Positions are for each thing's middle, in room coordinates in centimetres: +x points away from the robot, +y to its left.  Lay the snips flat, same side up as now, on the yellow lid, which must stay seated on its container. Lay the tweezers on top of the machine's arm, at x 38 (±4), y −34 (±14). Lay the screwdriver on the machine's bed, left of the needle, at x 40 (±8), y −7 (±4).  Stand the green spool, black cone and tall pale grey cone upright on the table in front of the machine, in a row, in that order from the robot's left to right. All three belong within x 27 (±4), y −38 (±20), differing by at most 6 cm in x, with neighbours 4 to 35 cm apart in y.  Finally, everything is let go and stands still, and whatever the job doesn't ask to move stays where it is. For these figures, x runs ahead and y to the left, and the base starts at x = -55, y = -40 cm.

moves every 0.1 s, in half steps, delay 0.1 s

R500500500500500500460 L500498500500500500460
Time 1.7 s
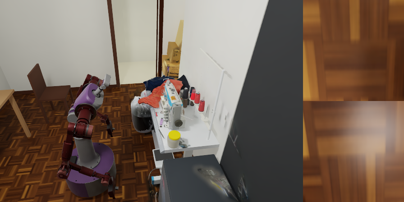C534 R411957523510599502510501400092e327832509 L374952723514599502512501401092e291821717

R494500495500500502460 L497496494500500500460
R494500495500500502477 L495496493500500500467
R496500498500500500490 L495496493500502502480
L494496495498500502493
R496500498 L494496495
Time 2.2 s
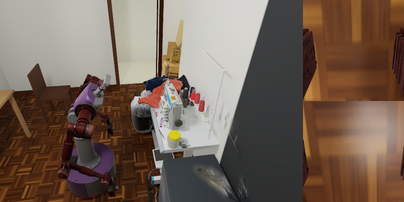C534 R411957523510599502510501400048e327832509 L375950723514599503512501401038e290821717

L495496493
L495496493
L495496493
L494496495
L494498495
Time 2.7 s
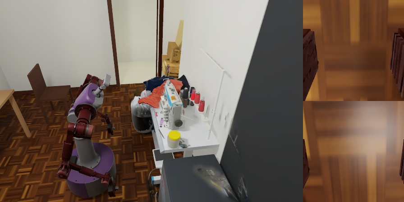C534 R412957523510599502510501400048e328832509 L375949723514599502513500401037e290821717

L495500493
L495500493
L495500493
L498500496
hold
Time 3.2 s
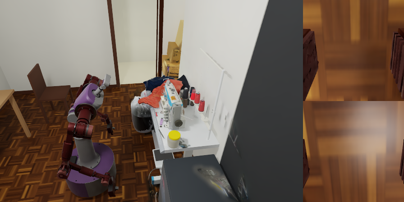C534 R412957523510599502510501400048e328832509 L375949723514599502512500401037e290821717

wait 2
L509500495e504504498
L534496483496496498500e516514502
L572490463492492495500e534526503
L608482447489488493500e554540505
L638472432485486490500e570548507
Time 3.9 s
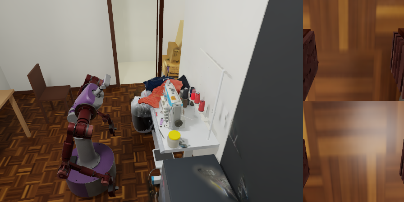C534 R412957523510599502510501400048e328832509 L385948717516599499516496401037e296825718

L659456418483484490500e588554509
L675438405479484490500e605554511
L684420396479486490500e621552512
L684402390479488492500e637548512
L678382388479490494500e651538514
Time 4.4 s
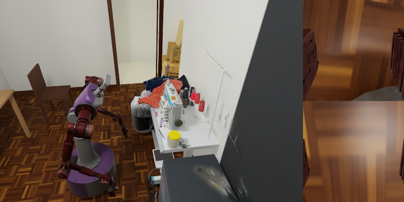C534 R412957523510599502510501400048e328832509 L429932691525595483530476408037e323838720

L668366391482492496500e663526515
L651354397486494497500e672510514
L632346405492494497500e674492514
L609344415498496500500e675476514
L590346431502498500500e672458512
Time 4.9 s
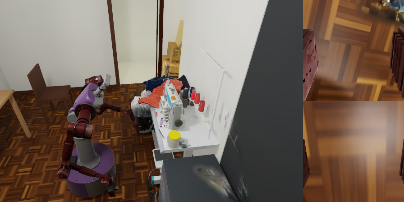C534 R412957523510599502510501400048e328832509 L468894663528592473538464415037e366840723

L572352447508496499500e664442511
L558360466514494499500e654428510
L546368483518492498500e642416508
L537376496521490496500e628408509
L529386509523490494500e612404507
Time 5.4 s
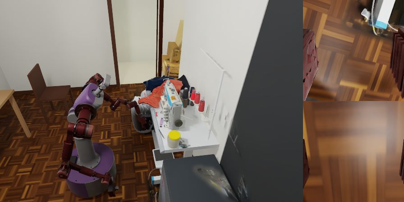C534 R411957523510599502510501400048e327832509 L483857652528595485544473414037e407823726

L524396521525488492500e594404506
L519408526523486490500e578408504
L517416530521486490500e564414502
L513428531519486490500e550424501
L510442525517488492500e538438500
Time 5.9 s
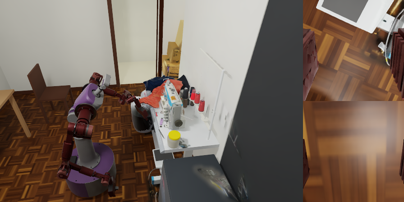C534 R411957523510599502510501400048e327832509 L487832658535593509554488417037e429800727

L506460519513492495500e526456499
L505476511506496497500e514476501
L504490504e504492502
hold
hold
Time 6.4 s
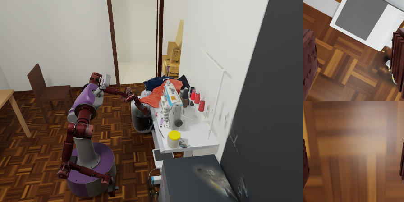C534 R411957523510599502510501400048e327832509 L489825662538591518558492419037e435789727

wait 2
L504502498502498500500e506490497
L517506496508494501500e521460488
L534508497516488500500e536424478
L553502511522480496500e544392466
L569488535525470492500e540374460
L579468554524464486500e531372457
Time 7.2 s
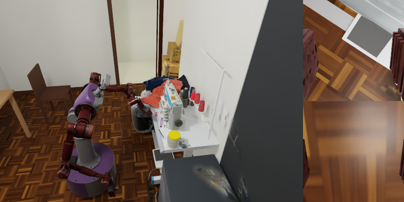C534 R411957523510599502510501400048e327832509 L497826664535587536569502428037e441773722

L580452564520462482500e520382460
L570446559514466481500e509406467
L544460539507480487500e504442480
L517484514503494494500e501478494
L504496502
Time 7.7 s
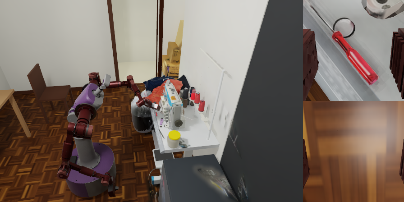C534 R411957523510599502510501400048e327832509 L513816677533576555586500449037e446749714

hold
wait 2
L505530507500496500500e500516496
L512582517500492500500e499548490
L510590519500492502500e497554490
L503546508e499528494
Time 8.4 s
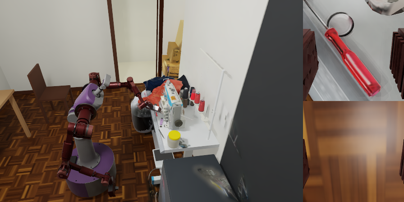C534 R411957523510599502510501400048e327832509 L515826680531576557588500452037e446753713

L500510502
hold
hold
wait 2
L502512502500500500510
L503522506500500500510
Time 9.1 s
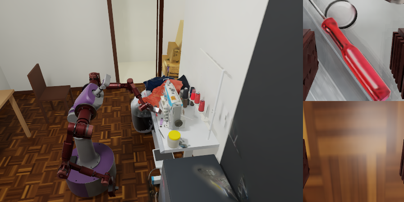C534 R411957523510599502510501400048e327832509 L515830680530577557588500453040e445757713

L503524508
L503522506
L501520506
L500514504
L500506502500500500490
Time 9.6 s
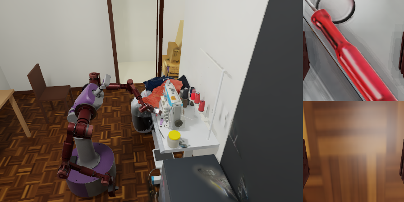C534 R411957523510599502510501400048e327832509 L516835681530577557588500453046e445759713

L500504500500500500490
L500502500500500500460
L500502500500500500462
L500502500500500500485
L500500500500500500489
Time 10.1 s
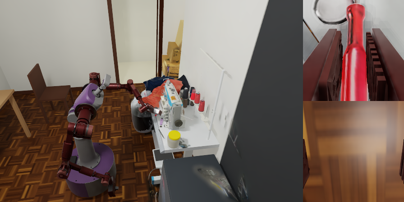C534 R411957523510599502510501400048e327832509 L517836681531576557588499453011e445760713

L500502500500500500489
L500502500500500500489
L496490496
L493480491
L491478489
L493474489
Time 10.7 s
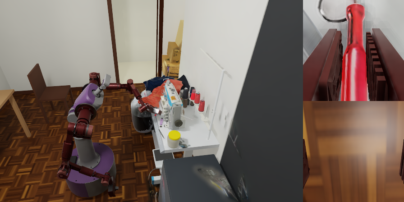C534 R411957523510599502510501400048e327832509 L516834681530577557588500453011e445759713

L493476489
L493480491
L496490496
hold
hold
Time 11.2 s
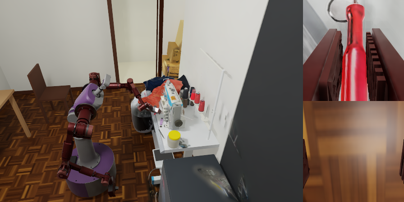C534 R411957523510599502510501400048e327832509 L514829679530577557588500453011e445756713

hold
L500498502500504502490e499498506
L496492502499516508490e499492526
L490482503497530514490e499484552
L483472506494542518490e494478580
L475460508492552517490e488474597
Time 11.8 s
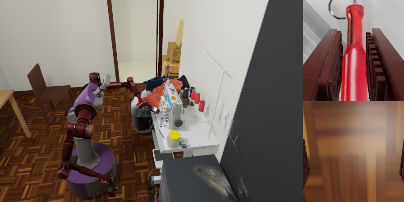C534 R411957523510599502509501400048e327832509 L512827678533580550579506439011e445754720

L465446507493558513490e481470607
L459436506495562510490e473470608
L453430505497562506490e468472603
L449430505498556502490e463476595
L451438505500548498490e464482581
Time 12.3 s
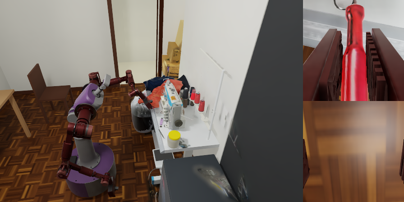C534 R411957523510599502509501400048e327832509 L501811678546586524532509406011e439747745

L461452504500538496490e470486561
L476472504500522498490e480492538
L492490503500508498490e492498515
hold
hold
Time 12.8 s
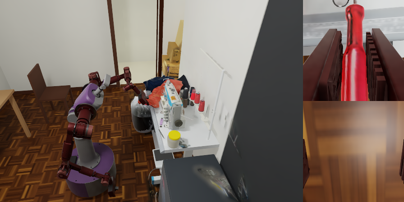C534 R411957523510599502509501400048e327832509 L494803679552585513509509401011e433744758

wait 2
L505498513e493500511
L521496548498502502490e474502544
L539492590496504500490e448506579
L548486625494506497490e424508603
L546484649492506495490e403510611
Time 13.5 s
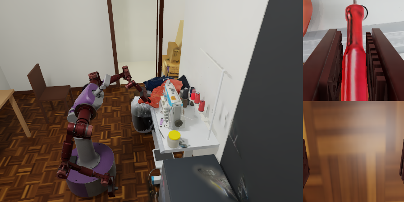C534 R411957522510599502509501400048e327832509 L500801691552585509504508400011e426745768

L539480660495504491490e392514604
L526478651497504490490e395514589
L514482624497502490490e409510566
L507488579499500494490e442508537
L501496530e479504514
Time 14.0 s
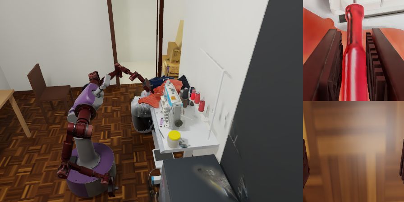C534 R411957523510599502509501400048e327832509 L508796729559581504500504400011e402748791

L500500504
hold
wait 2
L512506497500504500490e504504498
L543520492498512500490e515510491
L577536492494520499490e526518485
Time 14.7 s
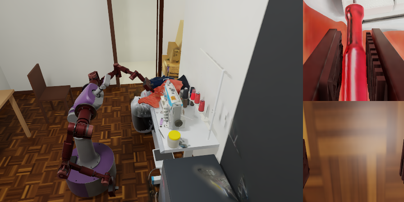C534 R412957523510599502510501400048e328832509 L510796731560580502498504400011e400749792

L597544494492522497490e532524479
L600546500495520493490e535528475
L586540505497518492490e528526479
L552526505497510494490e517516488
L520510502e507506495
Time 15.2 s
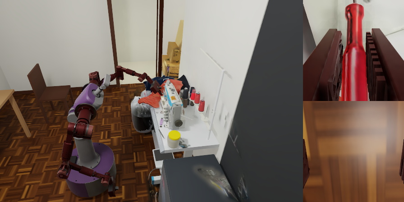C534 R412957523510599502510501400048e328832509 L533806731563577487479501402011e407754787

L504502500
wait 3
L500502500
L502504500
L502506500
L500506500
L500506498
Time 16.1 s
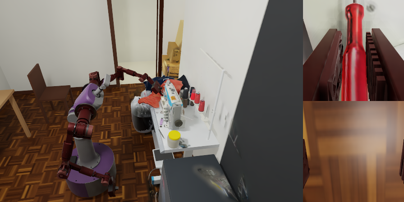C534 R411957523510599502510501400048e327832509 L535807731563576486479500402011e408755786

L502506498
L502504500
L502504500
L500506500
L500506500
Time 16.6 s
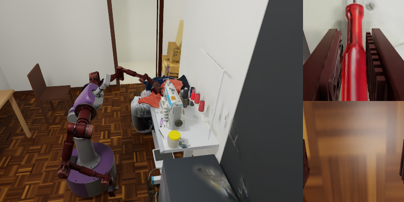C534 R411957523510599502510501400047e327832509 L535808731563576486478500402011e408755786

L502506500
L502506500
hold
hold
hold
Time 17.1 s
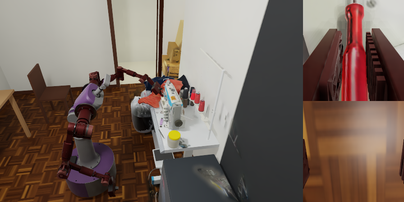C534 R411957523510599502510501400047e327832509 L536809731563576486478500402011e408756786

hold
L500500500500500502514
L500500500500500502508
hold
hold
hold
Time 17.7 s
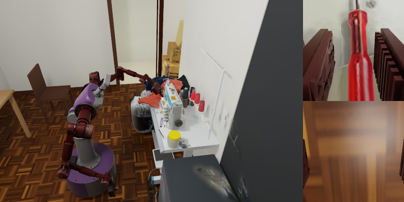C534 R411957523510599502510501400047e327832509 L536810731563576486478500402020e409756786

hold
hold
L496490502500500500509
L492478503500500500509
L492478503
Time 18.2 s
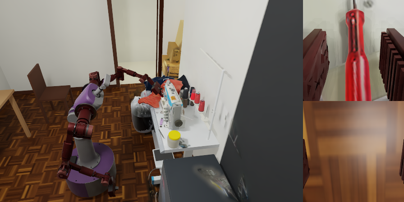C534 R411957523510599502510501400047e327832509 L535809730563577486478500402027e408755786

L487482507500500500518
L481484508500500500518
L479486510
L479486510
L485488509
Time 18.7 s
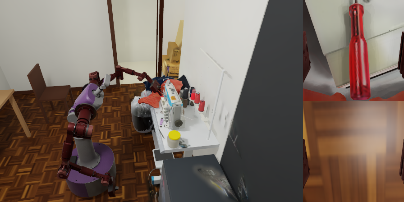C534 R411957523510599502509501400047e327832509 L531804732563577486478500402045e405754788

L494496503
hold
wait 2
L485490452504508500500e513494491
L444468354514526501500e539480474
L410454296520538500500e554470459
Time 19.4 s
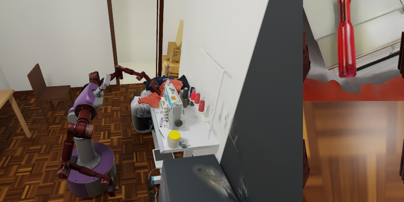C534 R412957523510599502510501400047e327832509 L525801725561578485473503404045e405753789

L420462341516530500500e546474465
L464484436508514499500e520488484
L495498489
hold
hold
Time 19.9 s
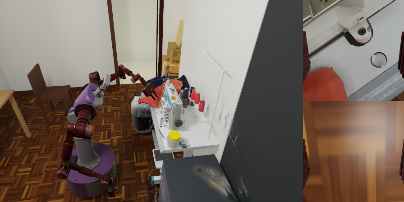C534 R411957522510599502509501400047e327832509 L514795697559579481456511411045e415749780

hold
L508512475498500500500e515504485
L527542406492502501500e555512447
L535576329488504501500e590524402
L524592285488508501500e599534376
L504586289488512503500e583534376
L493558354490508501500e551524415
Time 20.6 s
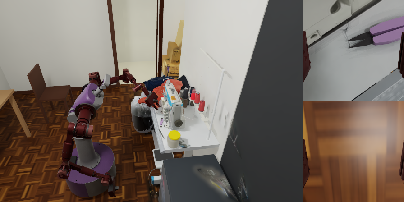C534 R412957523510599502510501400047e328832509 L520810662558577473454503411045e429753764

L494524441e518510466
L499504490
hold
hold
hold
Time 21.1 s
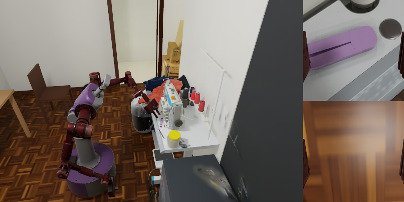C534 R411957522510599502509501400047e327832509 L519816647556576468451500413045e436756753

hold
L518528500e503514490
L548580499e509540473
L550592503e507546471
L520548500e504524484
L502510498
hold
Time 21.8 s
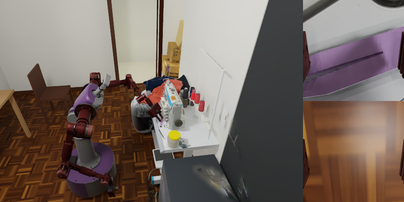C534 R411957523510599502509501400047e327832509 L528830649557577469452500412045e437763749

hold
hold
L504512498502500500461
L508524497502500502461
L507524495500500502484
L502516498
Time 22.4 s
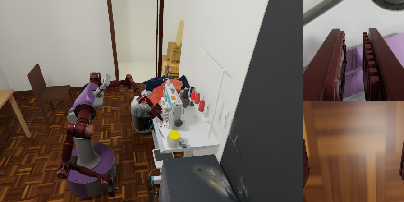C534 R411957523510599502509501400047e327832509 L529832648557577470452500412007e438763748

L500514500
L498510504
L495508506
L491506511
L486504517
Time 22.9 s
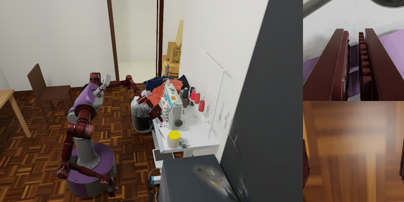C534 R411957523510599502509501400047e327832509 L529833647557576469451500413004e437765748

L486502521
L484504521
L484504521
L486504521
L486504523
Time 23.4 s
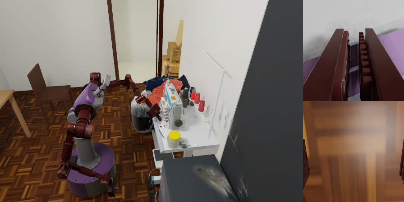C534 R411957522510599502509501400047e327832509 L525833652557576468451500413004e435765753

L484504521
L484504521
L486504521
L486504521
L486504519
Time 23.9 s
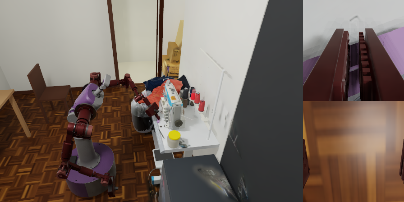C534 R411957522510599502509501400047e327832509 L522833657557576468451500413004e432765758

L491504513
L495492508
L498478504
L500482500
L500482500500500500540
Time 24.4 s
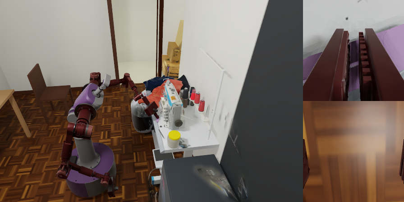C534 R411957522510599502509501400047e327832509 L519832659556577469452500412004e431765761

L500476502500500500540
L500472502500500500519
L500476500
L502488500
hold
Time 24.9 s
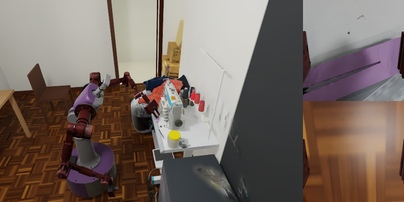C534 R411957522510599502509501400047e327832509 L519826659556577469452500412045e431761762

hold
hold
L501484514e493494511
L501436548498502498500e476478540
L498382582496504498500e453462570
L487348599494506495500e438454583
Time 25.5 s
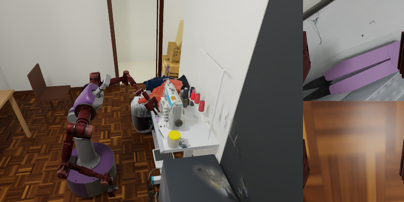C534 R411957522510599502509501400047e327832509 L519816666556576467450500413045e427758767

L473342594493510493500e428456582
L465364577495510493500e434464566
L474412546497506494500e456480540
L490466517e482494516
L498498504
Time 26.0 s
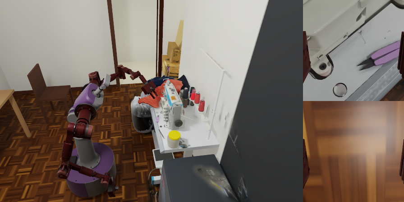C534 R411957523510599502509501400047e327832509 L513784686558571460444499417045e412749784

hold
hold
hold
L502478518498500498500e489494509
L506418561493500493500e461482530
L502352603487500485500e429472549
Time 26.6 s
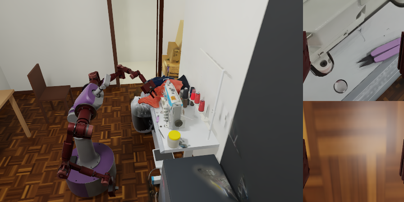C534 R411957523510599502509501400047e327832509 L512780688558570459443499418045e409748786

L489318617484502476500e410472556
L476328606484504474500e413480548
L475384572490502483500e441490531
L489454529495500493500e477496512
L498494504
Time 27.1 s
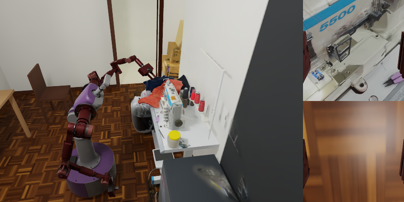C534 R411957523510599502509501400047e327832508 L508742713568554451441500419045e391743796

hold
hold
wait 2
R501500490e500500496
R503494466498502500500e500496484
R505486432496506500500e499492466
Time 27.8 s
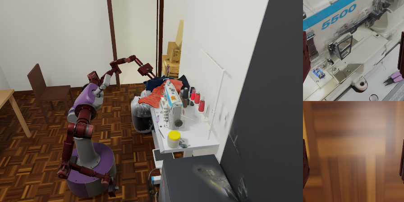C534 R412957521511599502510501400047e328832507 L508742713568554451441500419045e390743797

R508478398494510499500e499486448
R515466371492512499500e503480432
R524452348490514497500e504472418
R533434331490514495500e506462406
R545412320491512493500e511452397
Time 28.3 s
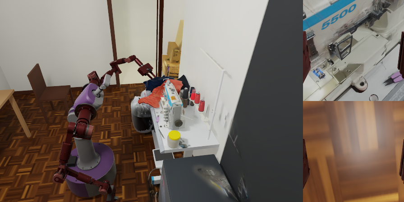C534 R417948489512599494499494400047e328826490 L508742713568554451441500419045e390743797

R557388315489512491500e515440389
R571366320489512489500e522426386
R584342332489508487500e530414384
R600320351491502485500e538400385
R613302381493498485500e547388390
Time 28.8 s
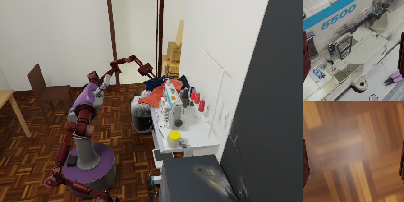C534 R436912442522596484487487402047e334807461 L508742713568554451441500419045e390743797

R623286416493494485500e558378399
R629278455494488483500e565368410
R631276499495482485500e574362425
R626282543497476490500e587358438
R618292584499470492500e595356455
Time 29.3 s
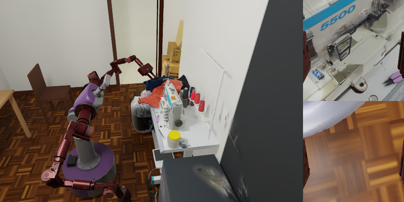C534 R469853429537591483495484401047e351773437 L508742713568554450441500419045e391743797

R604308625500466496500e601356474
R583332657502464500500e607360490
R559358681502462504500e610368507
R537376695499460508500e610376523
R510402704499458514500e611386537
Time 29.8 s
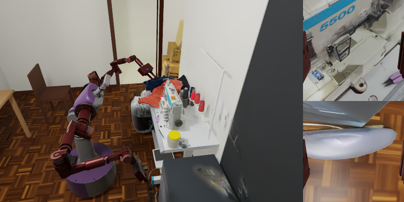C534 R492806468541591498527486405047e378736432 L508742712568554450441500419045e391743797

R482428701498460516500e606398549
R461448691496462518500e597410556
R447462676496462520500e592422563
R434476656496464520500e582434564
R428486636496470520500e572446563
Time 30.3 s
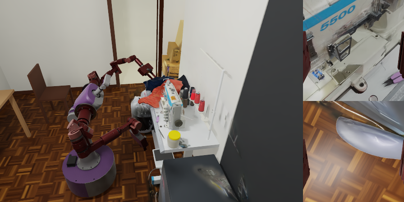C534 R484789520524597509561492421047e404711446 L508742713568554450441500419045e391743797

R429492611494474518500e562458560
R433496588494476516500e551466553
R443498567495482514500e538474544
R457500546497488510500e527484533
R475500526498492504500e514492518
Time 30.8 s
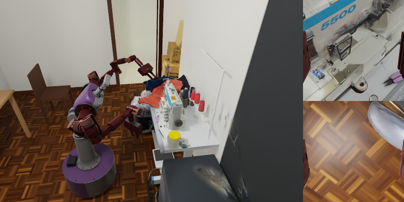C534 R466787546508599508577499437047e418701460 L508742713568554451441500419045e390743797

R493500509e505498507
R500502502
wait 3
B504502501
B509503501
B514505502
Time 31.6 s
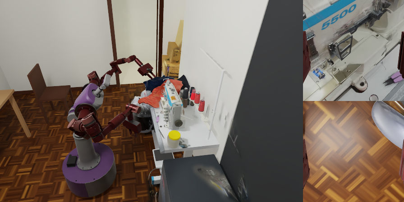C534 R465787548507599507579499439047e421700462 L508742713568554451441500419045e391743797

B517506501
B518507501
B519507501
B519507501
B519507501
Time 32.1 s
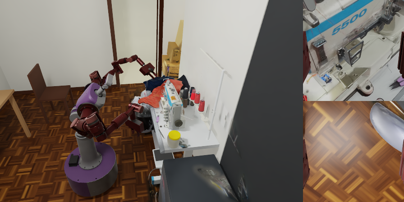C534 R470787550507599507579499439047e426700464 L513742715568554451441500419045e395743799

B519507501
B519507501
B519507501
B519507501
B518507501
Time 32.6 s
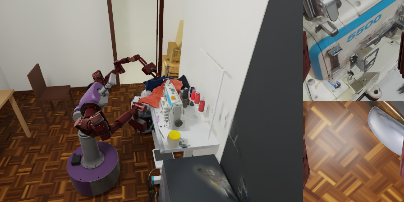C534 R476787553507599507579499439047e432700466 L519742718568554451441500419045e401743801

B518507501
B518507501
B519507501
B519507501
B519507501
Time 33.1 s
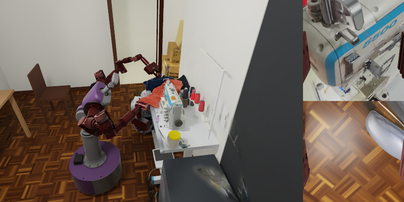C534 R481787556507599507579499439047e438700469 L524742721568554451441500419045e406743804

B519507501
B519507501
B519507501
B519507501
B518507501
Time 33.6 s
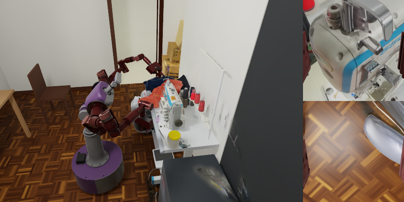C534 R488787558507599507579499439047e444700472 L530742724568554451442500419045e412743807

B518507501
B518507502
B519507501
B519507501
B519507501
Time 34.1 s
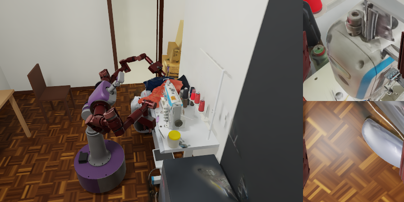C534 R493787561507599507579499439047e450700475 L536742727569554451442500419045e417743809

B519507501
B519507501
B519507502
B519507501
B518507501
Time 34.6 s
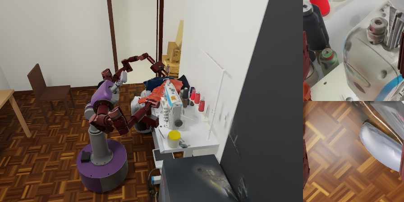C534 R499787564507599507580499439047e456700477 L541742730569554451442500419045e423743812

B518507501
B518507501
B519507501
B519507502
B519507501
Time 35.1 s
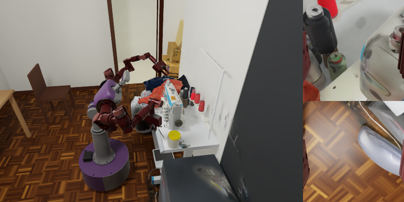C534 R505787567507599507580499440047e462700480 L547742733569554451442500418045e428743815

B519507501
B519507501
B519507501
B519507501
B518508502
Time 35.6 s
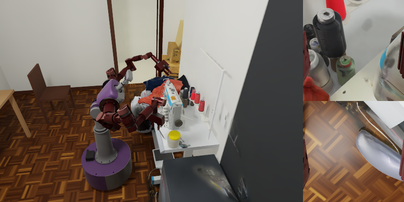C534 R511787570507600507580499440047e469700483 L552742736569554452442500418045e433743818

B518508501
B518507501
B519507501
B519507501
B519507501
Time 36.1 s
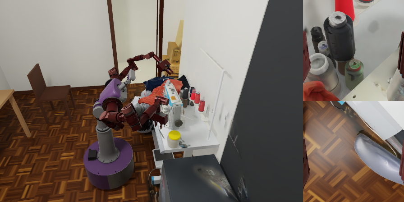C534 R517787573507600508580499440047e475700486 L558742739569554452443500418045e439743820

B519507502
B519507502
B519507501
B514506501
B509504501
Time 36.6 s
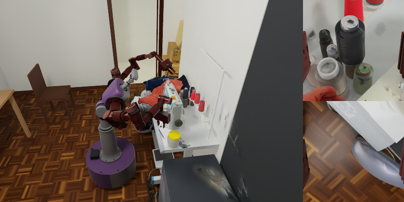C534 R523787576507600508580499440047e480700489 L563742742569554452443500418045e444743823

B505502500
hold
hold
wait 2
R499506512e513502510
R492526547496496500500e547502542
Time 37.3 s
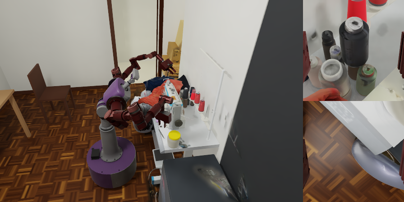C534 R525787577507600507580499440047e485701492 L565742743569554452443500418045e445743824

R476550596492488499500e588506585
R453570637492482501500e616522623
R424582664498480504500e622544646
R392580674507478507500e611566650
R376566662511478509500e588578642
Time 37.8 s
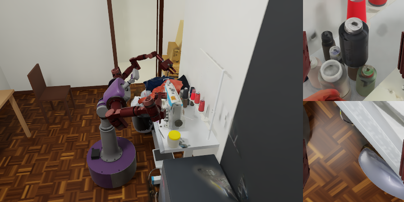C534 R512803610505600505586498450047e507706516 L565742743569554452443500418045e445743824

R383546631513482510500e562572618
R420526579509490507500e531548572
R468510528504496502500e511518528
R495502505
hold
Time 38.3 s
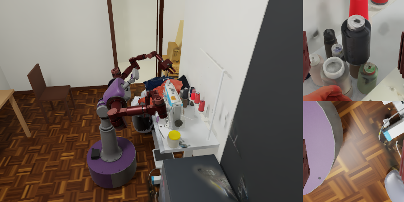C534 R492812634498599513591507459047e520719541 L564742744570554453443500418045e444743824

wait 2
R528508532503504492500e505504525
R591522605509510477500e510512580
R630528654514512466500e509518618
R598520623512508471500e504516597
R534508552504502486500e501508544
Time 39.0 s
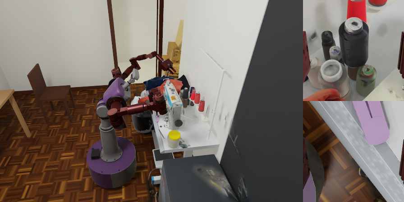C534 R512815655518596520588494453047e521721553 L565742743569554452443500418045e445743824

R503502510
hold
hold
hold
R509530491e509530489
R521586477500498500500e522582473
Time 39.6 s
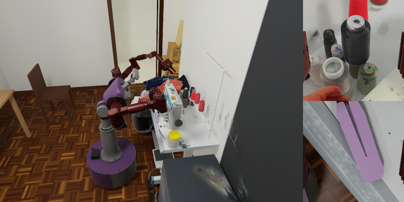C534 R515817660522595521587491452047e522723559 L564742744569554452443500418045e444743824

R518598472500496502500e520590470
R504550484e508546483
R500510498
hold
hold
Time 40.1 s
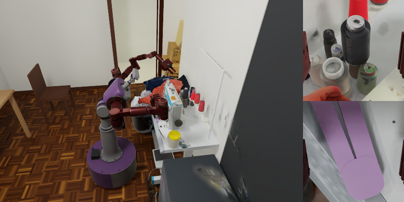C534 R517831656520596521588491454047e525736555 L564742744569554452443500418045e444743824

hold
R502510502500500500505
R503520504500500500505
R503522504
R501520504
R501518504
R501510504
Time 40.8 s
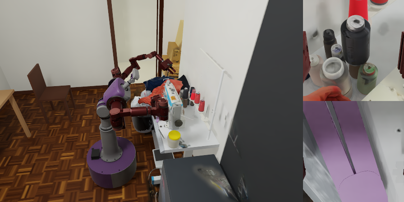C534 R518835657521596521588491454052e525738556 L564742744569554452443500418045e444743824

R500506502500500498491
R500506500500500498491
R500504500500500500460
R500500500500500500460
R498500500500500500478
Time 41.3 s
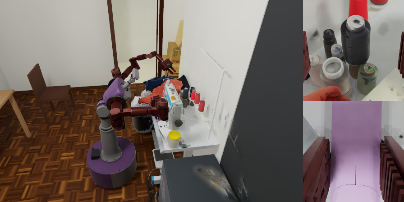C534 R519837657521595521588490454023e525739557 L564742744569554452443500418045e444743824

R498500500500500500478
R500500500500500500478
R500488500
R500476500
R500472500
R500472500
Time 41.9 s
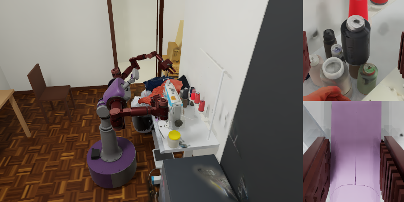C534 R518834658521596521588491454023e525738557 L564742744569554452443500418045e444743824

R500472498
R500484498
hold
hold
hold
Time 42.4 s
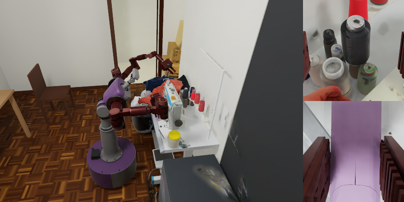C534 R518830658521595521588491454023e525735555 L564742744569554452443500418045e444743824

R486486482498502504490e500494488
R454448436491506511490e497472461
R419408381482510516490e489448432
R398384338474508515490e481434415
R398384321470502510490e473434410
R418404338473500505490e472444422
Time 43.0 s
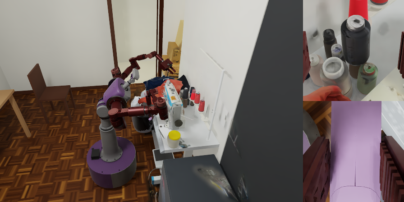C534 R499809629510599504587493451023e522725542 L564742744569554452443500418045e444743824

R451440393482500502490e478466449
R483478460494500499490e491488479
R499498494
hold
hold
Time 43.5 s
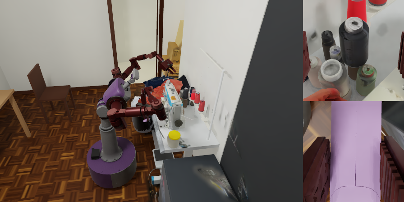C534 R490799609510599493587488451023e518718531 L565742743569554452443500418045e445743824

hold
R512500497502504500490e497500488
R552502490506516497490e488502452
R600504474513530494490e475504412
R637506448517540490490e457508378
R659506417518548486490e439514361
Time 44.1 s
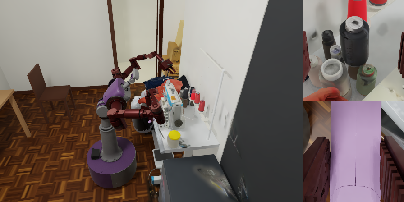C534 R505799606512599499578490438023e514719518 L564742743569554452443500418045e445743824

R663508388516552484490e423518361
R650510366514548484490e414522370
R623512361512542485490e414524388
R588512380507534489490e426520418
R550508424505520495490e456514454
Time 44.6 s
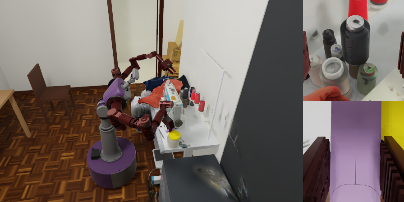C534 R544802574527596504544491410023e495724487 L564742743569554452443500418045e445743824

R518502470502508498490e482506482
R503500494
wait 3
R500502500
R500504500
R500506502
R500506502
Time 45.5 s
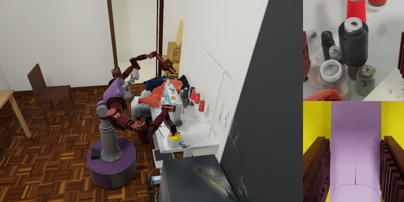C534 R548803567529596503537492408023e489725481 L565742742569554452443500418045e446743824

R500506502
R500506500
R500504500
R500504502e498488502
R500506502e498486504
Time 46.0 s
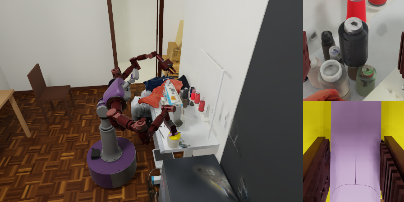C534 R547804567529596503537491408023e489725481 L565742742569554452443500418045e446743824

R500504500
R500504500
R500504502
hold
hold
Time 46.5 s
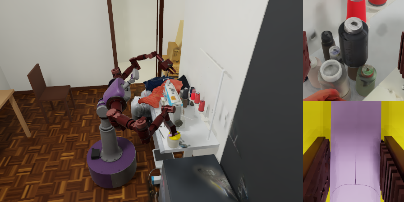C534 R547805567529596503537492408023e489724482 L565742742569554452443500418045e446743824

hold
hold
R500502500500498500514
R500502500500498500508
hold
hold
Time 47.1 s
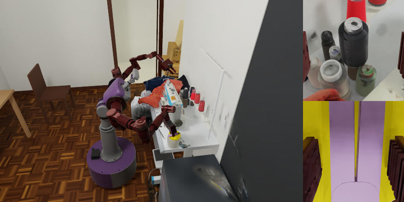C534 R547805568529596503538492408033e489724482 L565742742569554452443500418045e446743824

hold
hold
hold
R500488500500500500509
R502476498500500500509
R502480500
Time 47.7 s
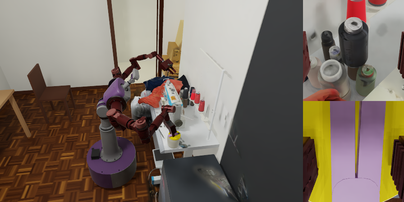C534 R547804567529596503538492408039e489724482 L565742742569554452443500418045e446743824

R500480500500500500506
R500474500500500500506
R500478500
R500490500
Re498490502
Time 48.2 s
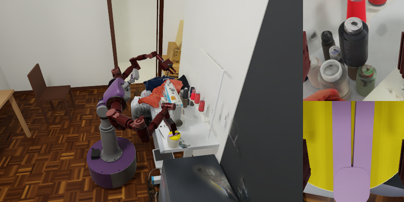C534 R547799567529596503538492408046e488722482 L565742742569554452443500418045e446743824

hold
hold
hold
hold
R499500506500496500500e502498502
R492496519498482502500e505498507
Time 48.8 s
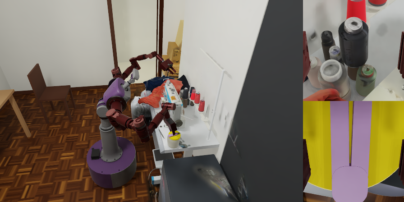C534 R547798567529596503539492408046e488721482 L565742742569554452443500418045e446743824

R482490534498466504500e511496509
R474486547498454504500e513494512
R469484555498448504500e514494516
R465482556498444504500e516492518
R465482554498446502500e514492516
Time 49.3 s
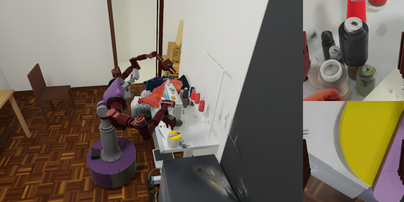C534 R541795578523597511572491431046e491720485 L565742742569554452443500418045e446743824

R468484548500452502500e512494516
R473488537500462502500e509496511
R485492522500480500500e505498507
R495498507500494500500e502500502
hold
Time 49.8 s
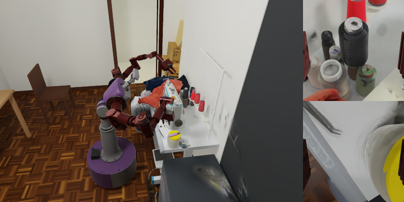C534 R535791588518597517591491459046e494718488 L565742742569554452443500418045e446743824

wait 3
R498508504500494500500e502504500
R495528511502482504500e508514501
R490554519501470506500e515524506
R483572526503462508500e521532509
R478582530505458509500e523538509
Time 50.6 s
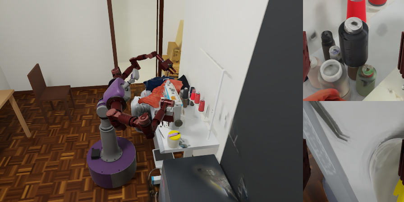C534 R533799591512597521597493476046e496722489 L565742742569554452443500418045e446743824

R475584527505458507500e523542509
R473576523505462507500e519540508
R477560519505470507500e515532506
R484538512503482504500e508518503
R494514503502494500500e502506500
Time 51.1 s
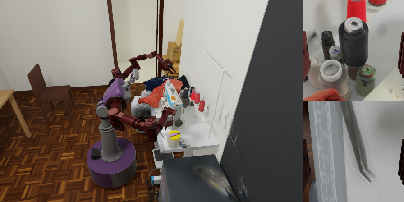C534 R527818598498596527599499511046e501731491 L565742742569554452443500418045e446743824

hold
hold
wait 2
R501528504500498500500e507514505
R503582512500494500500e522538517
R499590512500492502500e522544519
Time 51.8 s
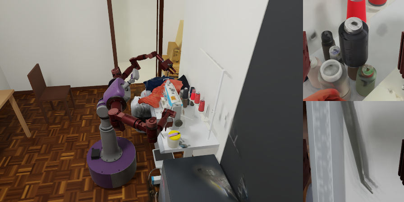C534 R527824599498596528599498513046e502733492 L565742742569554452443500418045e446743824

R495544505e511522509
R498510502
hold
hold
hold
R500512502500502500484
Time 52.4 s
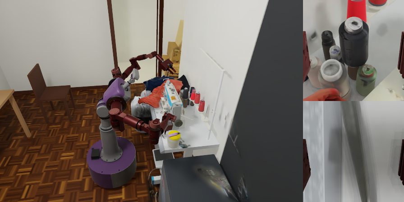C534 R527833600496596527599500516046e505738494 L565742743569554452443500418045e445743824

R500520504500502500484
R501522504500500500495
R501520504
R500514504
R500506502500500498488
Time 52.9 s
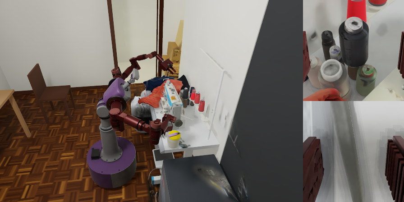C534 R527837601496596528599499516032e506740495 L565742743569554452443500418045e445743824

R500502500500500498489
R500502500500500500476
R502502500500500500478
R500502500500500500493
R500498500500500500494
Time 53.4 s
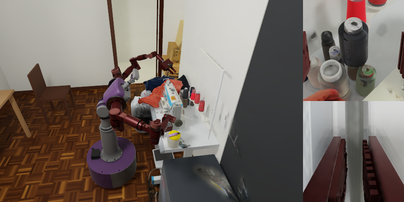C534 R527837601497596528599498515007e506740495 L565742742569554452443500418045e446743824

R500500498500500500494
R497490496
R493478491
R493476489
R493476491
R493476489
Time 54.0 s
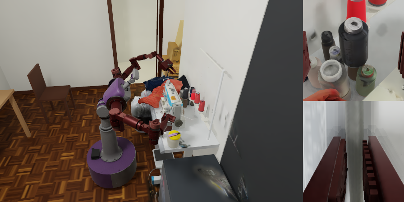C534 R526834599497596528599499515007e504738493 L565742742569554452443500418045e446743824

R493478491
R497490496
hold
Re502490504
Re502490504
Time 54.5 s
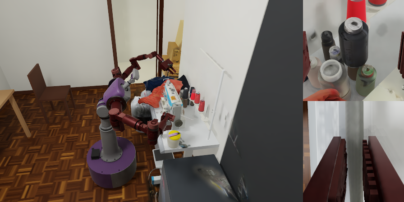C534 R525830598497596528599499515007e503736492 L565742742569554452443500418045e446743824

hold
hold
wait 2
R504478502e502490504
R513420508500498502494e497466506
R512348514500494502494e491438509
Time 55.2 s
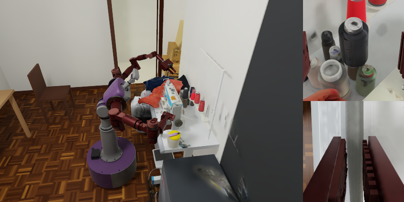C534 R525826598496596528599500516007e502733492 L565742742569554452443500418045e446743824

R494290515502490500494e481416510
R464258512504484500494e471406509
R433254502502476500494e463406510
R414280492502472500494e459414509
R415330486500476498494e461432505
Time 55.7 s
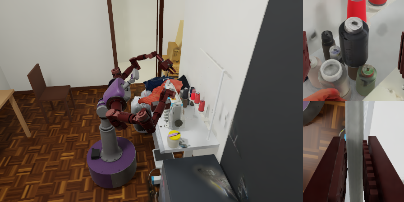C534 R515768600490595528595501531007e496713494 L565742742569554452443500418045e446743824

R443398487500484498494e473460503
R478462495500494498494e490486501
R496494500
hold
hold
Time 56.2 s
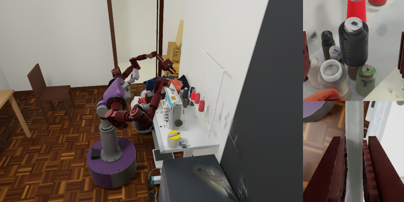C534 R505749598489596527592500540007e491704495 L565742742569554452443500418045e446743824

hold
R509500507e505500507
R534494522502504500494e517496522
R561490542502508500494e531494542
R585490561500510498494e545492564
R602492575500512498494e552492583
R610498586502514500494e555498593
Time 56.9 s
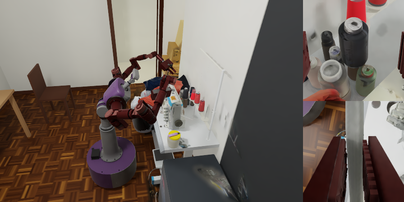C534 R521747608491595528594499533007e499703506 L565742742569554452443500418045e446743824

R612508590500516500494e554504603
R608518588498518500494e549508607
R599524585498516500494e542512606
R584530575498514502494e535516597
R565530562498512502494e524516584
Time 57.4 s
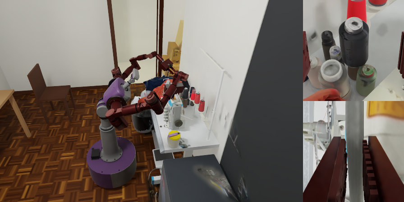C534 R550750630496596529598499518007e511704532 L565742743569554452443500418045e446743824

R547524546496508500494e516512564
R525516527e509508539
R507508511e502504512
hold
hold
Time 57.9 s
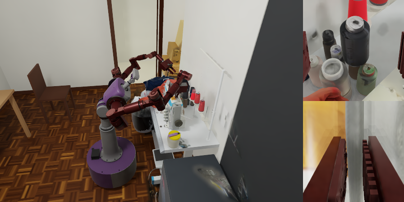C534 R559754639497596528599499513007e515706545 L565742743569554452443500418045e445743824

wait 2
R502502500500502500494
R502504500
R500504500
R500504500
R500504502
R500506502
R502506500
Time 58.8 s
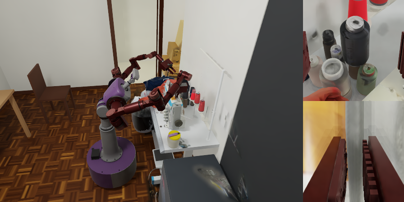C534 R559755640497596528599499513007e515707545 L565742743569554452443500418045e445743824

R502506500
R500506500
R500504500
R502504500
R502504500
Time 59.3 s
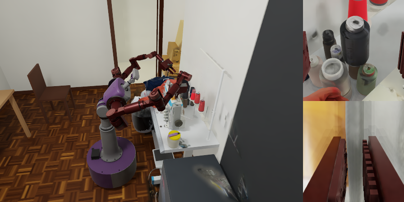C534 R559756640497596528599499513007e516707545 L565742743569554452443500418045e445743824

hold
hold
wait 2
R500502500502502500514
R500502500502502500508
hold
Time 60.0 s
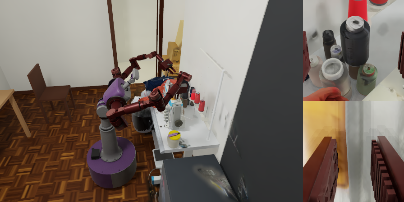C534 R559757640498596528599499512017e516707544 L565742743569554452443500418045e445743824

hold
hold
hold
hold
R500488500500500500509
R498476500500500500509
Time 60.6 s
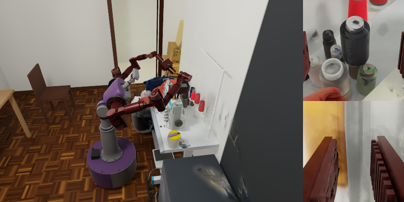C534 R559757640497596528599499512019e516707544 L565742743569554452443500418045e445743824

R498478500
R500478500
R500474500
R500478502
R500490502
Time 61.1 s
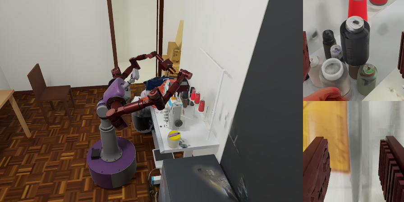C534 R559751640497596528599499512025e515705545 L565742743569554452443500418045e445743824

hold
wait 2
R497498490e499498492
R489488462e495496463
R475476428e487492428
R463470398e475492396
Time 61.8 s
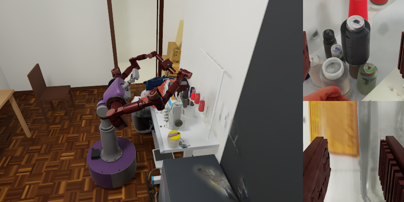C534 R557749635497596528599499513025e513704540 L564742744569554452443500418045e444743824

R447468376e464496374
R433472364502500500500e449502362
R423480361e438508359
R414492368e430516368
R414500382e429524382
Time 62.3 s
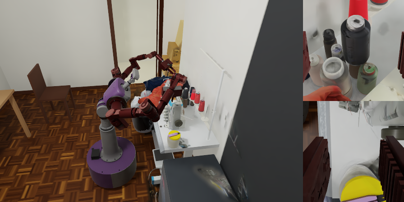C534 R539742601497596529599500513025e502705508 L564742744569554452443500418045e444743824

R424506401e434526405
R439510428e446522431
R463508459500502500500e469514462
R488502484e490506487
hold
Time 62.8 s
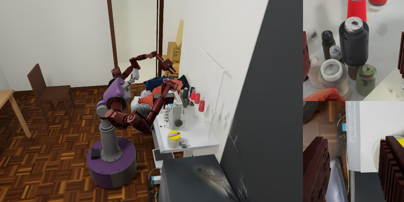C534 R523744581497596529599500512025e487710487 L565742742569554452443500418045e446743824

hold
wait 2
L508504499502498504500e511496495
L531516494503496512500e536488482
L556534485504494521500e567480464
L574548475505490527500e592472445
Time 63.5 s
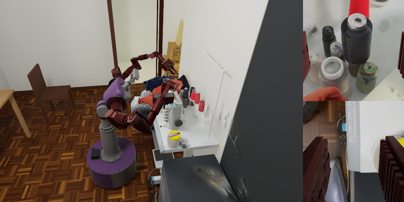C534 R523744581497596529599500512025e488710487 L569745742566559454445497417045e452741820

L583558464508486533500e609466423
L583566454513484536500e618462400
L576566445517482537500e616462384
L562560440517480537500e606464370
L544552439520480533500e588468366
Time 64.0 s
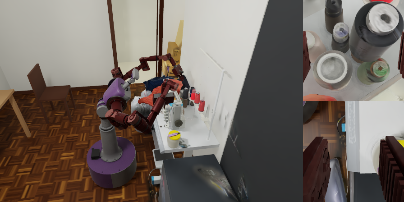C534 R523744582497596529599500513025e488710488 L590762733549582471462491408045e478732797

L530542441521482527500e569474372
L519528450518484518500e551482388
L509518461514486514500e533488416
L503510476509492509500e517492448
L499502490e506498485
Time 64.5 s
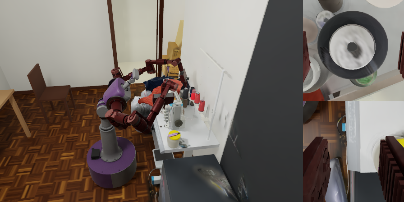C534 R523744581497596529599500512025e487710487 L597770719534594491477499403045e495727768

hold
hold
hold
hold
L502512504500500498534
L501524506498498498534
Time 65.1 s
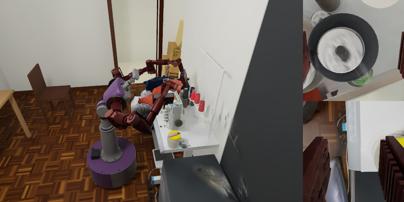C534 R522744581497596529599500512025e487710487 L597771718533594493477500403057e496727765

L501528508498498500512
L501528508
L501528508
L501526508
L500526504
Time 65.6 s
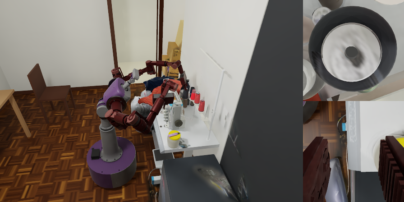C534 R522744581497596529599500512025e487710487 L597777720534594492478500402080e495730769

L500528502
L500528502
L500526500
L500524500
L500522500
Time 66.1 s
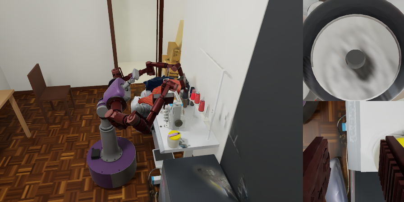C534 R522744581497596529599500512025e487710487 L597784721534594492478500402080e495733771

L500518502
L500512502
L500508500
L498506500
L498504502500500500460
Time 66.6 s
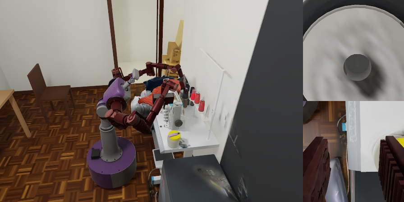C534 R522744581497596529599500512025e487710487 L597788721534594492478500402080e495735772

L500502500500500500460
L502500500500500500460
L500500500500500500460
L500500502500500500460
L500496502
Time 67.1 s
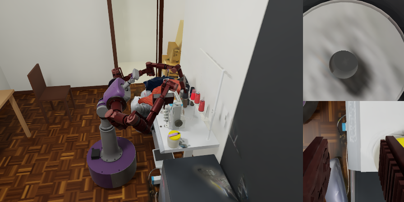C534 R522744581497596529599500512025e487710487 L597788721534594492479500402058e495735772

L500492500
L500484500
L500476500
L500472500
L500472500
L500478500
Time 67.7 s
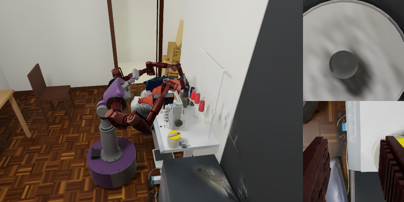C534 R522744581497596529599500512025e487710487 L598783722534594492479500402058e495733771

L500490500
hold
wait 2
L494472483498502498490e496486502
L475394439491504489490e488450503
L439308388484508480490e471408507
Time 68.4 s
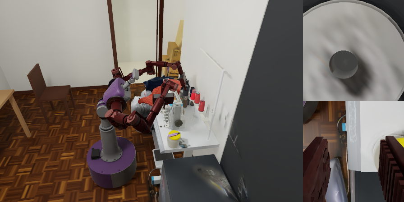C534 R522744581497596529599500512025e487710487 L596776718535593491478499402058e494728771

L390252358483514474490e453376508
L343240350483518472490e435362506
L309266362487518472490e421366504
L302316389495516475490e419384502
L328376423500514480490e429412501
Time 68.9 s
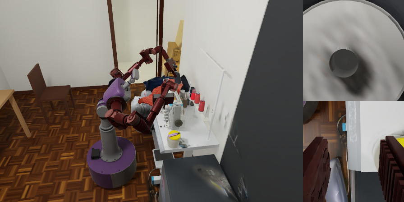C534 R522744581497596529599500512025e487710487 L557716680553580472464491407058e480699772

L392434459501508488490e453448502
L461478487e482480502
L494496499
hold
hold
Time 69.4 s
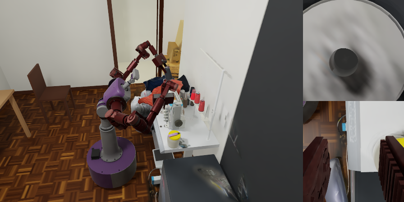C534 R522744581497596529599500512025e487710487 L538703672557577470458495409058e471688772

hold
L493524491498500502490e505508505
L472584468495500509490e521530511
L440650448491500521490e539554513
L408690442488502529490e546570518
L385690448488504531490e544574517
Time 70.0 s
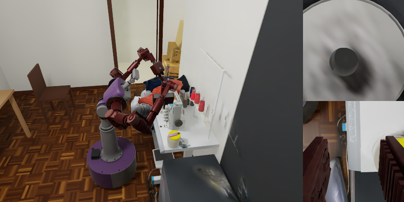C534 R522744581497596529599500512025e487710487 L529727664548581466461485409058e476695774

L385656466491504527490e537566515
L422594482496502518490e521544509
L470534494499500506490e508516501
L494506499
hold
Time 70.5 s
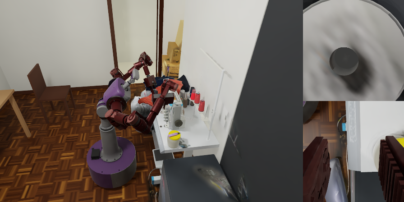C534 R522744581497596529599500512025e487710487 L509754658534585461463474411058e484708776

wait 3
L514526502504500500490e511514493
L544594505514496504490e535546476
L563676510526492505490e558584455
L555726511532496506490e566612440
L529732508532502504490e559622435
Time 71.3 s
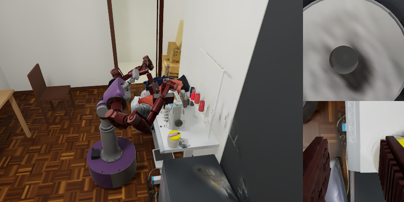C534 R523744581497596529599500512025e488710487 L520780660534590473467485407058e491719771

L504696502528504502490e542610441
L490622499518504502490e523574461
L492546499506502501490e508530487
L500508500
hold
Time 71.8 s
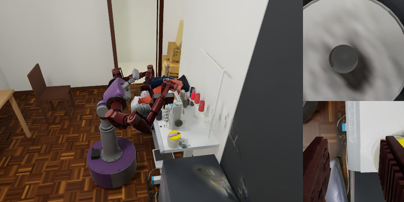C534 R523744581497596529599500512025e487710487 L521815660532594488465500406058e499739760

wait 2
L500504500
L502506502
L502506502
L500506500
L500504500
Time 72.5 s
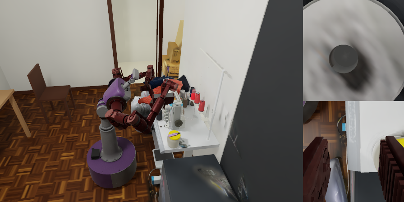C534 R523744581497596529599500512025e487710487 L522816661533594489465501406058e499740760

L502504502e501520504
L502504502e501524504
L500506500
L502504500
L502504502500502502490
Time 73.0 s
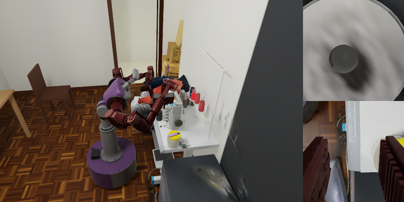C534 R523744581497596529599500512025e487710487 L522817661533594488465500406058e500743760

L502504500
L502504500
L500506502
L500506502e500520502
Le500518500
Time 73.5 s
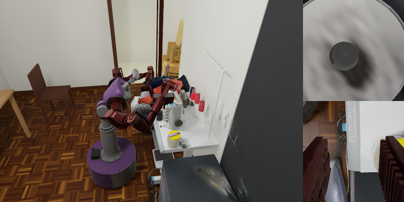C534 R523744581497596529599500512025e487710487 L523817661533594487465500407058e499744761

L498504500
hold
hold
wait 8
L498502502500500500518
L498502502500500500518
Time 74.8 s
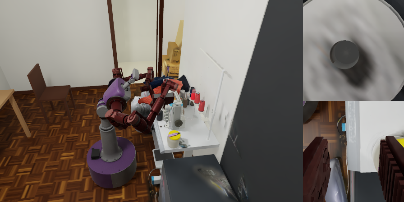C534 R523744581497596529599500512025e487710487 L523817661533594487464500407062e499746761

L500504502500500502510
hold
hold
hold
L498488500
L498476500
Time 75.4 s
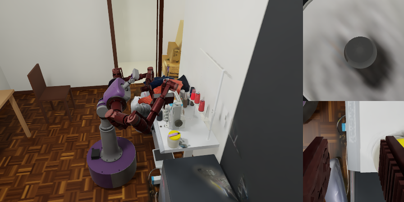C534 R523744581497596529599500512025e487710487 L522818661532594488465500406077e499746761

L498474500
L498474500
L498480500
L496480500500500500485
L492476499500500500485e503502494
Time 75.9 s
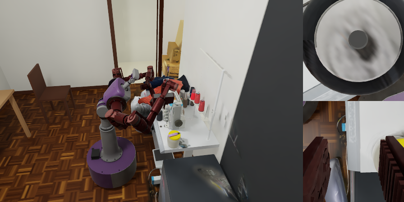C534 R523744581497596529599500512025e487710487 L522811661532594488465499406072e499743762

L490474497500500500495e503504494
L490476497
L492478499
L496488500
hold
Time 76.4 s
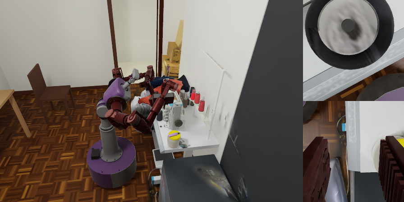C534 R523744581497596529599500512025e487710487 L520805661532594488465500406062e499741761

hold
hold
L506480503498500500500e497490506
L515424506492500499500e489460523
L519356508484502496500e479428542
L509298509476506495500e463406556
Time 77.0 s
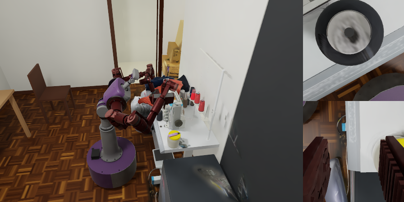C534 R523744581497596529599500512025e487710487 L521793661532593483464496407062e497735764

L485264508471512492500e450398564
L459254509467518488500e440402565
L434272510469520486500e438414559
L428318511477518489500e446434544
L449390508487514492500e467462526
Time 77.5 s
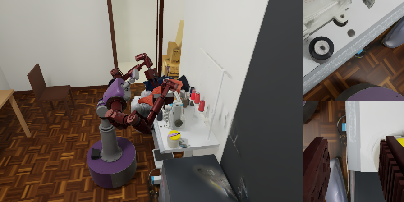C534 R523744581497596529599500512025e487710487 L511733664535582455449476417062e485712779

L479460504495506495500e487488510
L496494501
hold
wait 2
L528504505500496502500e504506500
L598518522499482506500e512522500
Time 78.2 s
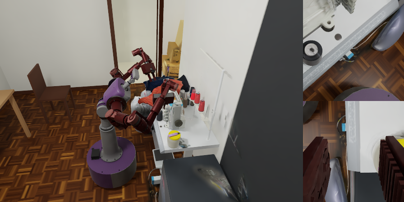C534 R523744581497596529599500512025e488710487 L507724665535579450445474420062e481708782

L681548553501468510500e522544499
L742592597506456515500e528562500
L765644650514448518500e530574500
L649596599509470509500e516546502
L630618623515468510500e514548502
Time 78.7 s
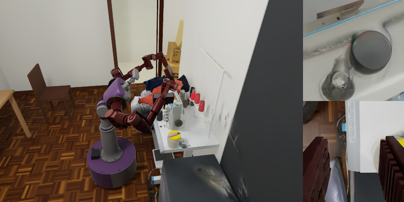C534 R523744581497596529599500512025e488710487 L559745688541585468478475406062e487721781

L672680701528456516500e521566497
L598626635519472512500e514548500
L561610623519478510500e508542501
L569628660527474511500e510546499
L539602622519480508500e506538501
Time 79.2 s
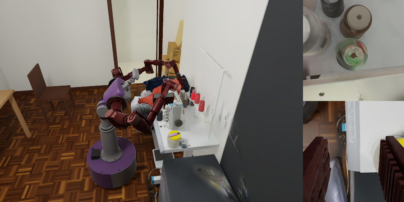C534 R523744581497596529599499512025e488710487 L589779727537593497507494400062e490732781

L511536544506494503500e500514504
L501506508
hold
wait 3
L500514498
L502526498
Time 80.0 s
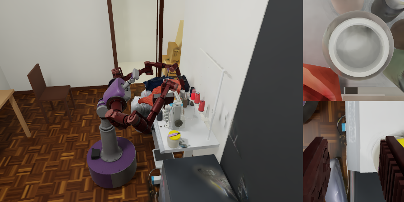C534 R523744581497596529599500512025e487710487 L592788739534594504513500401062e491737781

L502528498
L500528498
L500528498
L502528498502498500500
L502518500
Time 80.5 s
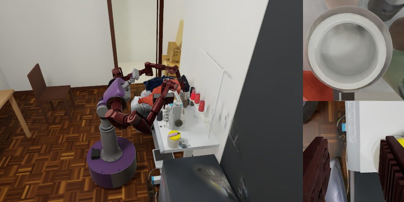C534 R523744581497596529599500512025e487710487 L593795737534594505513500401062e491740782

L500516500
L500520500
L500516500
L500508500
L500502500500500500460
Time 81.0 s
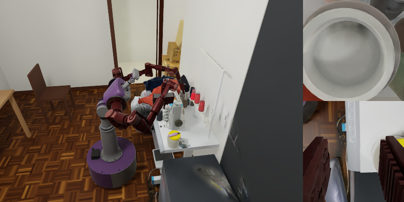C534 R523744581497596529599500512025e487710487 L593799737534594505513501401062e491742781

L500500502500500500460
L500500500500500500460
L500502500500500500460
L500502500500500500460
L500496500
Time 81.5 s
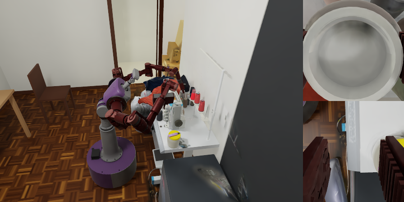C534 R523744581497596529599500512025e487710487 L593799737534594505513501401043e491742781

L500492500
L500484500
L500476500
L500472500
L500472500
L500480500
L500480500
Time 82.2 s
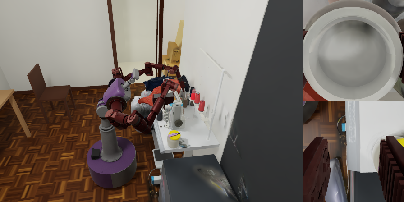C534 R523744581497596529599500512025e487710487 L593793738534594505514501401043e491739781

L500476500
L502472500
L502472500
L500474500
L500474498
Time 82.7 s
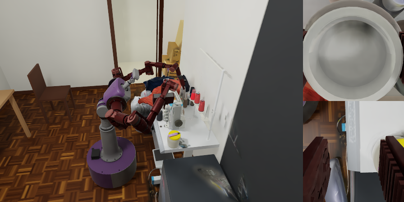C534 R523744581497596529599500512025e487710487 L593787738534594505514501401043e492736780

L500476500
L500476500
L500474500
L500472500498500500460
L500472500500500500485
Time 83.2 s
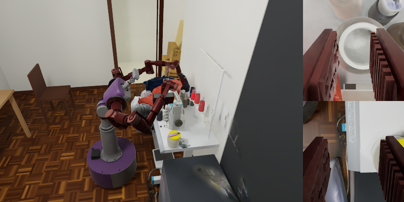C534 R523744581497596529599500512025e488710487 L593779738534594505514500401008e492732778

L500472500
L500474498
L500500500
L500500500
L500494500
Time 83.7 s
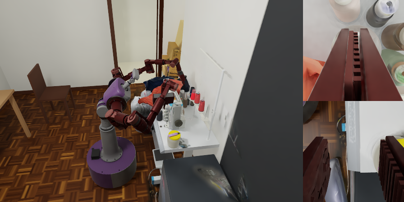C534 R523744581497596529599500512025e488710487 L593774737534594505514501401000e492729777

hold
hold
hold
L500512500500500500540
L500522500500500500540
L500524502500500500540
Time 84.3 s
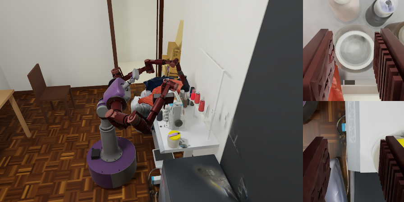C534 R523744581497596529599500512025e488710487 L592775737534594505513501401029e492730777

L500522502500500500522
L500520500500500500507
L500518500
L500514502
L500512502
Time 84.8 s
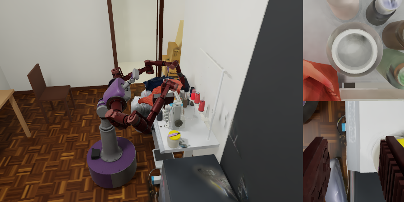C534 R523744581497596529599500512025e488710487 L592780737534594505513501401061e492732778

L500512500
L500512500
L500512500
L500512500
L500510500
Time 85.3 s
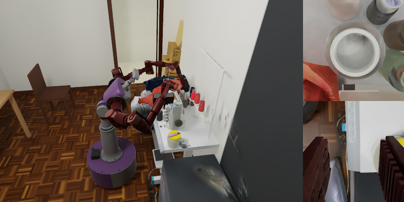C534 R523744581497596529599500512025e488710487 L592783737534594505513501401061e492734779

L500508500
L500508502
L500508502
L500506500
L500506500
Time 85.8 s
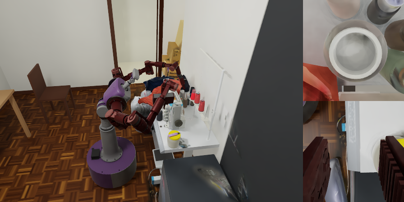C534 R523744581497596529599500512025e488710487 L592784737534594505513501401061e492735780

L500506500
L500506500
L500506502
L500506502
L500506500
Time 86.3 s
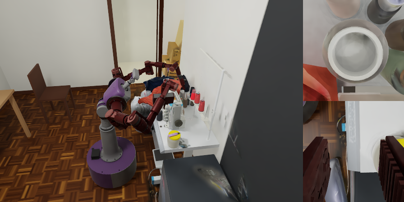C534 R523744581497596529599500512025e488710487 L592786737534594505513501401061e491735780

L502506500
L502506500
L500506500
L500504500
hold
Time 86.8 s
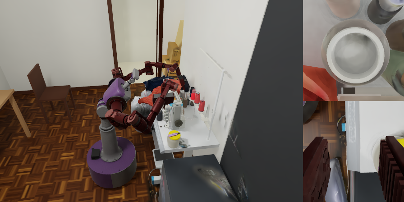C534 R523744581497596529599500512025e488710487 L593787737534594505513501401061e492736780

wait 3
L498514500
L496526500
L496528500
L496528500
L498528500
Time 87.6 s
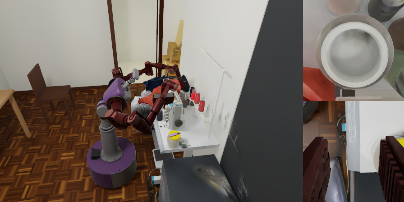C534 R523744581497596529599500512025e488710487 L592792737534594505513501401061e491738781

L498526500
L496524500
L498518500
L500516500
L500518500
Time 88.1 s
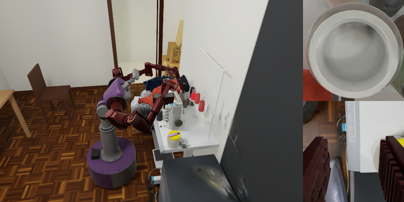C534 R523744581497596529599500512025e488710487 L592798737534594505513501401061e491741782

L500514500
L500506500
L500504500
L500504500498500502460
L498502500498500502460
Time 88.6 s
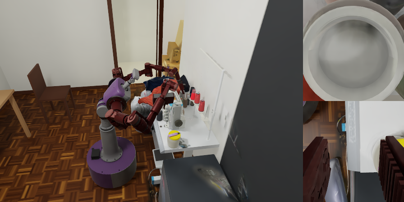C534 R523744581497596529599500512025e488710487 L592800737534594505513500401052e491743783

L498500500500500500460
L500500500500500500460
L500500500500500500460
L500498500
L500494500
L500484500
L500476500
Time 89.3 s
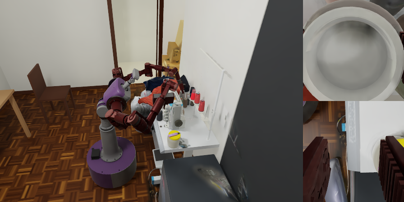C534 R523744581497596529599500512025e488710487 L592800737534594504514500401043e491742783

L500470500
L500470500
L500480500
L500492500
hold
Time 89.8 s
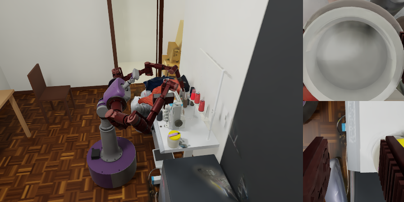C534 R523744581497596529599500512025e488710487 L592794738534594505514500401043e491739782

hold
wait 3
L500472498500500498490e498488500
L498398498497498494490e494456499
L489312495494496487490e484418502
L467246490492496481490e469390502
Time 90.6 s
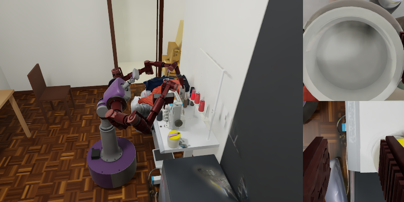C534 R523744581497596529599500512025e488710487 L590778737536593503515498401043e489732782

L437218484491498477490e457378503
L412222481491502477490e447380502
L397256483492504481490e444392497
L405312486496504483490e450416496
L439390490497502490490e468450496
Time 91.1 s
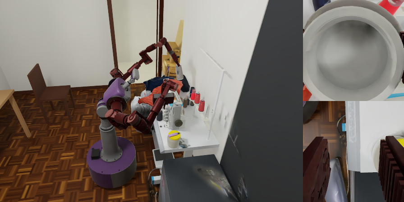C534 R523744581497596529599500512025e488710487 L570711732553585496512488401043e479705782

L476458497e488482499
L496494500
hold
hold
hold
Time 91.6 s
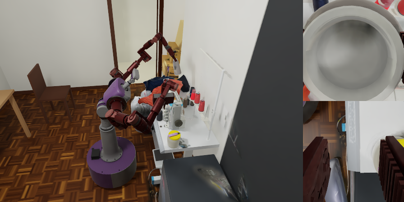C534 R523744581497596529599500512025e488710487 L564702732555583495512487402043e475699781

L490502454498506502490e506496485
L456516341493524507490e520486450
L400538223490544515490e533480412
L337562172489552525490e539480386
L391542312496532516490e521490430
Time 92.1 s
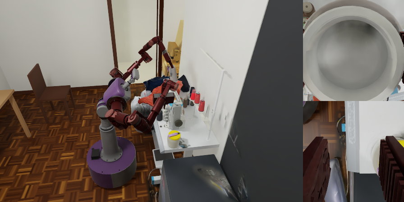C534 R523744582497596529599500513025e488710488 L548707691545587479492480402043e479697770

L377548345500530518490e517492432
L323566315499534528490e519494414
L355554367502528520490e513496431
L445520457501510506490e503500476
L491502493
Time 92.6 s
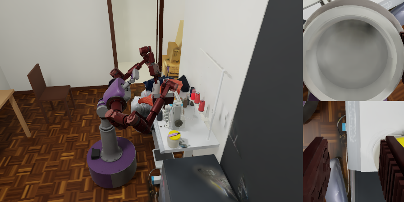C534 R523744581497596529599500512025e487710487 L514721649521592468469476408043e485695750

hold
hold
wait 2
L510522497502496500490e506508497
L535582492510484501490e522530483
L556652485518474500490e539554464
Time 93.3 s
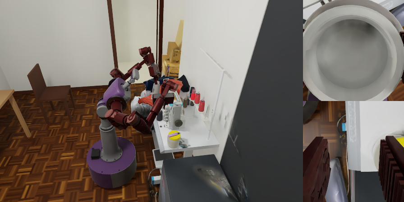C534 R523744581497596529599500512025e487710487 L516725648523593471473477406043e486697748

L557704479523470497490e548576452
L541728477523472493490e549590444
L517728476521480493490e542596441
L491704475517488492490e533590444
L477658477511494493490e522574454
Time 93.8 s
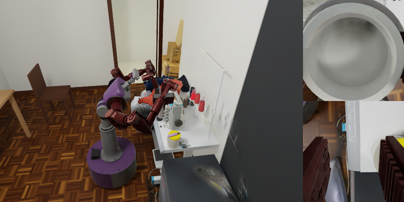C534 R523744581497596529599500512025e487710487 L527780643532595496498497400043e497716737

L480594485504498497490e511546473
L491536495e503518490
L500506500
hold
hold
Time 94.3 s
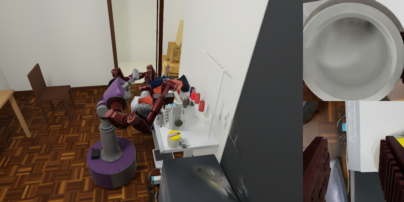C534 R523744581497596529599500512025e487710487 L523797640534594500499500400043e500726730

hold
L500502500
L502506500
L502506500
L502504500
L502504500
L500506502
L500506500
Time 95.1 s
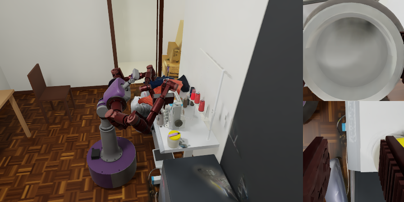C534 R523744581497596529599500512025e487710487 L524798640535594500499500400043e500726731

L502504500
L502504500e498490498
L500504500e496490498
L502504502
L502504502
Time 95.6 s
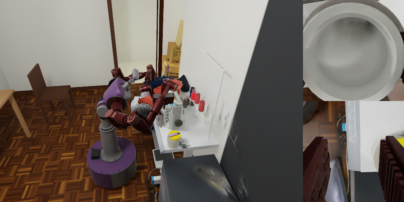C534 R523744581497596529599500512025e487710487 L524800640534594500499500400043e499726731

L502504500
L502504500
hold
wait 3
L500500500502500500518
L500500500502500500518
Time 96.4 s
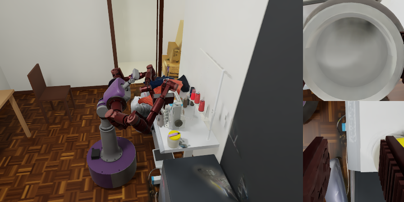C534 R523744581497596529599500512025e487710487 L525800640535594500499500400046e500726731

L498500500500500500511
hold
hold
hold
L498488500
L496476500
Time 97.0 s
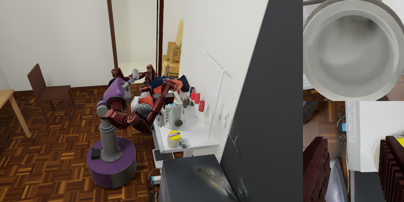C534 R523744581497596529599500512025e487710487 L525800640535594500499500400062e499726731

L496478500
L492480499500500500505
L488478499500500500505
L486476498
L492486499
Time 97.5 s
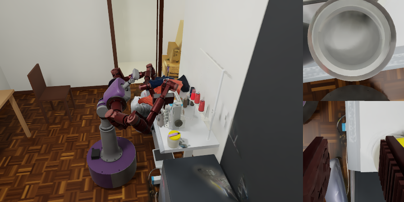C534 R523744581497596529599500512025e487710487 L523794640535594500499500400066e499723731

hold
hold
hold
L509486507498498504500e498492514
L532444522486494512500e492468551
L556386539472492519500e481444592
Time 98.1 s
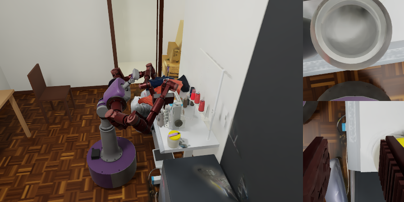C534 R523744581497596529599500512025e487710487 L523790641531595498500498400066e497720734

L565336544457492519500e468432617
L559308543448494514500e455432619
L544316538451498506500e455446603
L525374525468498502500e468468563
L509450511488498501500e487488523
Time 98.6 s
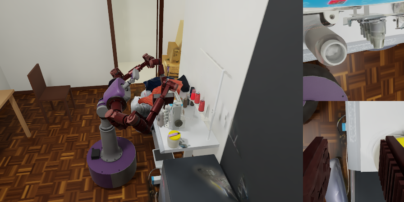C534 R523744581497596529599500512025e487710487 L537747651521590462506460408066e489706759

L501492504
hold
hold
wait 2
L546490522505498491500e502502496
L639466580516490472500e505506491
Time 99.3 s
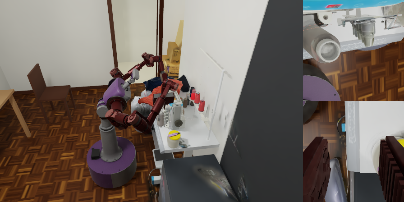C534 R523744582497596529599500512025e488710487 L539743653522589460506458409066e487704762

L691452631527482463500e507508489
L644462617524482473500e507508489
L556486552509492489500e502504496
L509498507
hold
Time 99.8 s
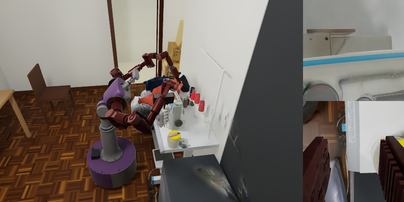C534 R523744582497596529599500512025e488710487 L570735676544587477508471405066e489707761

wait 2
L516526518503500504500e506512501
L550592567510498515500e524548503
L577672621517498528500e537592509
L572732659519498539500e541620511
L543752667519498543500e533626510
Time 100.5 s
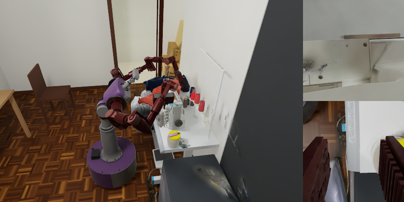C534 R523744581497596529599500512025e488710487 L581761694530594486511482402066e494718761

L510722644515500538500e521610509
L492644592511500526500e511572505
L496556534505500509500e504528501
L499510504
hold
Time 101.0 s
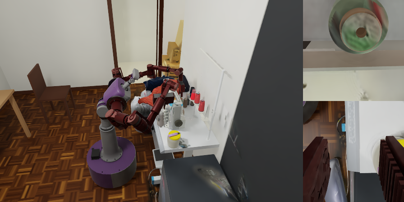C534 R523744582497596529599500512025e488710487 L584800720508600496514495401066e498739763

hold
hold
L502512498
L502522496
L502526496498500502500
L504528497
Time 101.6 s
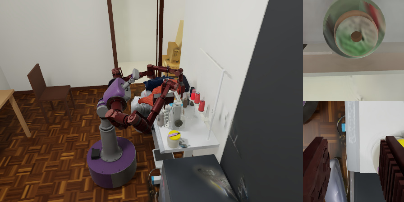C534 R523744582497596529599500512025e488710487 L584803720508600496514495401066e498740763

L504528497
L502526496
L500526498
L500528500
L500528500
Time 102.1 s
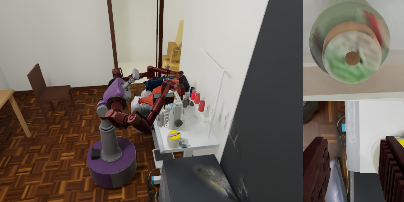C534 R523744582497596529599500512025e488710487 L585810719507600495514494401066e499743762

L500528500
L500518500
L500508500
L500506502
L500502502500500500460
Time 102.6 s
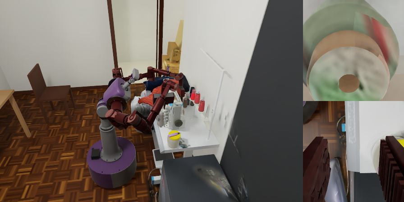C534 R523744582497596529599500512025e488710487 L585815718507600495513494401066e499746762

L500500500500500500460
L500500500500500500460
L500500500500500500460
L500500500500500500460
L500496500
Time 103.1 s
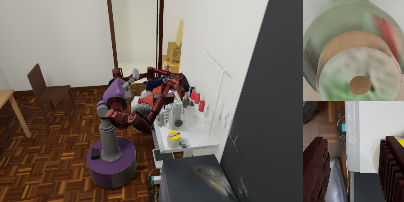C534 R523744582497596529599500512025e488710487 L585815719507600495513494401049e499746763

L500492500
L498482500
L496476499
L496472499
L496472499
L496480499
L498480500
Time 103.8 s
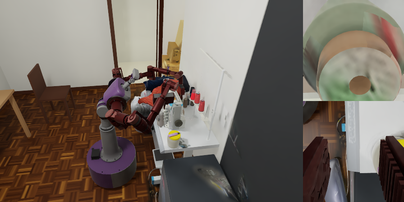C534 R523744582497596529599500512025e488710487 L584809719507600495513494401049e499743763

L500474500
L500472500
L500472500
L500472498
L500472498
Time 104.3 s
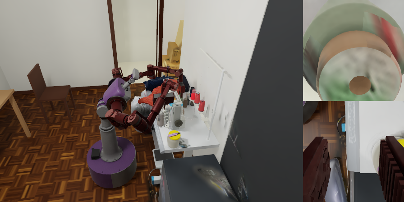C534 R523744582497596529599500512025e488710487 L584802719507600495514494401049e498740763

L500476500
L500476500
L500472500
L500472500
L500472498
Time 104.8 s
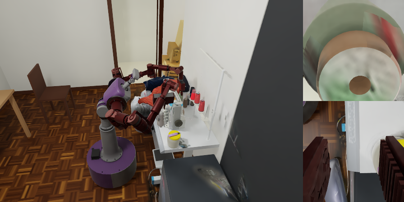C534 R523744582497596529599500512025e488710487 L584795719507600495514494401049e498736761

L500472498
L500472500
L500476500
L500488500
hold
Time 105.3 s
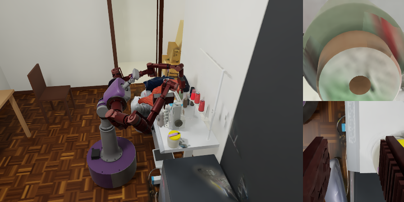C534 R523744582497596529599500512025e488710487 L584789719508600495514494401049e498732760

hold
hold
L500462498499498496490e496482503
L493370493496494487490e482440516
L473268488491492477490e462394529
L443208487488492468490e441368539
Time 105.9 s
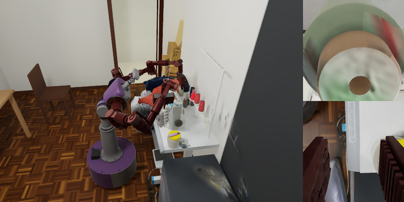C534 R523744581497596529599500512025e488710487 L582769717514599493516491402049e495724761

L415206489490494467490e429368539
L406256494492496471490e430392532
L430348495495498479490e451434520
L472442499499498492490e481476508
L496490501
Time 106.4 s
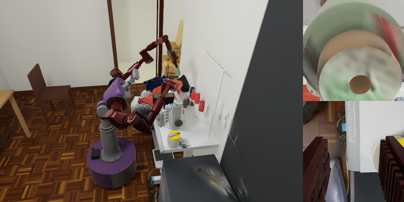C534 R523744581497596529599500512025e488710487 L564710715537592486516479404049e481698769

hold
hold
hold
L493504489e500500502
L473514460498504502490e500502502
L447526427497508506490e499502504
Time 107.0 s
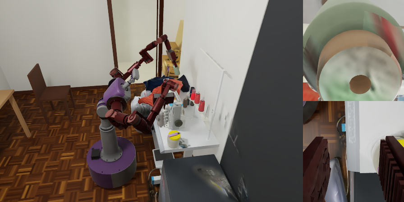C534 R523744582497596529599500512025e488710487 L561711713537592487517479404049e480698769

L418540403497510510490e500500502
L389556393498512512490e499502506
L364570398500514516490e499502508
L344582411504512519490e497502508
L333590432508510519490e499502508
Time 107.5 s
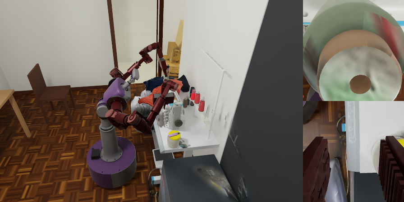C534 R523744582497596529599500512025e488710487 L532726687524595483510480403049e480698770

L332592456510508519490e499502508
L345586480510506517490e499502508
L369576499512504514490e499502508
L402558508511504511490e499502504
L445532507505502507490e499502504
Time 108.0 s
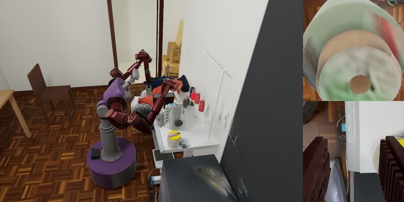C534 R523744582497596529599500512025e488710487 L492749679508599491508491401049e480698772

L481510504e500500502
L496502501
hold
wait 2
L514514500e506510499
L548554500500492500490e522536501
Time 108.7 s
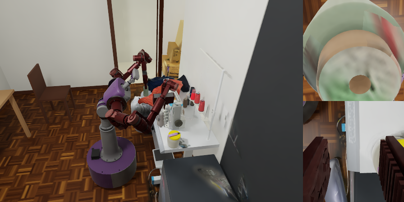C534 R523744582497596529599500512025e488710487 L488752680506600492508492401049e481701773

L585604501500486500490e540568503
L600648503502486500490e550596504
L596678508502488498490e550614504
L577690512504490499490e541622507
L549680512504494501490e530614502
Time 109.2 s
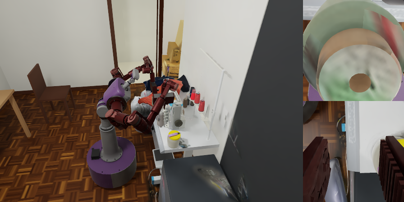C534 R523744581497596529599500512025e488710487 L511787681509599494519493402049e490720774

L523646507e518592502
L509590505502500502490e510558501
L502534502e504522499
L500506500
hold
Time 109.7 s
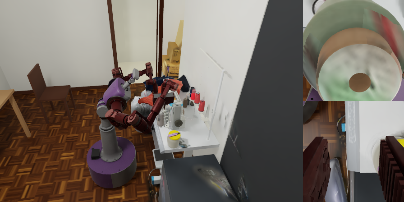C534 R523744581497596529599500512025e488710487 L516813682507600497520495402049e494738774

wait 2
L500502500
L500506500
L502506500
L502506500
L502504500
L502504502
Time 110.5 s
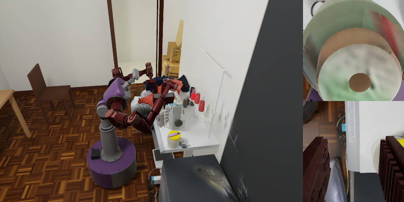C534 R523744581497596529599500512025e488710487 L517814682508600497521495402049e494739774

L500506502
L500506500
L502504500e502516498
L502504500e502518500
L500506500
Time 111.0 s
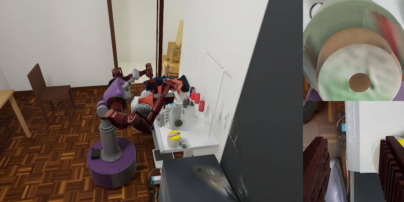C534 R523744581497596529599500512025e488710487 L517815682508600496521495402049e494740774

L502506500
L502504500
L500504502
L500504502
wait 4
L500502500500500500518
L500504500500500500518
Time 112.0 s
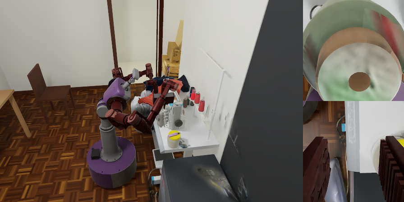C534 R523743582497596529599499512025e488710487 L518815683508600496521495402052e494741774

L498504500502500500510
hold
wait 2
L498488500
L498476500
L498474500
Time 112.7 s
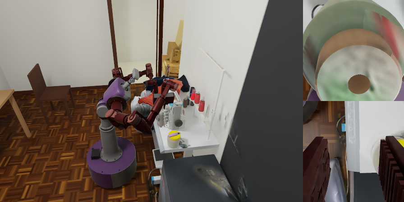C534 R523743582497596529599499512025e488710487 L517815683508600497521495402067e494741774

L498482500
L494482499
L490478499
L490476499
L490476499e500500500
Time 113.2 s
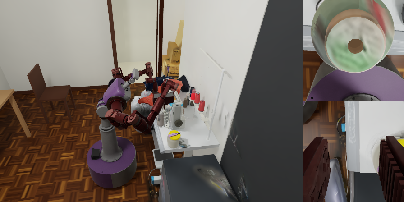C534 R523743582497596529599499512025e488710487 L516809683508600497521495402067e494738774

L494488499e500506500
hold
hold
hold
L497480520e491490519
L487434571e466466562
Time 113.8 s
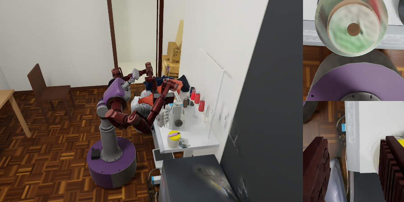C534 R523743581497596529599499512025e488710487 L515805683508600497521495402067e492736777

L470388621500498500500e432444604
L452370641e411438618
L445386626e409450604
L458428580e436472567
L482472530e473490525
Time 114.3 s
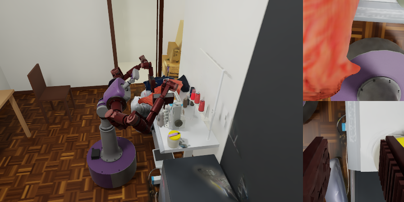C534 R523743581497596529599499512025e487710487 L504778712508600497521495402067e477725798

L497494506
hold
hold
hold
hold
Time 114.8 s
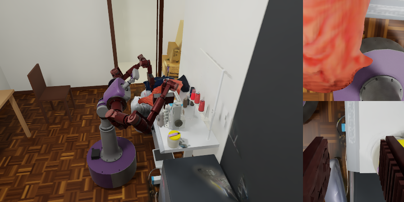C534 R523743582497596529599499512025e488710488 L502776715509600497522495403067e473724801

hold
hold
hold
hold
hold
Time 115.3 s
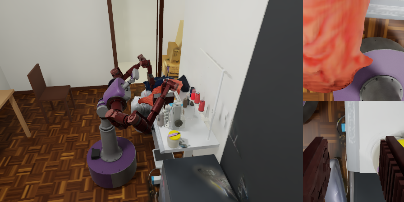C534 R523743582497596529599499512025e488710488 L502776715509600497522495403067e473724801

hold
hold
hold
hold
hold
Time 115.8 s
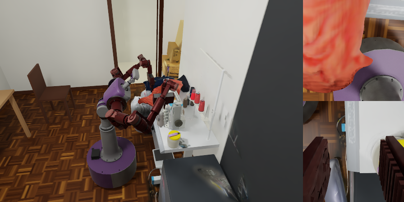C534 R523743582497596529599499512025e488710488 L502776715509600497522495403067e473724801

done
